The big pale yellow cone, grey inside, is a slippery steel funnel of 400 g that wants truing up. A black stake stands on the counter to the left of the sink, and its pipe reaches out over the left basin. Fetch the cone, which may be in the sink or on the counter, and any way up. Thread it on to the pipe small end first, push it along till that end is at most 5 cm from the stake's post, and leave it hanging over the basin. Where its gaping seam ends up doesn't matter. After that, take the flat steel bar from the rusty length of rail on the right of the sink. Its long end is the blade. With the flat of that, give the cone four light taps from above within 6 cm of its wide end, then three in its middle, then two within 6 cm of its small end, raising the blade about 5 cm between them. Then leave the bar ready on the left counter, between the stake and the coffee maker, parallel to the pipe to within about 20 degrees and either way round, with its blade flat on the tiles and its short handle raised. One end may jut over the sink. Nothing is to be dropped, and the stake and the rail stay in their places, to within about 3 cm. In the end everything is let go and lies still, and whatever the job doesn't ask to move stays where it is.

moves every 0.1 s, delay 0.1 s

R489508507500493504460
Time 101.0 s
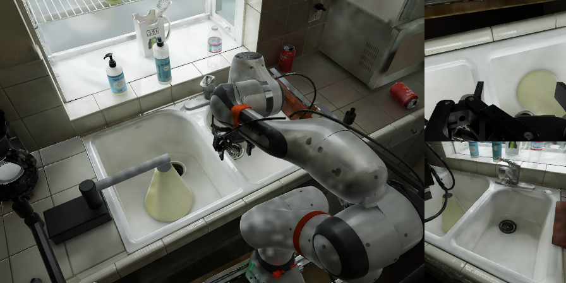C549 R520707413496599485405492471088e573634315

R479515513500486509460
R463527522501476515460
R452536527500470519460
R446542528500466521466
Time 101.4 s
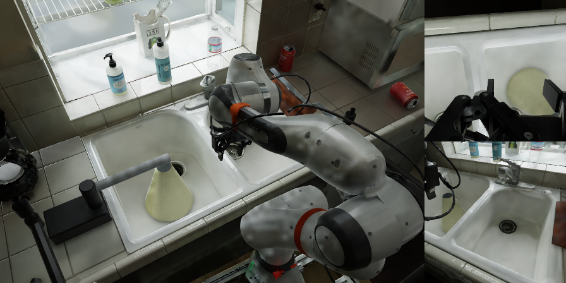C549 R513712418489598486413483453054e574631322

R444544528500464522476
R443544527500463522486
R443542526500462522500
R443539525501462521500
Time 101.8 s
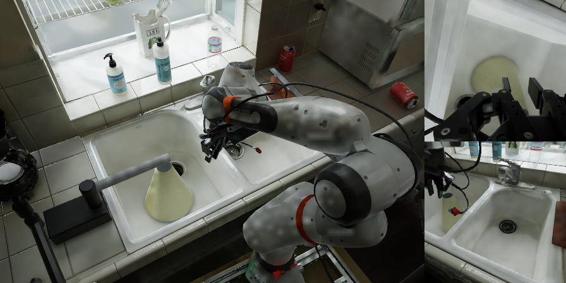C549 R497724425474594480442468425029e572624340

R442536526502462520500
R441534527503462520500
R439534527503462520500
R440534527504463519500
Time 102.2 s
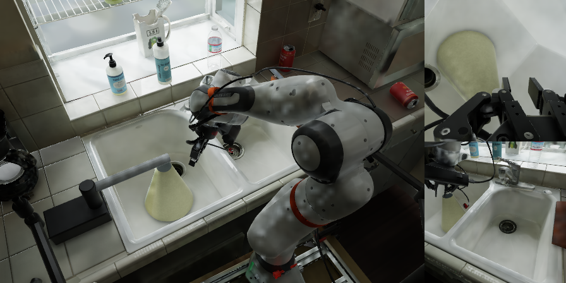C549 R481734429464588469483461410029e561620360

R440534527504464518500
R448529523504469515500
R456524519503474513500
R472514515502483509500
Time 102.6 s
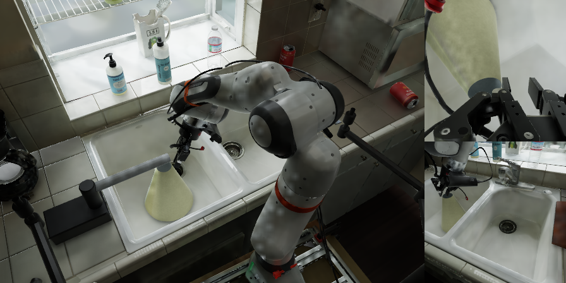C549 R466743434462584460518465408029e544620374

R484506511501491506500
R492499507500496504500
R495494504499498503500
R497493502499499503500
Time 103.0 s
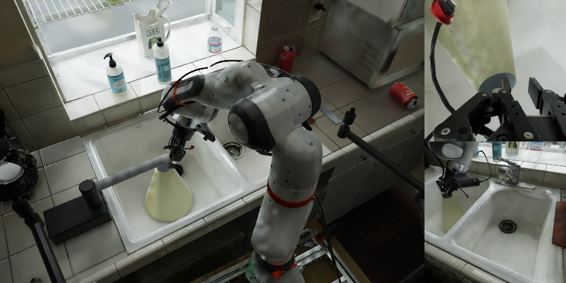C549 R462746437463583459526467409029e536622379

R497494502
R498496501
R498498500
hold
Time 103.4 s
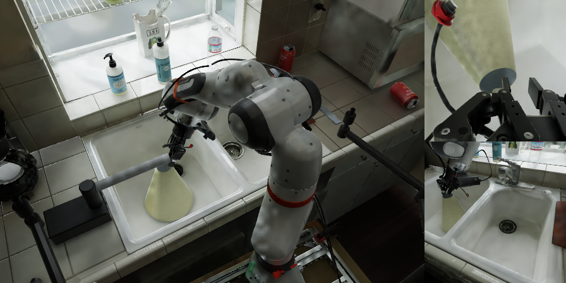C549 R462744437461582458527467410029e536622379

hold
hold
hold
hold
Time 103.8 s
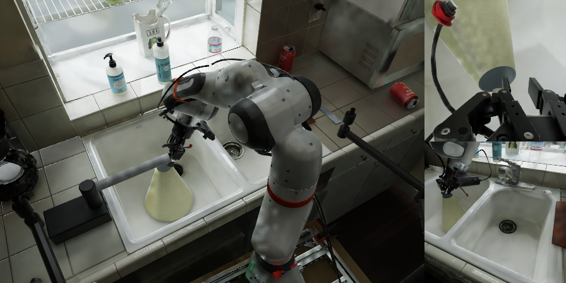C549 R462744437461582458528467410029e536622379

hold
R497508497
R494515493
R491523489499500499500
R489528488
R489529489
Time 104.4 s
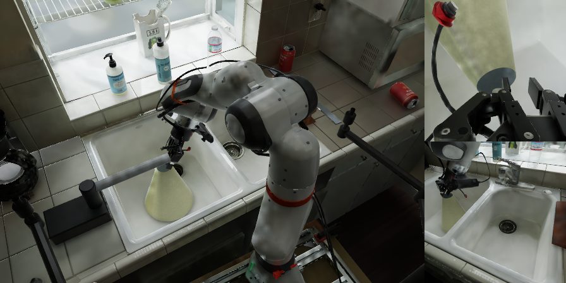C549 R459748434461581456528464411029e533623380

R490527490
R494520494502500499470
R497512497502501499470
R499506499502501499473
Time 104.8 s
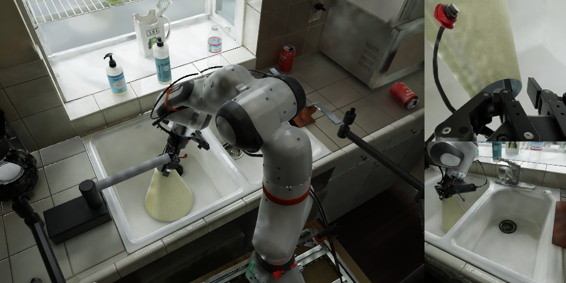C549 R457754432462581455528463411016e529625382

R499503501503501500483
R499502501503501500492
R500502501503501500492
R500502500502501500492
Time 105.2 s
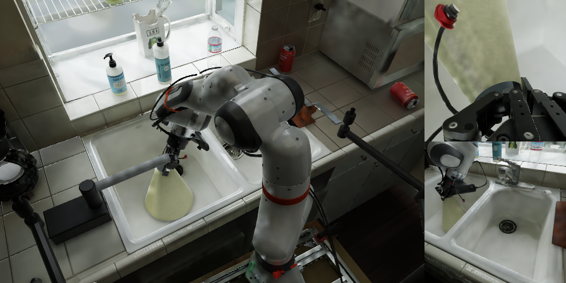C549 R456754432462581455528464411008e529625382

R501502499
R502502498
R503502498
R503502498
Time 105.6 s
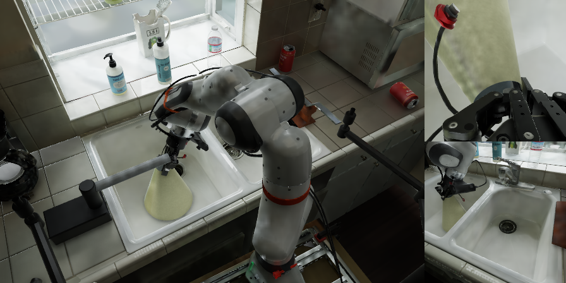C549 R456754432462582457528465410008e529625382

R503502498
R503502499
R503502499
R500493498499502497492
R498484498499504494492
R495478496498508487492
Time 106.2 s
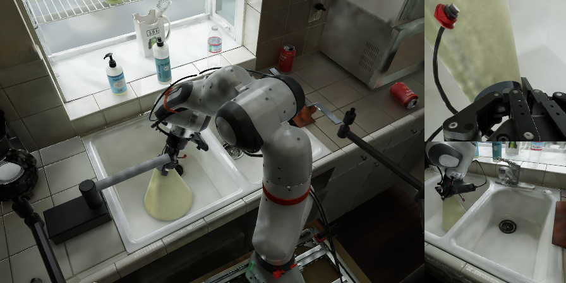C549 R456754432462582457526465410008e529625381

R494472495497510481492
R492470496497512477492
R491470497497513476492
R491473499496514475492
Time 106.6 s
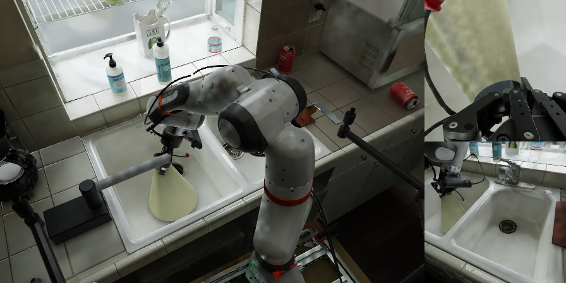C549 R453750431473587459508460409007e530624379

R492475501495514475492
R493480504495514474492
R494486507495514473492
R494493510495514472492
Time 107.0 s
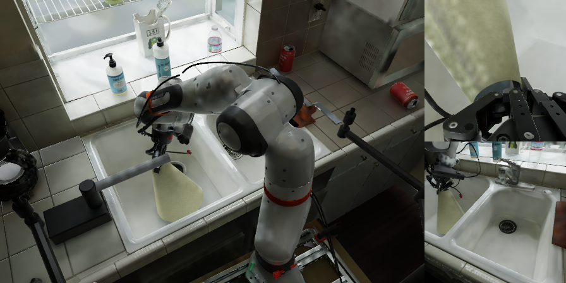C549 R450746430485590458485456411007e527625379

R494498511495514471492
R494502513496514471492
R494504514496514470492
R496507515496514470493
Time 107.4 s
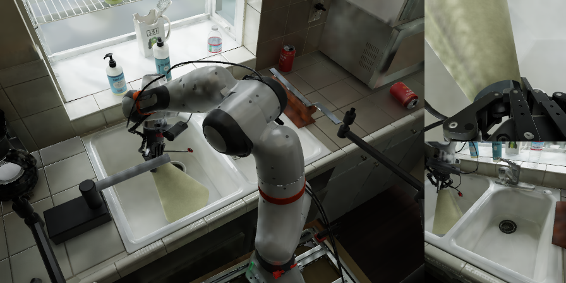C549 R448748431498589455463457418007e519629383

R497509516496514469493
R499513517496514469493
R501516518496514469493
R507524519496514468493
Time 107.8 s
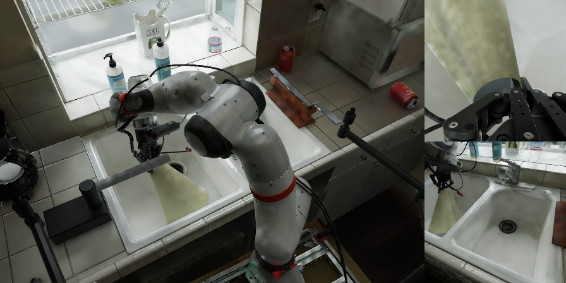C549 R444751432510585449442464427006e508638388

R512533519496513467493
R516540519496513467493
R518545518497512468493
R518546516498509473493
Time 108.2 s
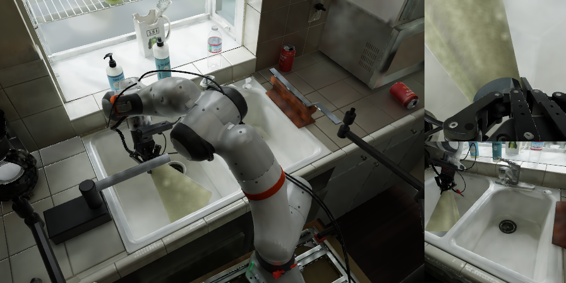C549 R444757435522579442424476439007e499648394

R517544514500506478493
R514539510501503483493
R512534507502501486493
R510522506502500489492
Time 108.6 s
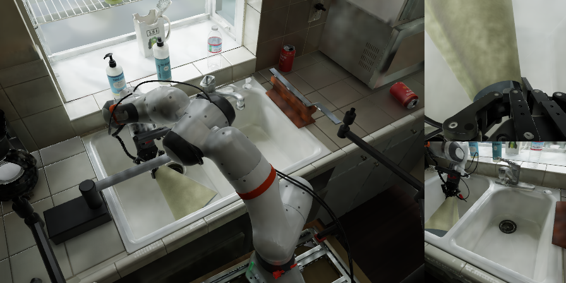C549 R447769437528574440418486444008e494658398

R508513506502499492492
R508507506502499493492
R507503506502499494492
R508503505502499494492
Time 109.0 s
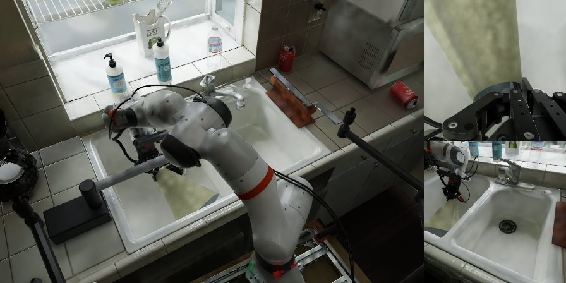C549 R447771437530574439418487444008e492661399

R508503505502499494492
R508502505502499494492
R507501505501498495492
R505499503501498497492
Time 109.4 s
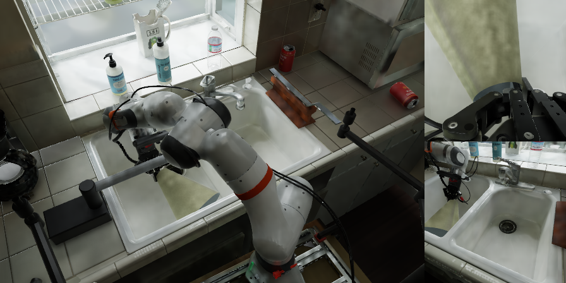C549 R448773438532574440417491445008e492662399

R504497503
R503496502
R502495501
R501495499
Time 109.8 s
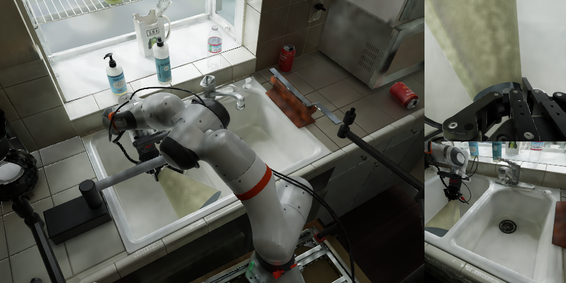C549 R449773439534574442418493443008e491663399

R500496498
R500496498
R500496498
R500497498
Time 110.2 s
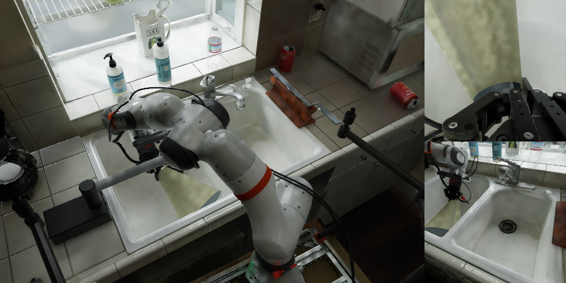C549 R449773439534574442418493443008e491663399

R500497498
R500498498
R500498498
R500498499499501500522
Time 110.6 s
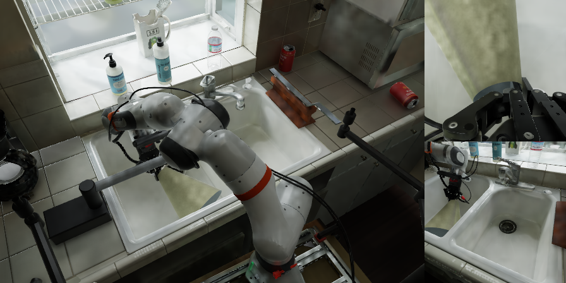C549 R449773439535573442418493443008e491663399

R500499499499501500522
R500500499499501500522
R499502500500501501513
R501509499500494502500
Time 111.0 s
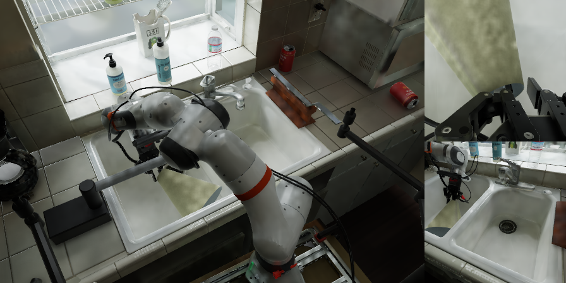C549 R449772438535573441418493443030e491663399

R502516499500488504500
R503525499500485504500
R502533500500484505500
R500540501501488504500
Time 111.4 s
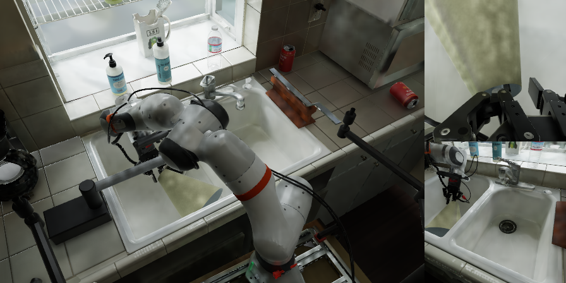C549 R450774438539573445425491435030e490664398

R500544502501492504500
R499545503502496504500
R499544505503497504500
R498543504503498505500
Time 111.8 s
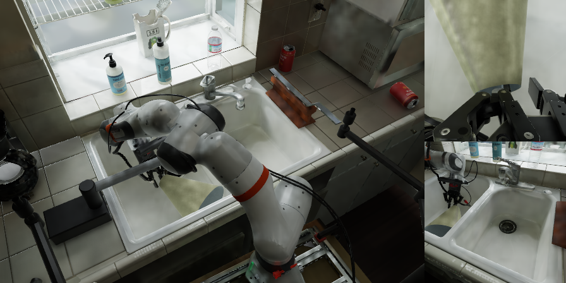C549 R449784439541575448429490430030e488667399

R498542504503499506500
R498542503504499507500
R498541503504500508500
R499537501504500508500
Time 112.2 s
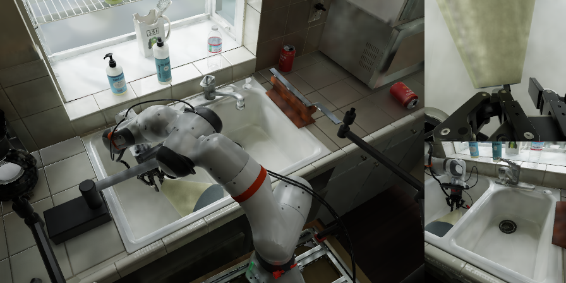C549 R449794441539579453430491429030e487671399

R499534499503501508500
R500530498502501508500
R499528497502501508500
R500522496501501507500
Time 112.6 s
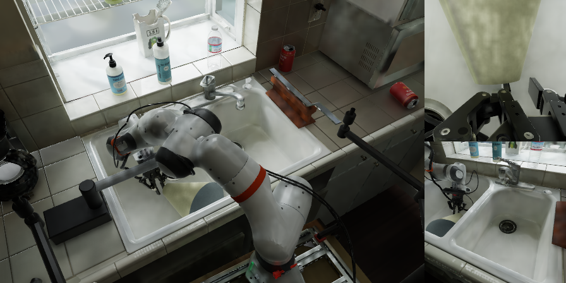C549 R449801442535583457432491428030e486671399

R500516495500502505500
R498512495499502505500
R497510496499502505500
R497509496499502505500
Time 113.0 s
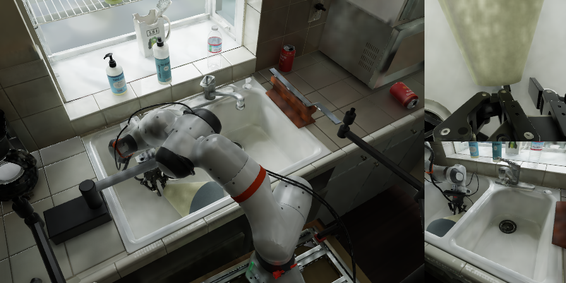C549 R449803442535583457432491428030e487671399

R497509496499502505500
R498508496499501504500
R499504498
hold
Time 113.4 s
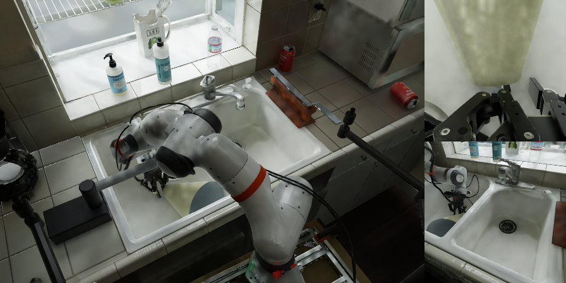C549 R449806441531584456431488428030e487671399

hold
R499498499
R499498499
hold
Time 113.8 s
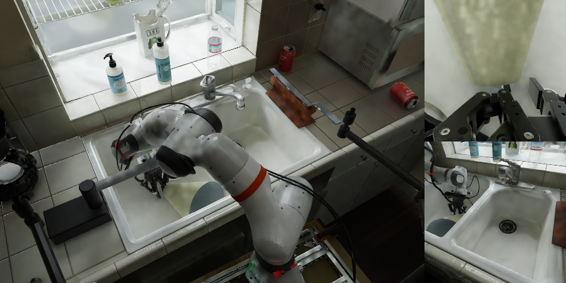C549 R448806441531584456431487428030e487671400

hold
hold
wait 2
R494494507503500504500
R487488514506500508500
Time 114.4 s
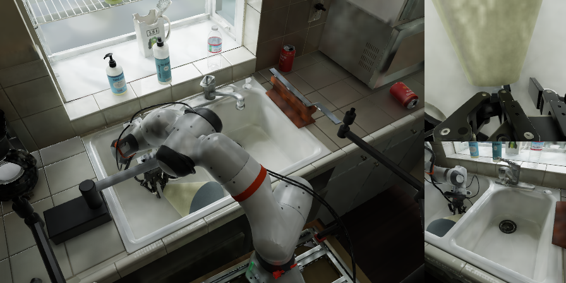C549 R448805441530585456431487428030e488670399

R488471517508500511500
R493456515509501512500
R508443509506508512516
R520435505503514512516
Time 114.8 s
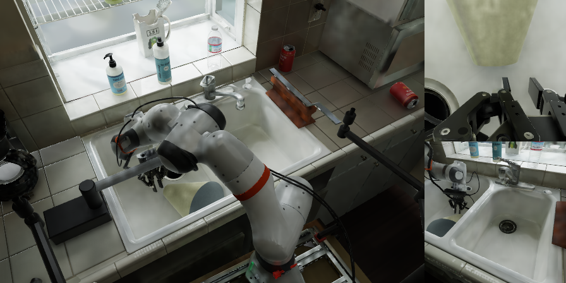C549 R444797447520591464432486428033e492661398

R534432499499521511513
R542432496497525511500
R547435489496527509500
R548438484496528508500
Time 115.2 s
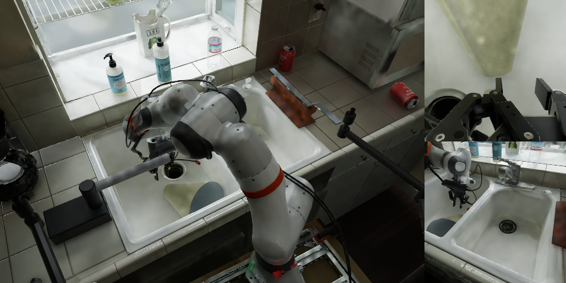C549 R454778448501592460420477445046e505644394

R548442476496527506500
R547444471496526506500
R547447465497526504500
R546448462497525504500
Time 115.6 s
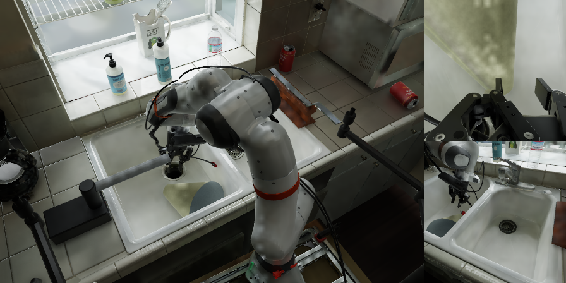C549 R468763442486589458410471467046e523630386

R545450458498526503500
R545452455500527501500
R546465453504528499500
R545476451507530498500
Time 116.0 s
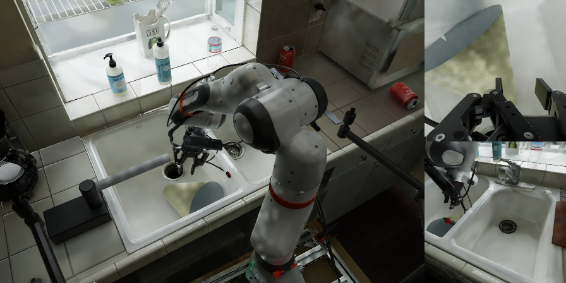C549 R480752429474588461405469492046e545621373

R537495459509525498500
R529510468510519498500
R515518482508512499500
R505521493505507498500
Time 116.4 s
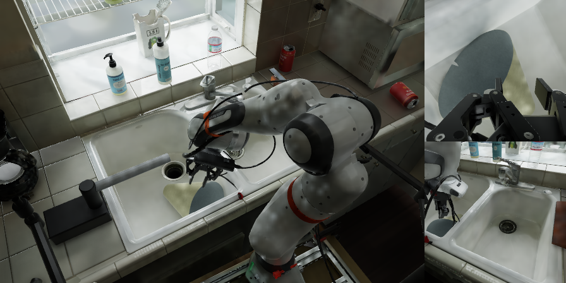C549 R490754416468591473405470509046e563619361

R495521501503505499500
R486520506501504499500
R479517512501502500500
R476515517501500501500
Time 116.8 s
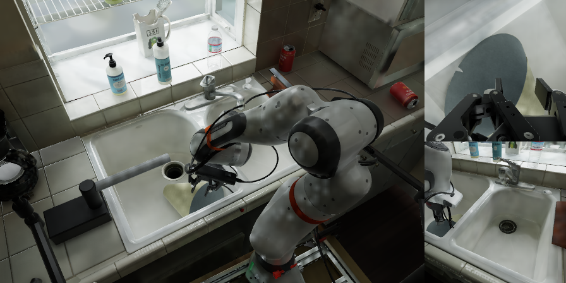C549 R489760413468592476405470512046e562619361

R472510525502499504500
R468506532503499506500
R464503537505498509500
R461501540506497511500
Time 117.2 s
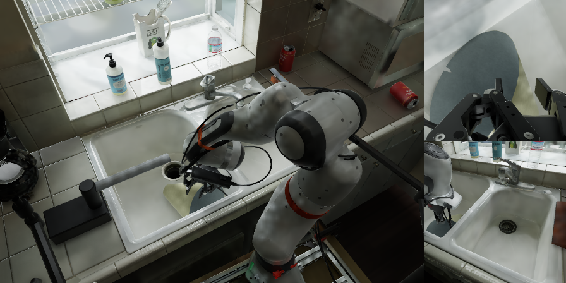C549 R483763415462590478407464510046e556619366

R461500541509496512500
R461499542511496513500
R462499542513496512500
R463499540514496512500
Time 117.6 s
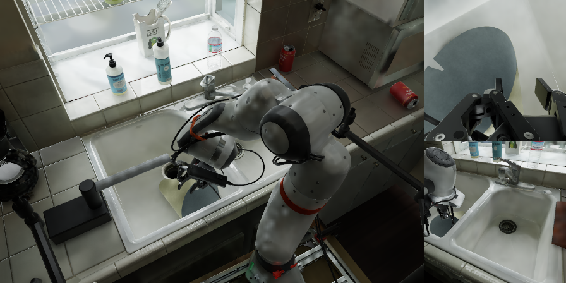C549 R475763421451586483413451504046e549619370

R464499539516495511500
R464498538517495510500
R463498539517495509500
R461498540518496509500
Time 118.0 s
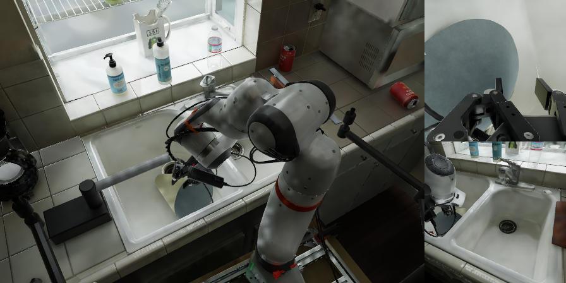C549 R468763427443582493419442493046e543620372

R458498542517498508500
R456498543517499508500
R461499537513504508500
R466500529509508508500
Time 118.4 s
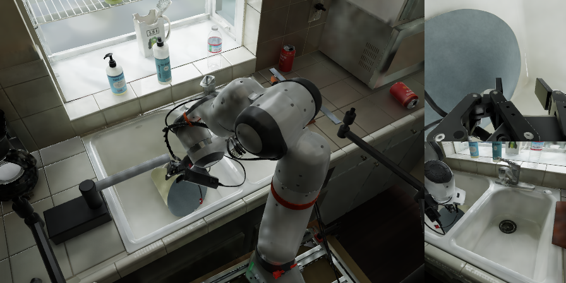C549 R461763434436577504424437486046e536621374

R474500521505512508500
R478499516503513509500
R480497514502514510500
R481496512501514510500
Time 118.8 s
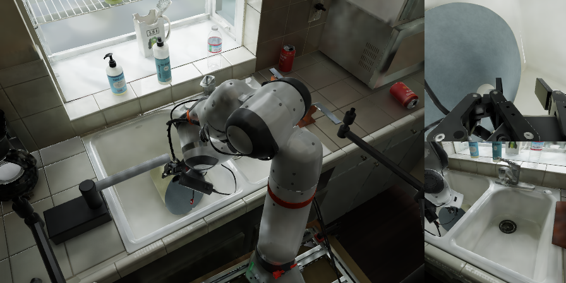C549 R459765435433573515426433495046e533622375

R483496510501514511500
R483496508501513511500
R484495510501509508500
R484494511502504506500
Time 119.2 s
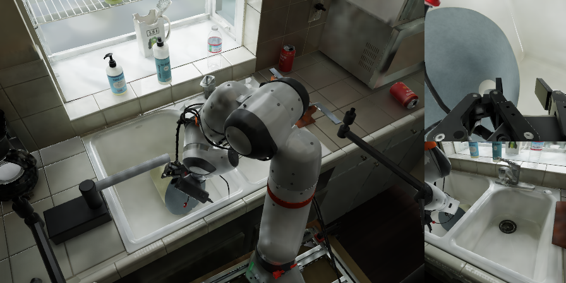C549 R458766434431568524431428507046e532622375

R484493513503501505500
R483492514503500504500
R484493514503500504500
R484493514503500504500
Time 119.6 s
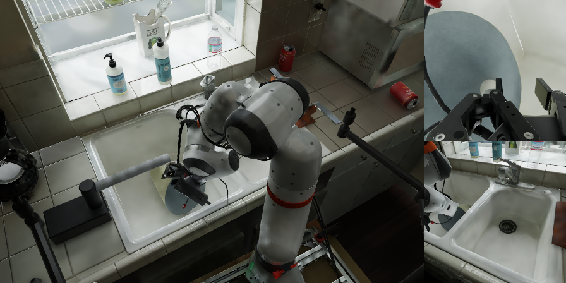C549 R458766434430567525432427508046e532622375

R486494514503500503500
R490496512503500502500
R494499509
R498501506
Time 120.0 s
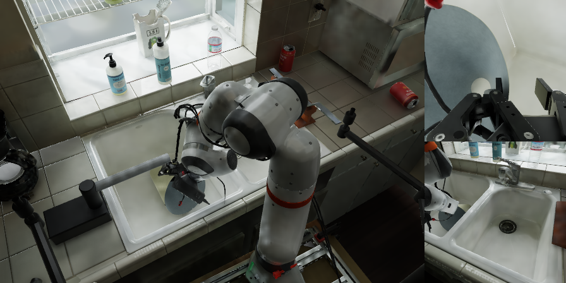C549 R455764436428565526434425506046e531623375

R499501503
hold
hold
R500499498
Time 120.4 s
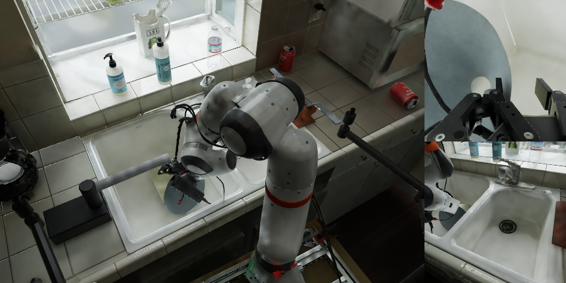C549 R454765437428565527434425506046e530623376

R500498498
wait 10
R507503495496503497500
R512508490492505494500
R511508490492505494460
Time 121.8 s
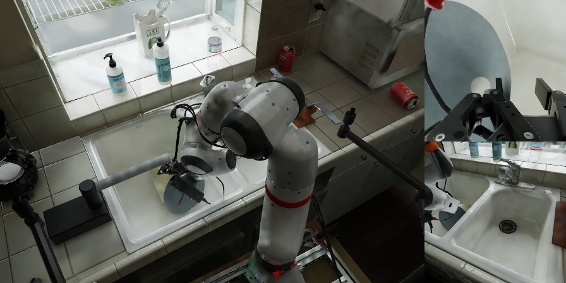C549 R455765437430566527433426508046e530623376

R507506490494503496460
R503504493496502498460
R502503494497501498467
R502503495497501499477
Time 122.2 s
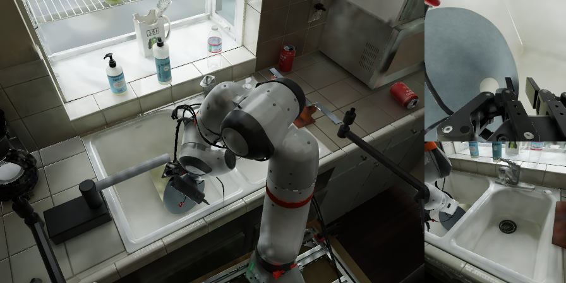C549 R457766436432569526432428512013e530623375

R500502496497501499487
R500501497
hold
hold
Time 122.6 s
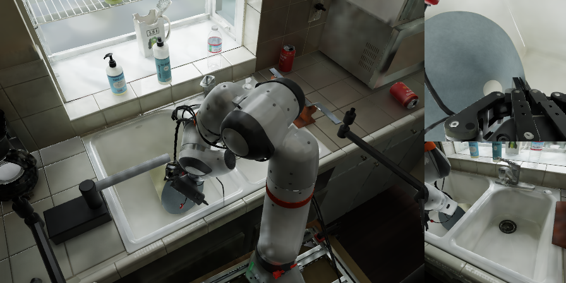C549 R457766434433570526431429514004e530623375

hold
hold
R500499502
R500499502
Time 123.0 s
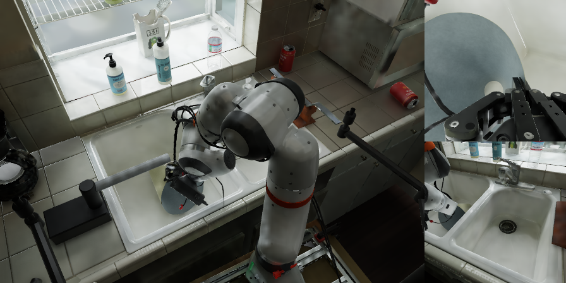C549 R457767434433570525431429515004e530623375

R500499502
hold
hold
hold
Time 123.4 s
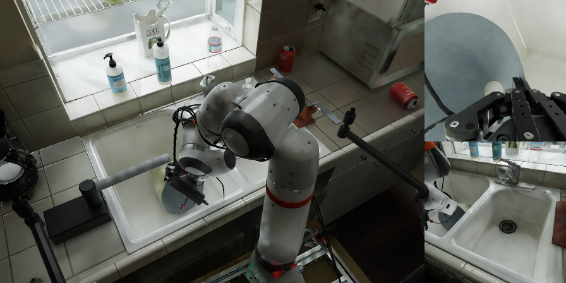C549 R457766434433570525431429515004e530623375

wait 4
R500486504502495503496
R502472506503491506496
R503451509505486511496
R504433510506482515496
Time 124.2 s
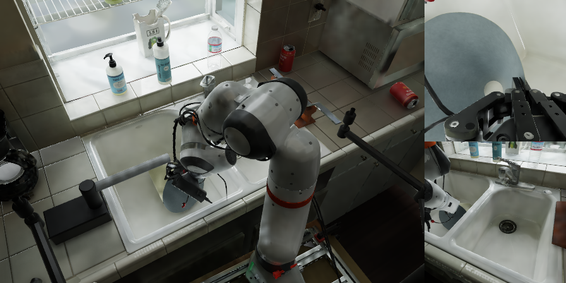C549 R458763437431570521430429508004e535622374

R507421508505479518496
R510415504505478520496
R512414499504478519496
R512415495503477518496
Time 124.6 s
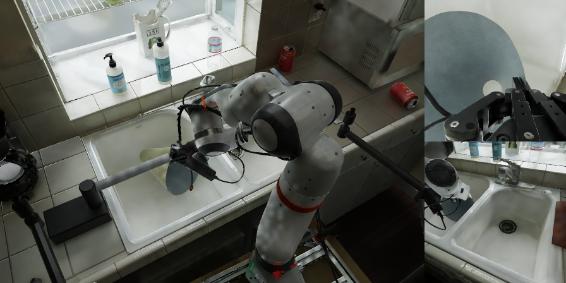C549 R460742444420559510440421488004e551620370

R514418493501477516496
R515420492501477515496
R518422494500478513496
R520423496500478511496
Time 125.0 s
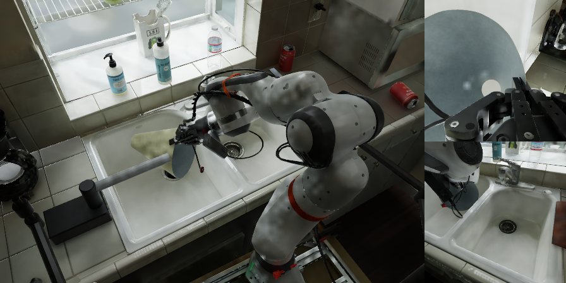C549 R466719445414550493453416472004e567620363

R524425497499479508496
R528428497499479505496
R535433495499480502496
R540436493499481500496
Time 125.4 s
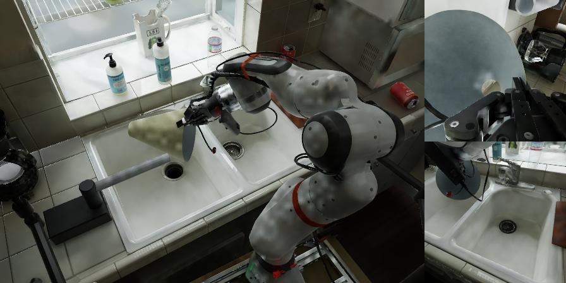C549 R475699447415547478463416461004e574621358

R547444489499483498496
R553450485499484496496
R559460480500486495496
R562466476500487495496
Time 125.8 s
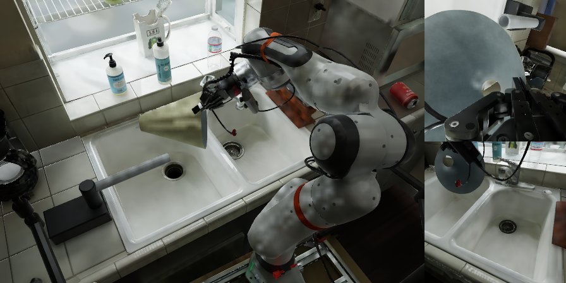C549 R492684446422553469464419453004e578623354

R564475471501488496496
R564481467501489497496
R563488462501488499496
R561492458501487500496
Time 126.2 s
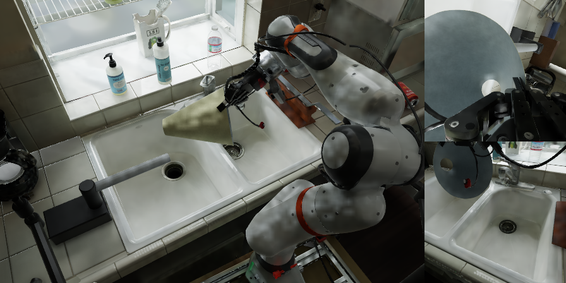C549 R513680440429561465461425447004e583625347

R543497457496486500496
R526500459490485498496
R502501469487487497496
R485501480485490495496
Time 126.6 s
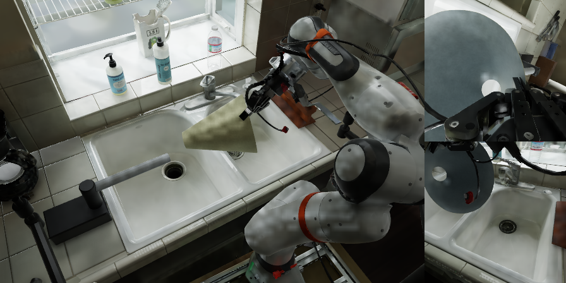C549 R526680429435563457463425446004e586628342

R482499489488493496496
R484497493491494498496
R489494495493495500496
R492491494494496502496
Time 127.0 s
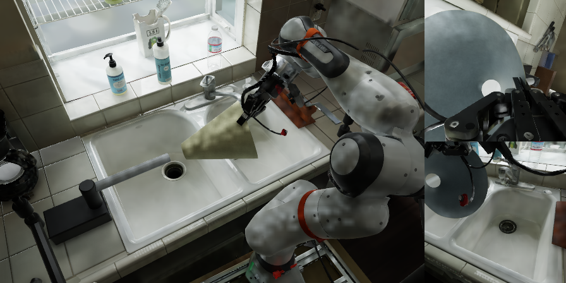C549 R523682428439563452461424449004e584627345

R494490493494496502496
R493490492494496503496
R493491494495497503496
R493494497496498503496
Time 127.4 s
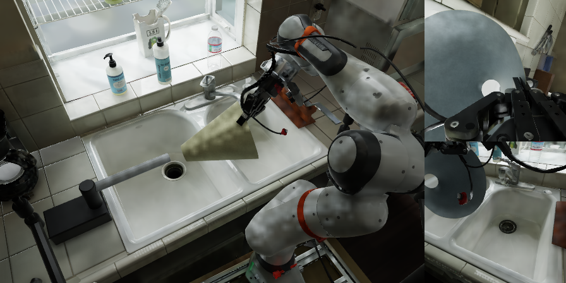C549 R523681427440562449462422450004e584626346

R495497500497499502496
R498499500
hold
hold
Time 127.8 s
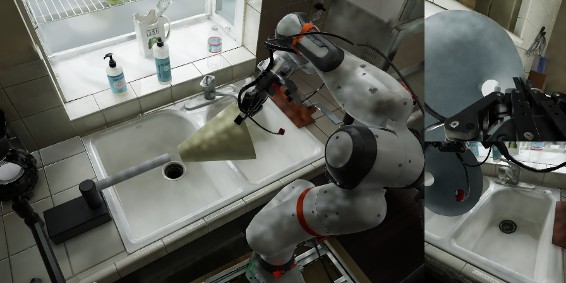C549 R521680427440559446464420452004e583625348

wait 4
R491503495501499502496
R482506491502498504496
R473507487502498505496
R467510484502499504496
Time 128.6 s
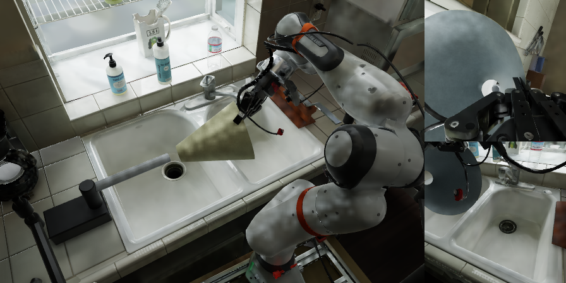C549 R519680425439558445466419452004e583625348

R464510482503499503496
R464510481503500502496
R463517480503499507496
R462525480504498511496
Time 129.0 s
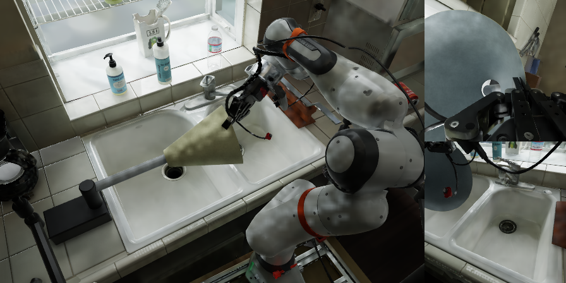C549 R509681421439556444470418450004e583626347

R460535479504496516496
R458542479505494519496
R457546479504494521496
R456547480504494521496
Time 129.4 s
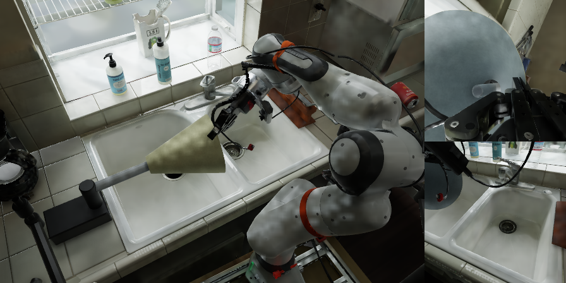C549 R497690416434547442487417446004e584626349

R456548481503494521496
R456548483503494520496
R456547484503495519496
R456548485503496518496
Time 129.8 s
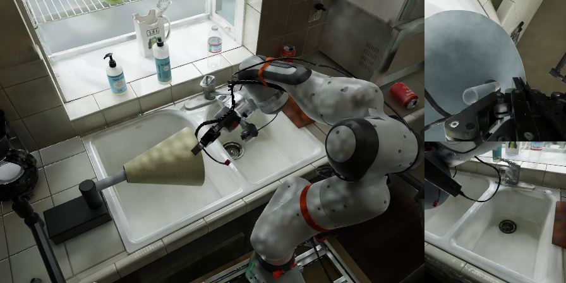C549 R484701411429533438509417445004e581624358

R460544486502497516496
R466541488502497514496
R479531492503498508496
R490521496503499504496
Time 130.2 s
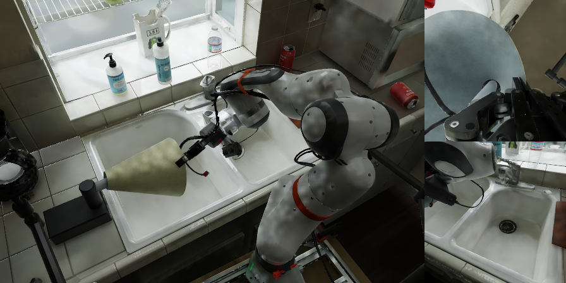C549 R472711407427523436523420445004e572622368

R499511498502499502496
R502504501
R503503501
R503504501
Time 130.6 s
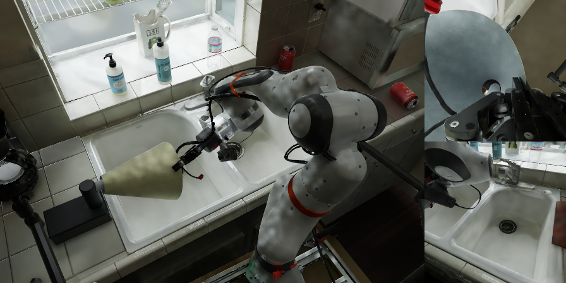C549 R471713407427523435524420445004e568621371

R503504500
R502504499
R502504498
R501503498
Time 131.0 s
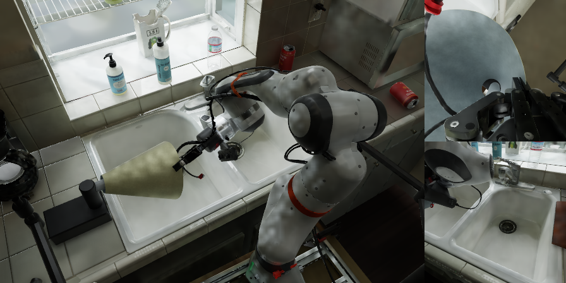C549 R471713407427522436525421444004e568621371

R501503498
R501503498
R501503498
R501503498
R501503498
R501502498
R501502499
R501502499
R501502499
R501502499
R501502499
R501502499
hold
R500501500501500500530
R500501500501500500530
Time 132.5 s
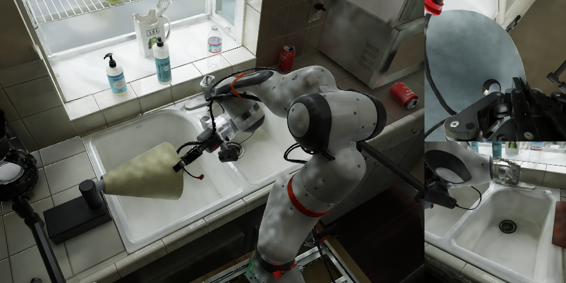C549 R472713407427522436525421444005e568621371

R500501500501500500528
R500500500501500500518
R500500500501500500509
hold
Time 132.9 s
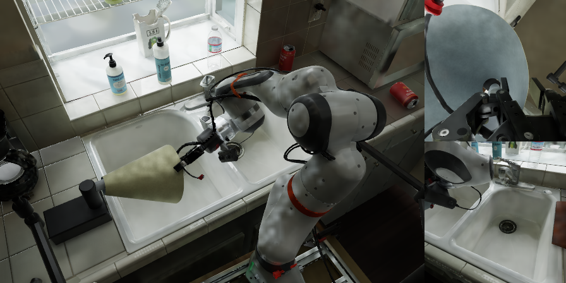C549 R472714406427522436525421444034e567621371

hold
hold
hold
hold
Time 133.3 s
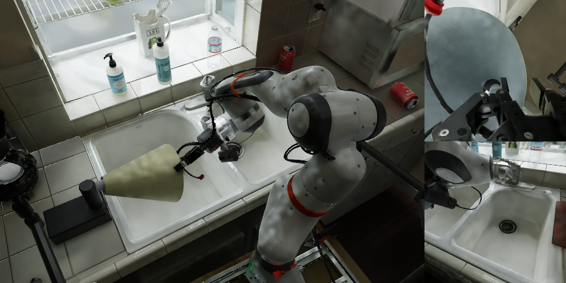C549 R472714407427523436525421444034e568621371

R511495509505500494500
R522491519510500488500
R536485533511503484508
R545477544511507483508
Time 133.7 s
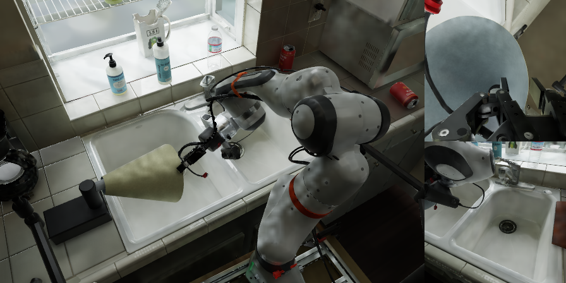C549 R477715410431535437519424437036e572622368

R553477551508510483506
R558481553506512483500
R560486553504513483500
R561490551503513482500
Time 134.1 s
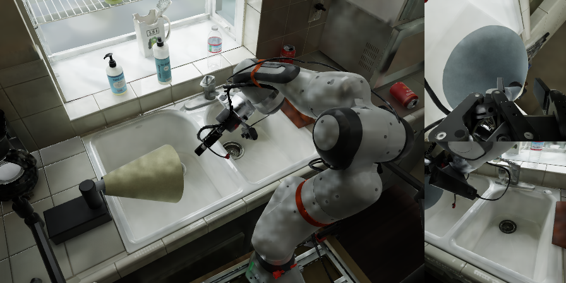C549 R494710426431552449500430429042e579623359

R561492550502512482500
R562493550501512481500
R563493549501511481500
R564495550500511480500
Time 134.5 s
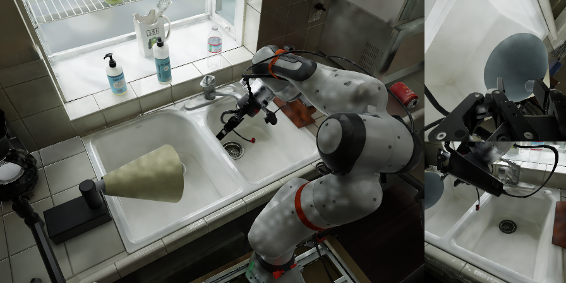C549 R512708441435566463479437425042e580623356

R565497550500511479500
R565499551499512479500
R565499551499512479500
R565500552499512479500
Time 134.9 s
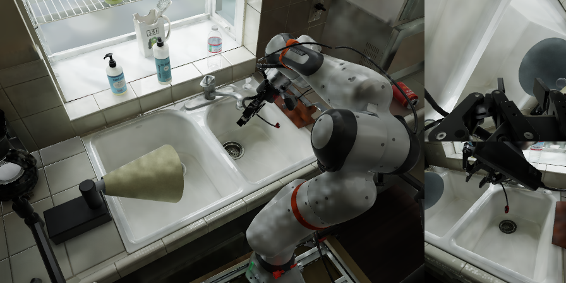C549 R532706456444579475459447426042e576622357

R566500552500512478500
R566501553500512478500
R565501555500512477500
R565502557501513477500
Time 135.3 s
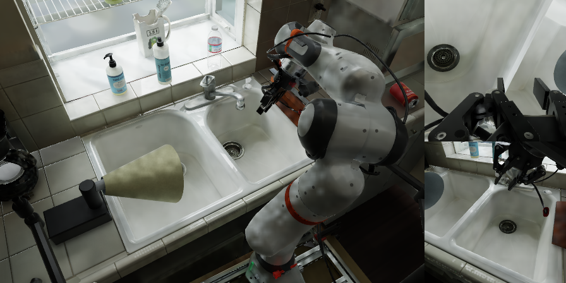C549 R552705470456589485442460430042e570621363

R565504558501513477500
R565505558501514477500
R566508558501514477500
R566511558501515477500
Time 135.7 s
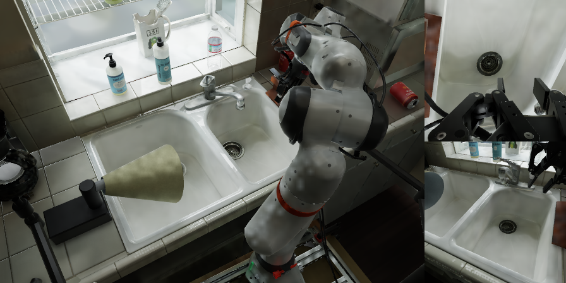C549 R571704485472596495426476437042e562621373

R562519556501515477500
R557527554500516478500
R543533545499514483500
R531536536498513486500
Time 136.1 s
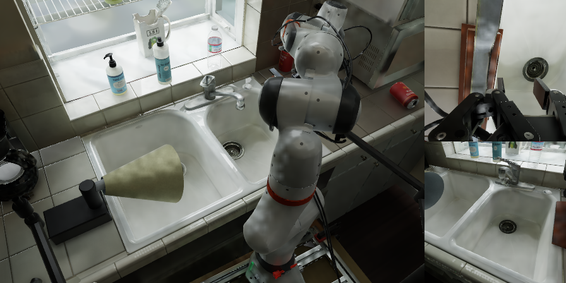C549 R590708499492600502415495447042e553623385

R517528525497509491500
R507518516497506495500
R500509511498504498500
R497505508499503500500
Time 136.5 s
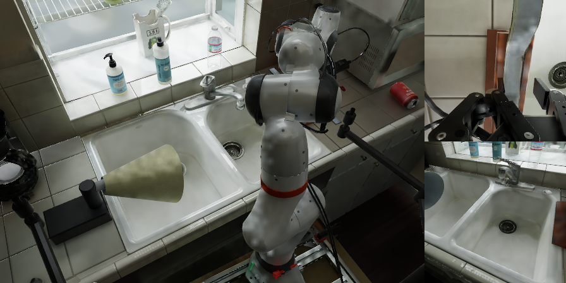C549 R595714503501600501412501452042e548626394

R496504506499503501500
R495504505499503501500
R496505504
R497505502
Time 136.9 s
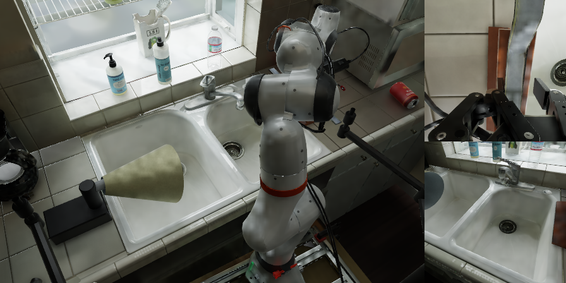C549 R595715505500600502411501454042e547627395

R498503500
R499501499
R499499498
R500498498
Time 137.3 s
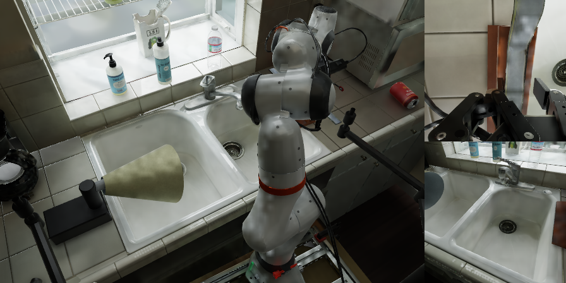C549 R594716505501600500411501454042e546628397

R500498498
R499499498
R499499498
R498500499
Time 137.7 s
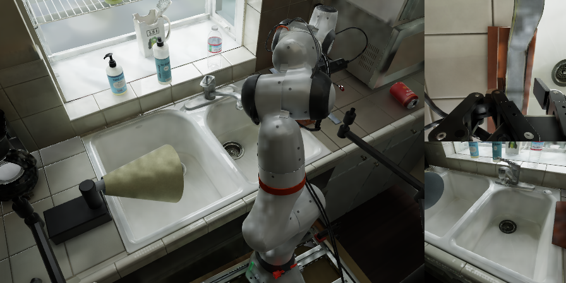C549 R594715505500600500411500454042e546628397

R498499499
R498499499
R498499499
R498499499
R498500499
R498500499
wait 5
R500501498
hold
hold
hold
hold
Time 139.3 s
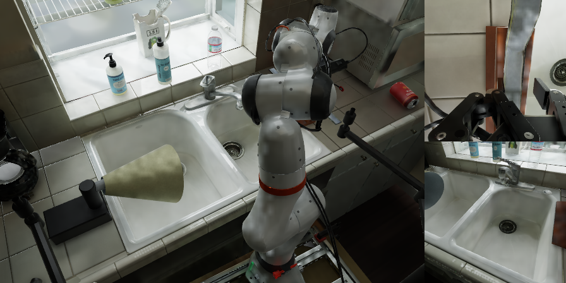C549 R594715505500600500411500454042e546628396

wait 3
R502504501
R502506501
R502507501
R503509502
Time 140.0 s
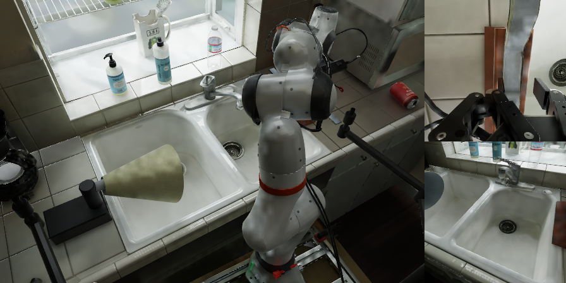C549 R593716504499600499411499454042e546628396

R504510504501501499500
R504509504
R504510505
R504511505
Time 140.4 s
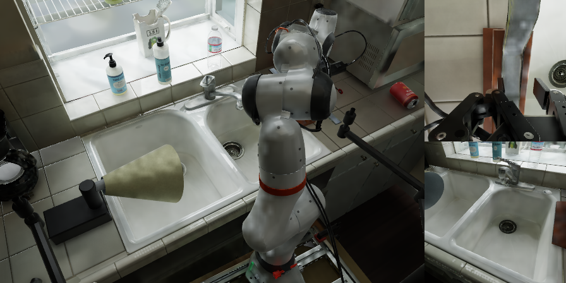C549 R593718504499600499411499454042e546628396

R504510506
R505511506
R505512506
R505511506
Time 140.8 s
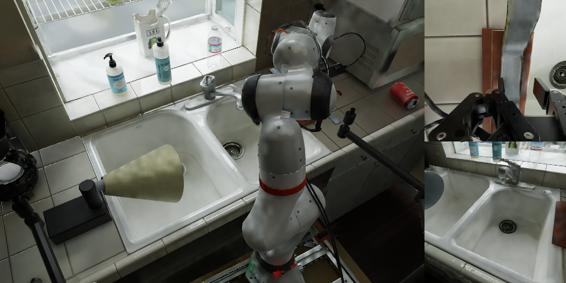C549 R593720503499600499411499454042e546628396

R505512507
R506513507
R506512507
R506513507
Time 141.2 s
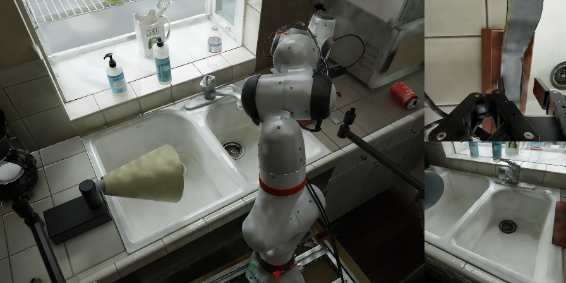C549 R593721503500600499411499454042e546628396

R500500500500500500500
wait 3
R502500502
R504499504500501500500
R505499506
R506500506
R506502507
R506504507
R506506507
R505507507
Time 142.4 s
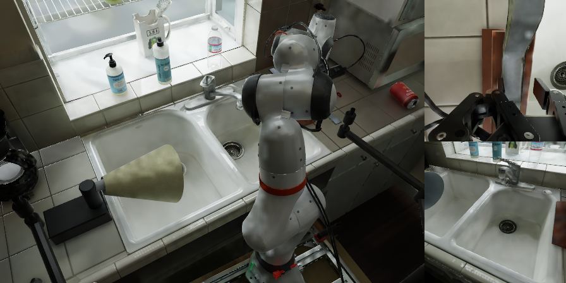C549 R593721503499600499411499454042e546628396

R505509507
R505510507
R505510507
R505511507
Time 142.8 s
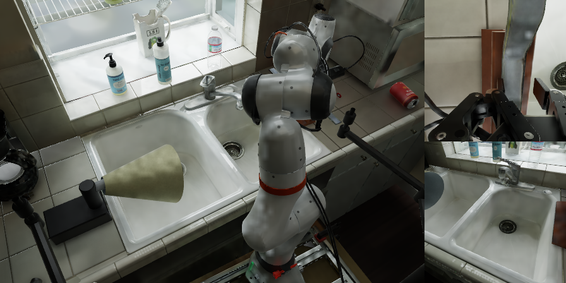C549 R593722503499600499411499455042e546628397

R505511508
R505512508
R500500500500500500500
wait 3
R503500503
R506500506501501499500
R506500506
R506500506
R506500506501501499460
R506500506501501499460
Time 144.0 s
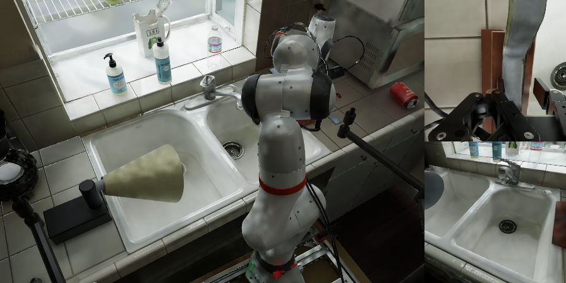C549 R593722503499600499411499455040e546628397

R505500506501501499461
R502501504500501500471
R502501504500500500471
R502501504500500500471
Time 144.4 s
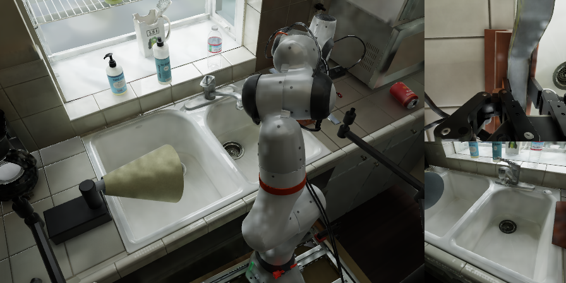C549 R594722504500600500411500455029e546628397

R501501504
R501501504
R501501503
R501501502
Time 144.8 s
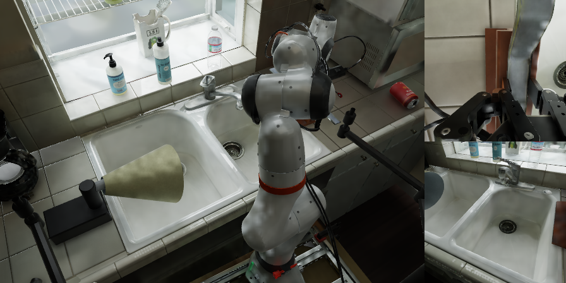C549 R594722505500600500410500456029e546629398

hold
hold
hold
hold
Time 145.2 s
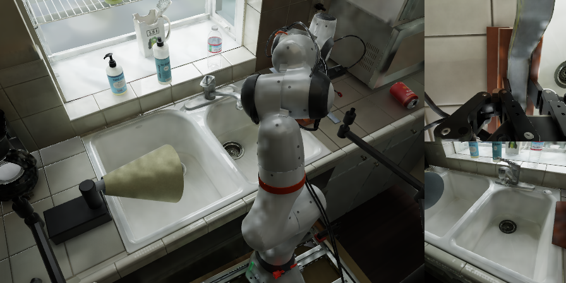C549 R595722505500600500410500455029e546629398

hold
R499485498
R498469498
R483455489499501500490
R469442481500502500490
R452437469500504501490
R438435459501505502490
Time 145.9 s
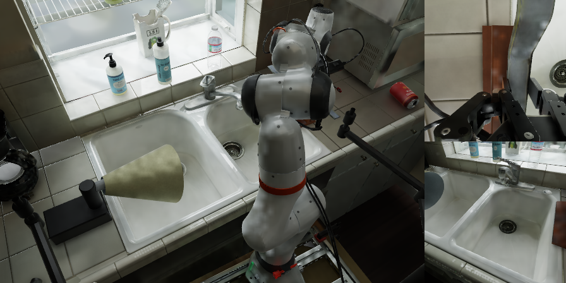C549 R589714504502600497410501455029e548627393

R432440451501506504490
R430448445502505504490
R430455441502504504490
R431460440502504504490
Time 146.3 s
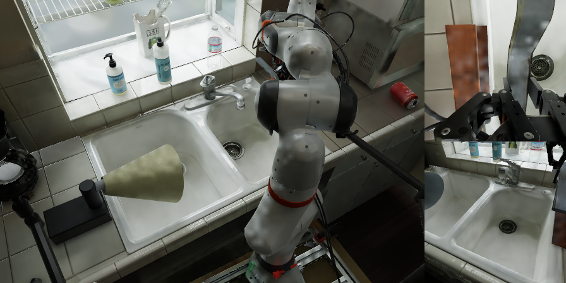C549 R569699494502600496409500459029e555621378

R432464439503503503490
R434467440503503502490
R436471439503503500490
R437474439503503500490
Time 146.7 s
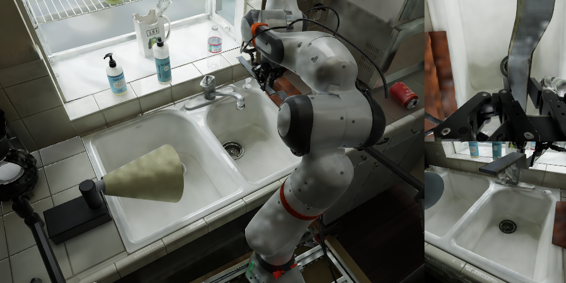C549 R546690480499600496408498461029e563620364

R439478438503503499490
R441480438503503499490
R444484436503503499490
R446486436504503499490
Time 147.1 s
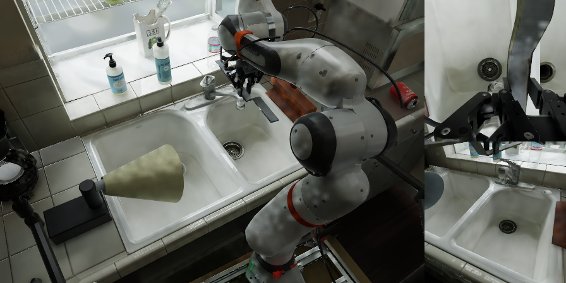C549 R525685465500600496408499462029e567620356

R447489434503503499490
R448492432503503500490
R449495429502503502490
R451498428502503503490
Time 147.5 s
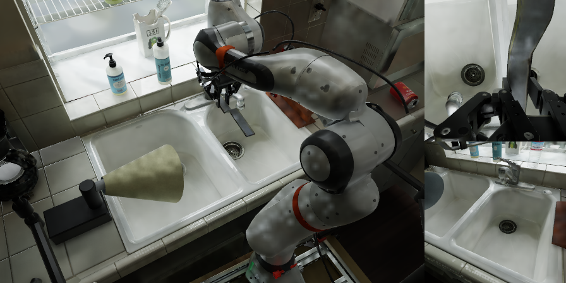C549 R506684448503600497407501462029e570621350

R456501425501503503490
R459503424502503503490
R465505422502502504490
R469507420502502504490
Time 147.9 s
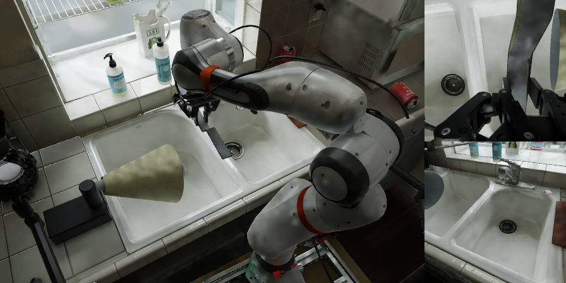C549 R492686430503600496408501462029e572622345

R478510419503500505490
R484512418504499505490
R495514419505498505490
R502515420505497504490
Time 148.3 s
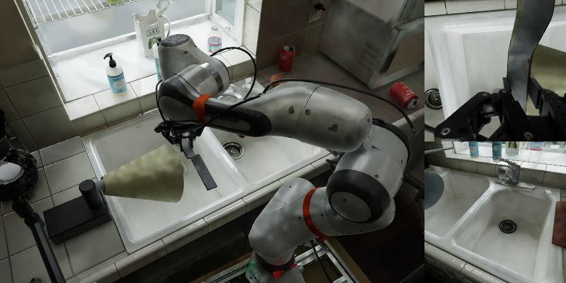C549 R481691404503600495409501458029e578625339

R509512433505497504490
R513510445505497504490
R513504467505499505490
R511500483504501505490
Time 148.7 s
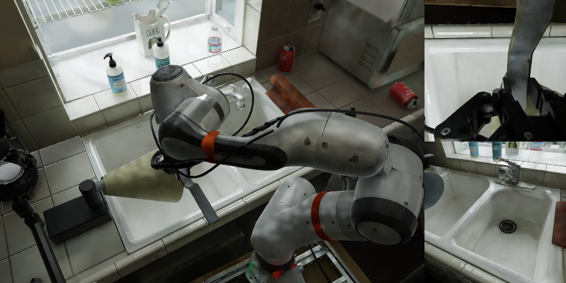C549 R482696386504600498412503453029e585630334

R508497494503502505490
R505496498502503505490
R503495498502503504490
R502495499502502504490
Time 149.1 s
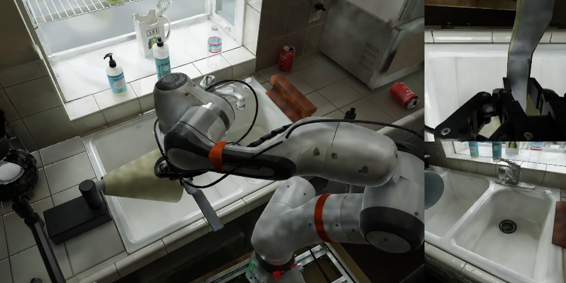C549 R483696385503600499412502453029e589632332

R502495499501502504490
R502496499501501503490
R502498499
hold
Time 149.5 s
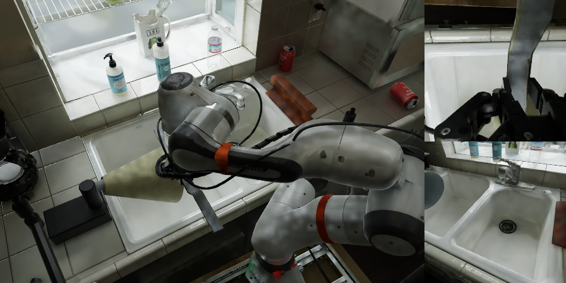C549 R484695384500600500411500454029e591634331

hold
R499501502
R499501502
R499500502
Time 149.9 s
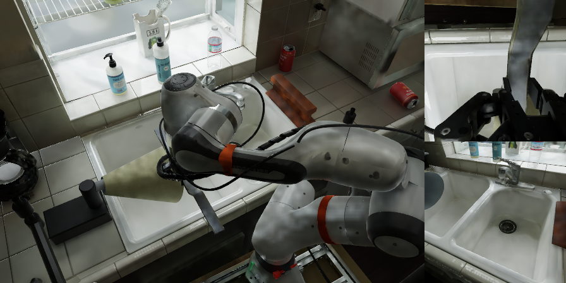C549 R484695384499600500411499454029e592635331

R499500502
R498513501
R498527500
R499542500
R500552499
R501544498
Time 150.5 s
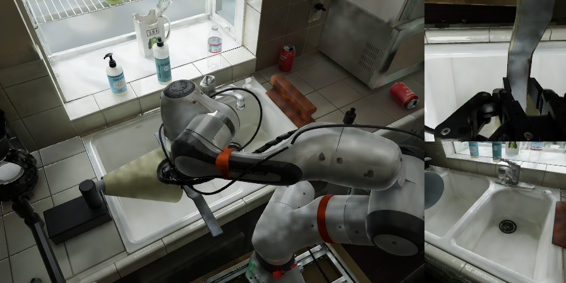C549 R483704385500600500411500454029e592634332

R501532497
R500494496496500499490
R501463496492500496490
R501442495492500496490
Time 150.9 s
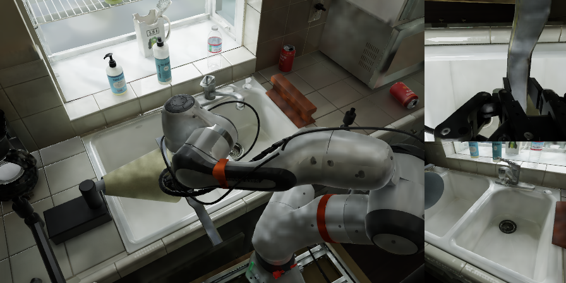C549 R483709385501600499411500454029e591633332

R499430496493500497490
R498481497495499498490
R499536497496499498490
R502554497496499497490
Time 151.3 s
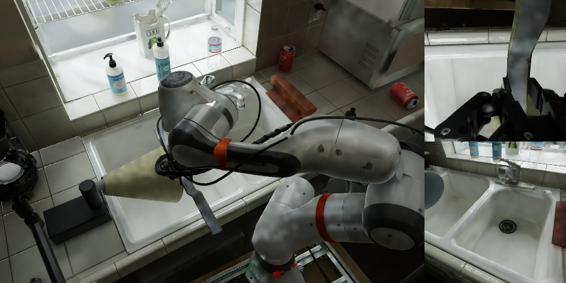C549 R483698384501600496411499455029e590632334

R503551497497499497490
R502508497496499497490
R500470497495499498490
R500445497495499499490
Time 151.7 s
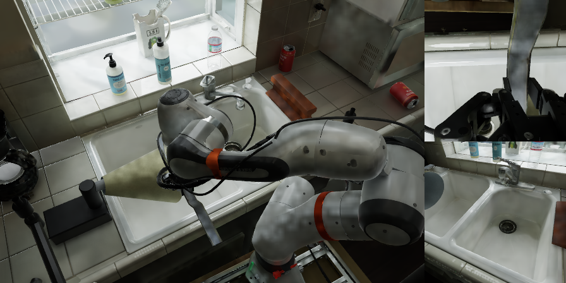C549 R483709384504600494410501455029e588631335

R501432497495498499490
R501481497496498499490
R501534497496498499490
R503553497496498497490
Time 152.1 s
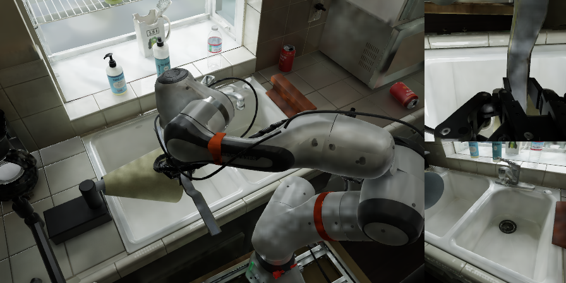C549 R483698384503600492410499456029e587630335

R503549497497498498490
R502509497496499498490
R500471497495499499490
R500446497496499499490
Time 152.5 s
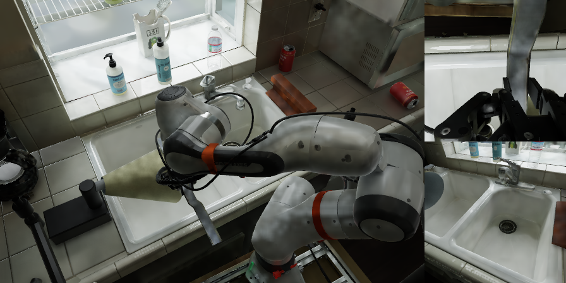C549 R483709385506599490410501456029e585629335

R501432497496498499490
R501480497496498499490
R502534497496498499490
R504552496496498498490
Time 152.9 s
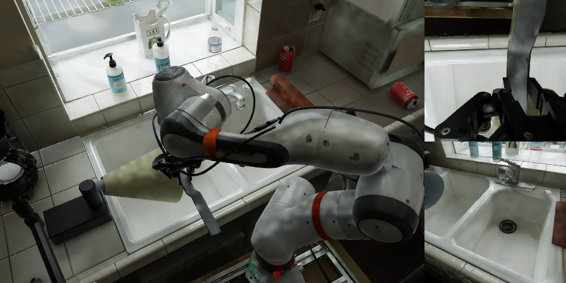C549 R482698385505599490411500455029e585629335

R504549497497499498490
R500509495496499498490
R494472493495499499490
R472453481495499499490
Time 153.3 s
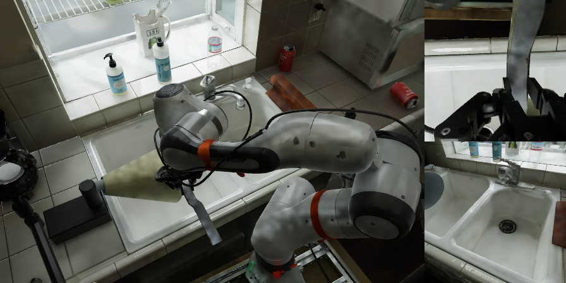C549 R483709384507599487411501455029e582628336

R453445471496499499490
R443456465497499498490
R441470464497499497490
R459517473496499496490
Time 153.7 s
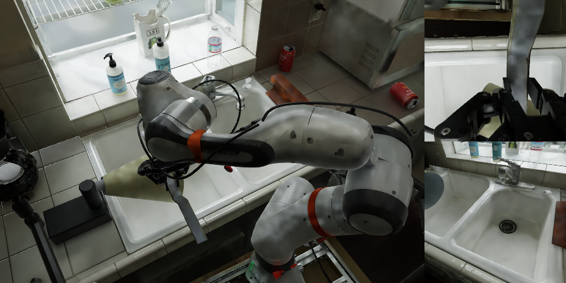C549 R469695377504599488411498455029e577625338

R476557483495500495490
R490561492496500496490
R498549495497501497490
R501505495495500498490
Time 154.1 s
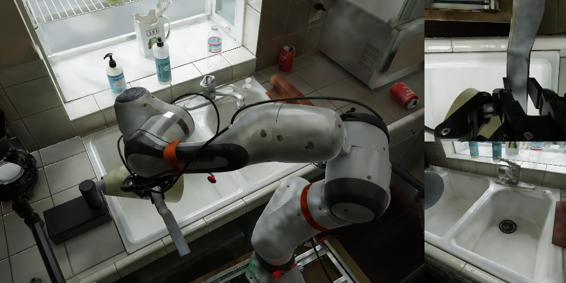C549 R463710375509599486411501454029e569622342

R501467494494500498490
R502443494494500499490
R502430495495500499490
R502479495496500499490
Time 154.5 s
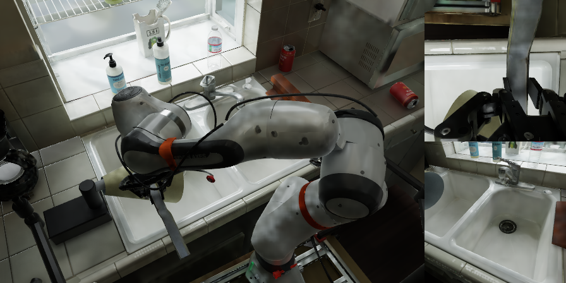C549 R462701375509598483411500454028e567621343

R504533495497500499490
R506551494497500498490
R506549494497500498490
R504509495495499498490
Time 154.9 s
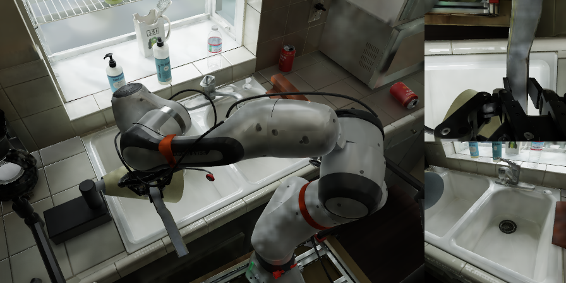C549 R463709375510598482411501455028e567621344

R502471495494499498490
R501446495494499499490
R502432495495499499490
R502480496496499500490
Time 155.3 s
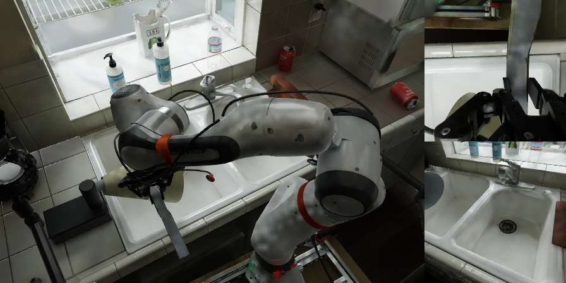C549 R462701375511597480411501455028e566621344

R503532495496499500490
R506550494496499498490
R506548495497499498490
R501509493495499498490
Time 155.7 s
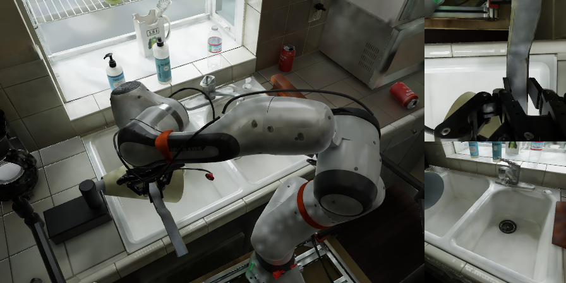C549 R463709375512597479411501455028e565621344

R495473492494499499490
R473451480495499500490
R454441469495499499490
R443452464496499498490
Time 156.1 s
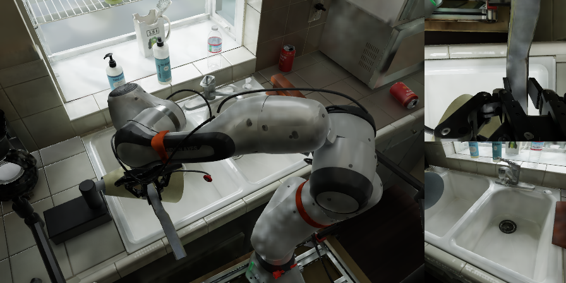C549 R458701372510597478411499455028e561620346

R441466462496499497490
R458515472495499496490
R476557482494500495490
R490561491495500496490
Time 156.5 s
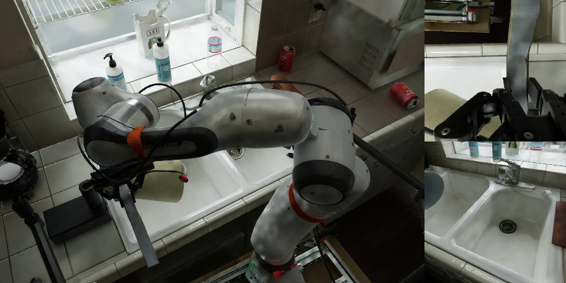C549 R443699364510597478411499454028e553619350

R498549494496501497490
R502504494495500497490
R503465494493500498490
R503441494494500498490
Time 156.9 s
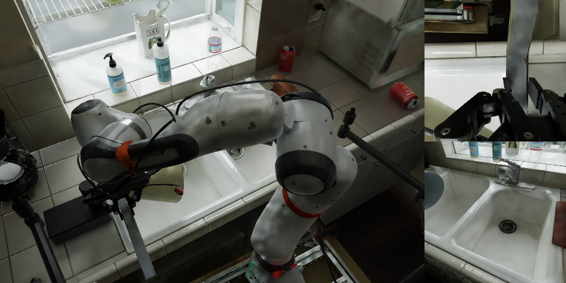C549 R442710364514596475411501454028e547618353

R504428494495500499490
R505477495496500499490
R506531494496500499490
R508550493496500497490
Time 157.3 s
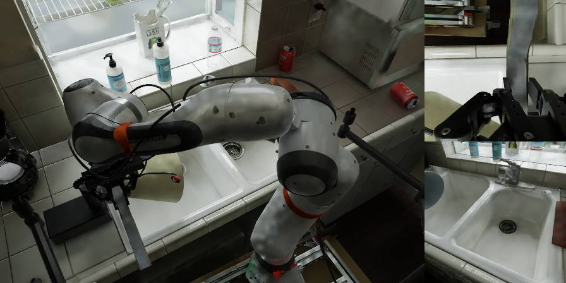C549 R441699365513596474411499455028e547618353

R507549494496500497490
R505510494495499498490
R503474494494499499490
R502455494494499500490
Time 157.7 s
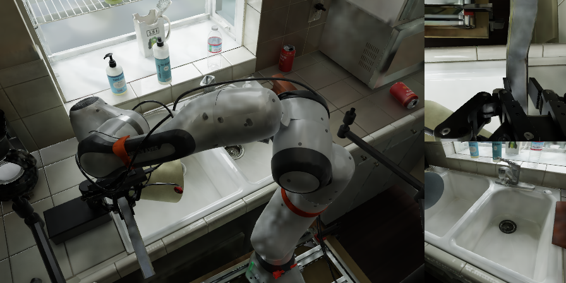C549 R442710364515595472411502455028e546619355

R504448494495499499490
R506456495495499499490
R507467495496499499490
R507480495496499498490
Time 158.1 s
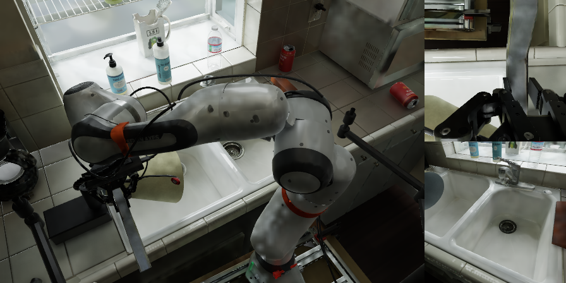C549 R441698364515595471411500455028e546618354

R507487494496500498490
R507491494496500498490
R507492495496500498490
R507492495496500498490
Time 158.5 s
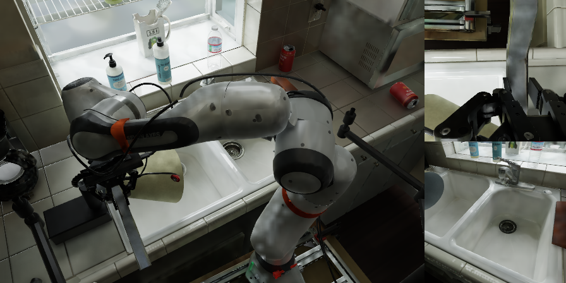C549 R441697364515595471411500454028e546618354

R507492495496500498490
R505493496497500499490
R503494497
R502497498
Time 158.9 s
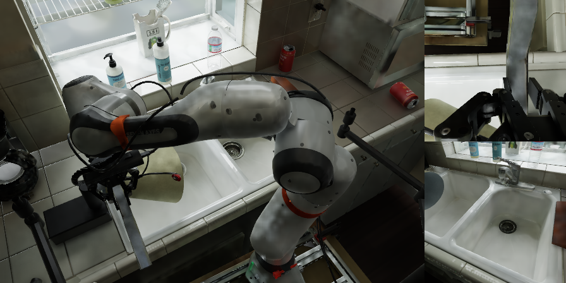C549 R442695363516593468411500455028e547618354

R502499498
R501500499
hold
hold
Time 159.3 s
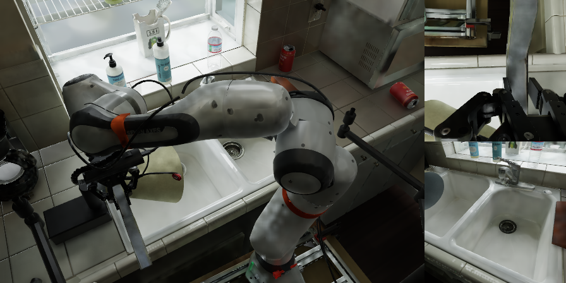C549 R443695363516593468411500455028e547618354

hold
hold
R496498516500503499490
R492495531500507497490
R483493552499512497490
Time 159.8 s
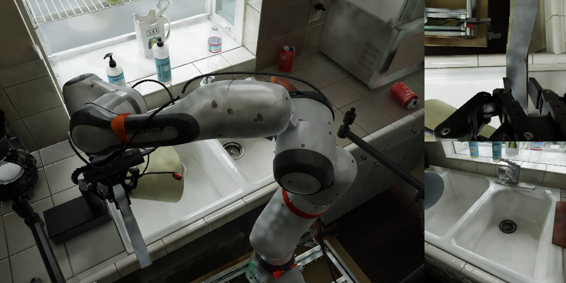C549 R443694365515593468410500456028e546619355

R474492568499516496490
R464496577499519496490
R457500581499521496490
R449507578498523497490
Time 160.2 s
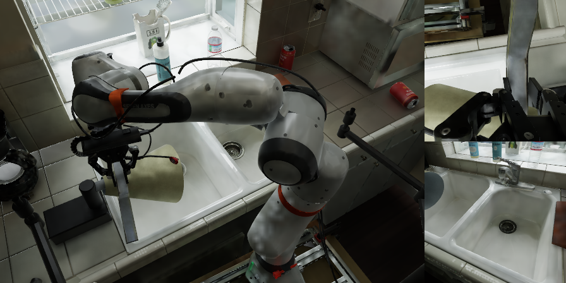C549 R436691384509593463404498472028e540619361

R444511575499524497490
R437518568499527498490
R430523563500530500490
R423531550501535500490
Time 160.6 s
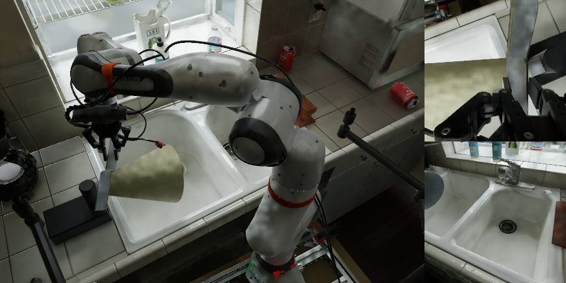C549 R423694405499592460400497497028e529623373

R419537539500539500490
R418544520500542499490
R418550505500543498490
R422556489500542496490
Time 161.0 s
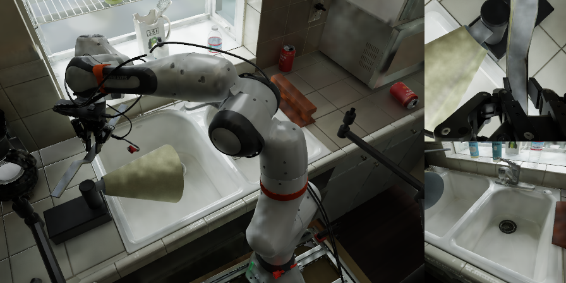C549 R405702415485592464405496530028e520628381

R426560480499540496490
R432564477499537496490
R436567479500535497490
R443570485501531498490
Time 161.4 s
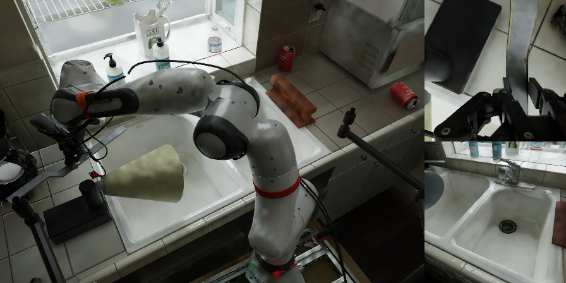C549 R382719409473591470426500567028e509635383

R447572490501527498490
R463567495502519498490
R475559499503512498490
R484543502503506499490
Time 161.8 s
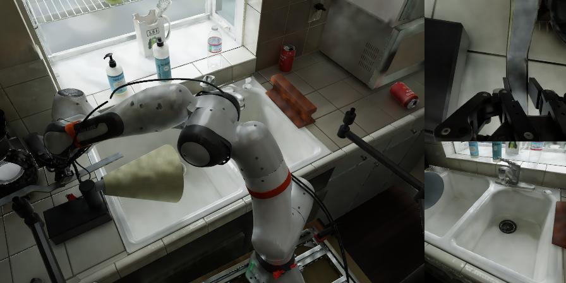C549 R371737406468591474441502581028e501641384

R490529502504504499490
R492519501504502499490
R493514499504502499490
R493511498503501499490
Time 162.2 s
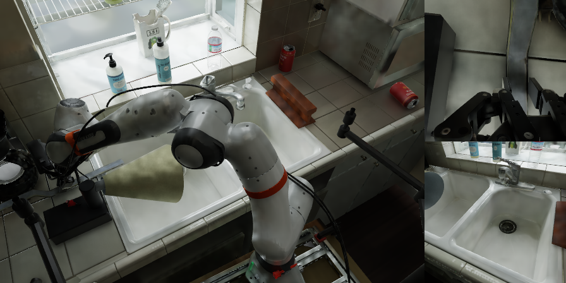C549 R370743407467591475443502582028e498644385

R493511497503501499490
R494512497503501499490
R494512497503501499490
R494512497503501499490
R495511497503501499490
R496508498
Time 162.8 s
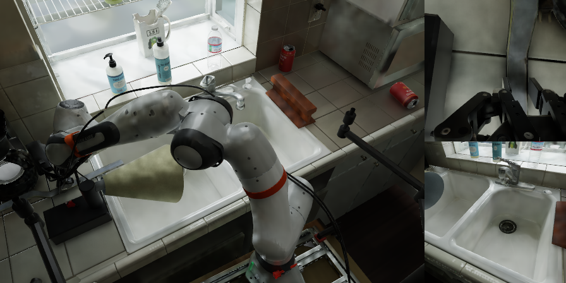C549 R369745407468592477443501582028e497645384

R497504500
hold
R501501502
R502501502
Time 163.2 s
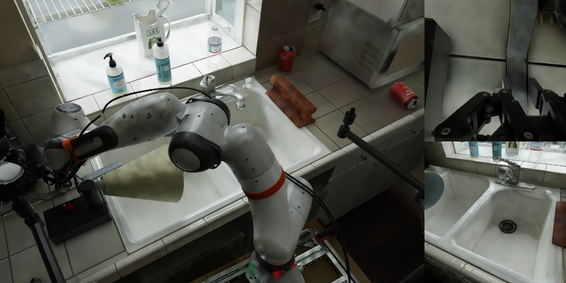C549 R368745407468592478444500583028e496646384

R502501501
R502501500
R502501500
R502502500500500500517
R502502500500500500517
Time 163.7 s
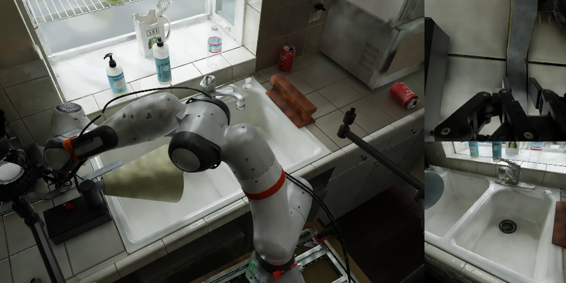C549 R368745407468592478444500583028e496646384

R502501500500500500517
R502501499500500499510
R504489500
R505476500
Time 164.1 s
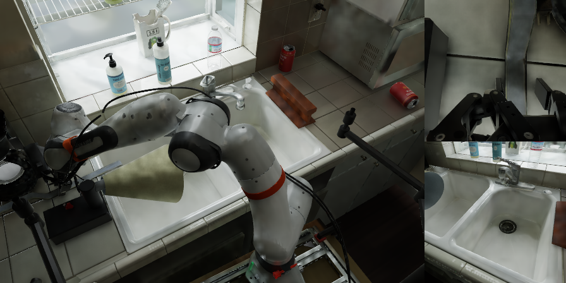C549 R368745407467592479444499583046e496645384

R509459501
R513445500
R520438500
R525435500
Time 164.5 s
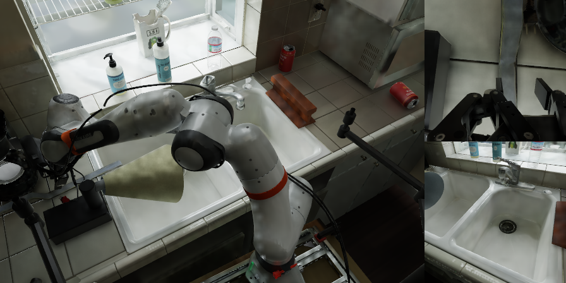C549 R368732408466592479444498583046e500642382

R529439499
R531444499499499497500
R528455498499499497500
R526465497499499497500
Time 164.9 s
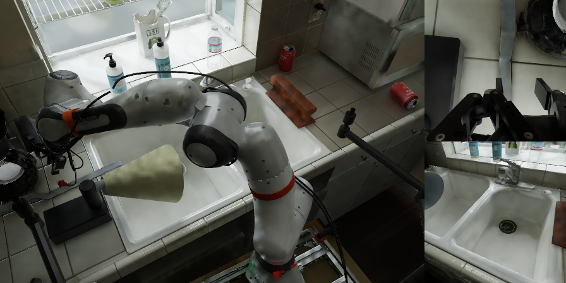C549 R372715409466592479444498583046e505636380

R520482496499500497500
R515494496499500497500
R512502495499499497500
R511506495499499497500
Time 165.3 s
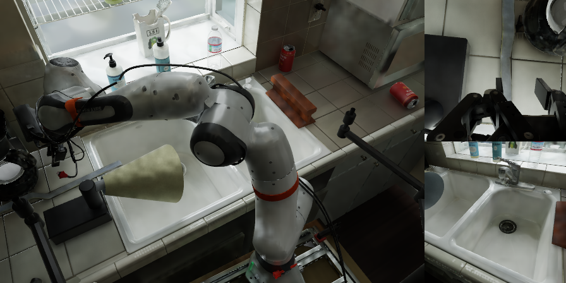C549 R375707410466592480444498583046e509633379

R511506496499499497500
R510505496499499497500
R509504496
R507501498
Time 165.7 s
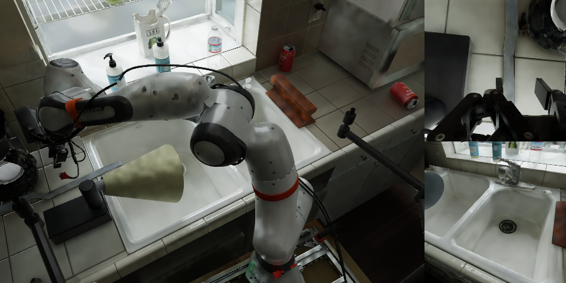C549 R377708409468592479444499583046e509633379

R505499499
R503498499
R502498500
R500499500
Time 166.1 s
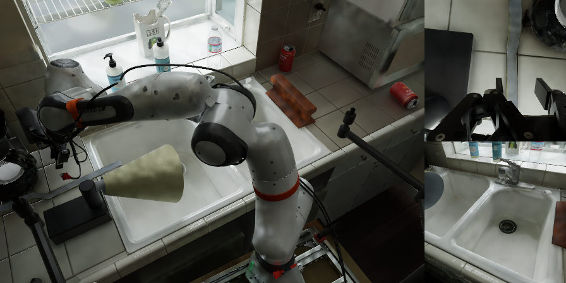C549 R378708409468592479444500583046e510632379

hold
hold
hold
hold
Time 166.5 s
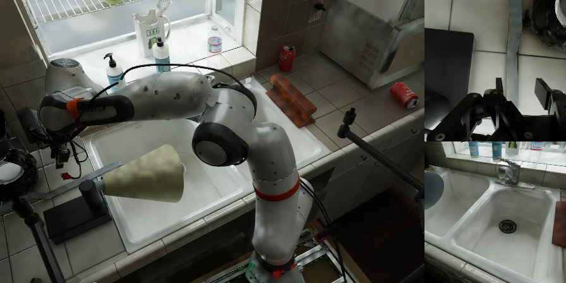C549 R378708408468592479444500583046e510632378

hold
hold
hold
hold
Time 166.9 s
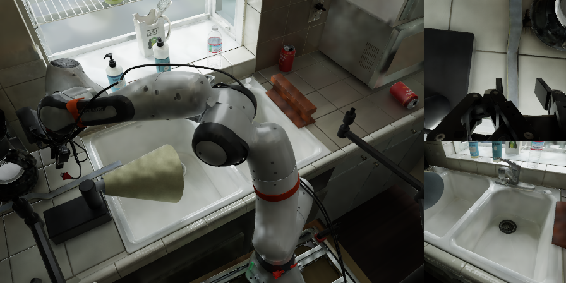C549 R378708408468592479444500583046e510632378

hold
hold
hold
hold
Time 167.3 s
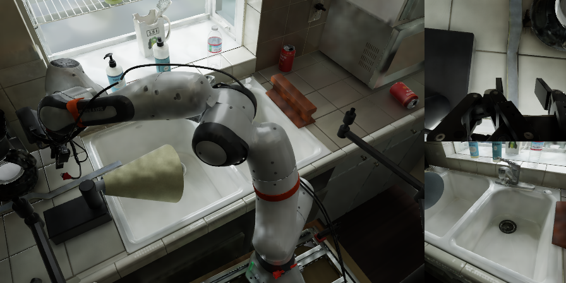C549 R378708408468592479444500583046e510632378

hold
hold
hold
hold
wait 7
done
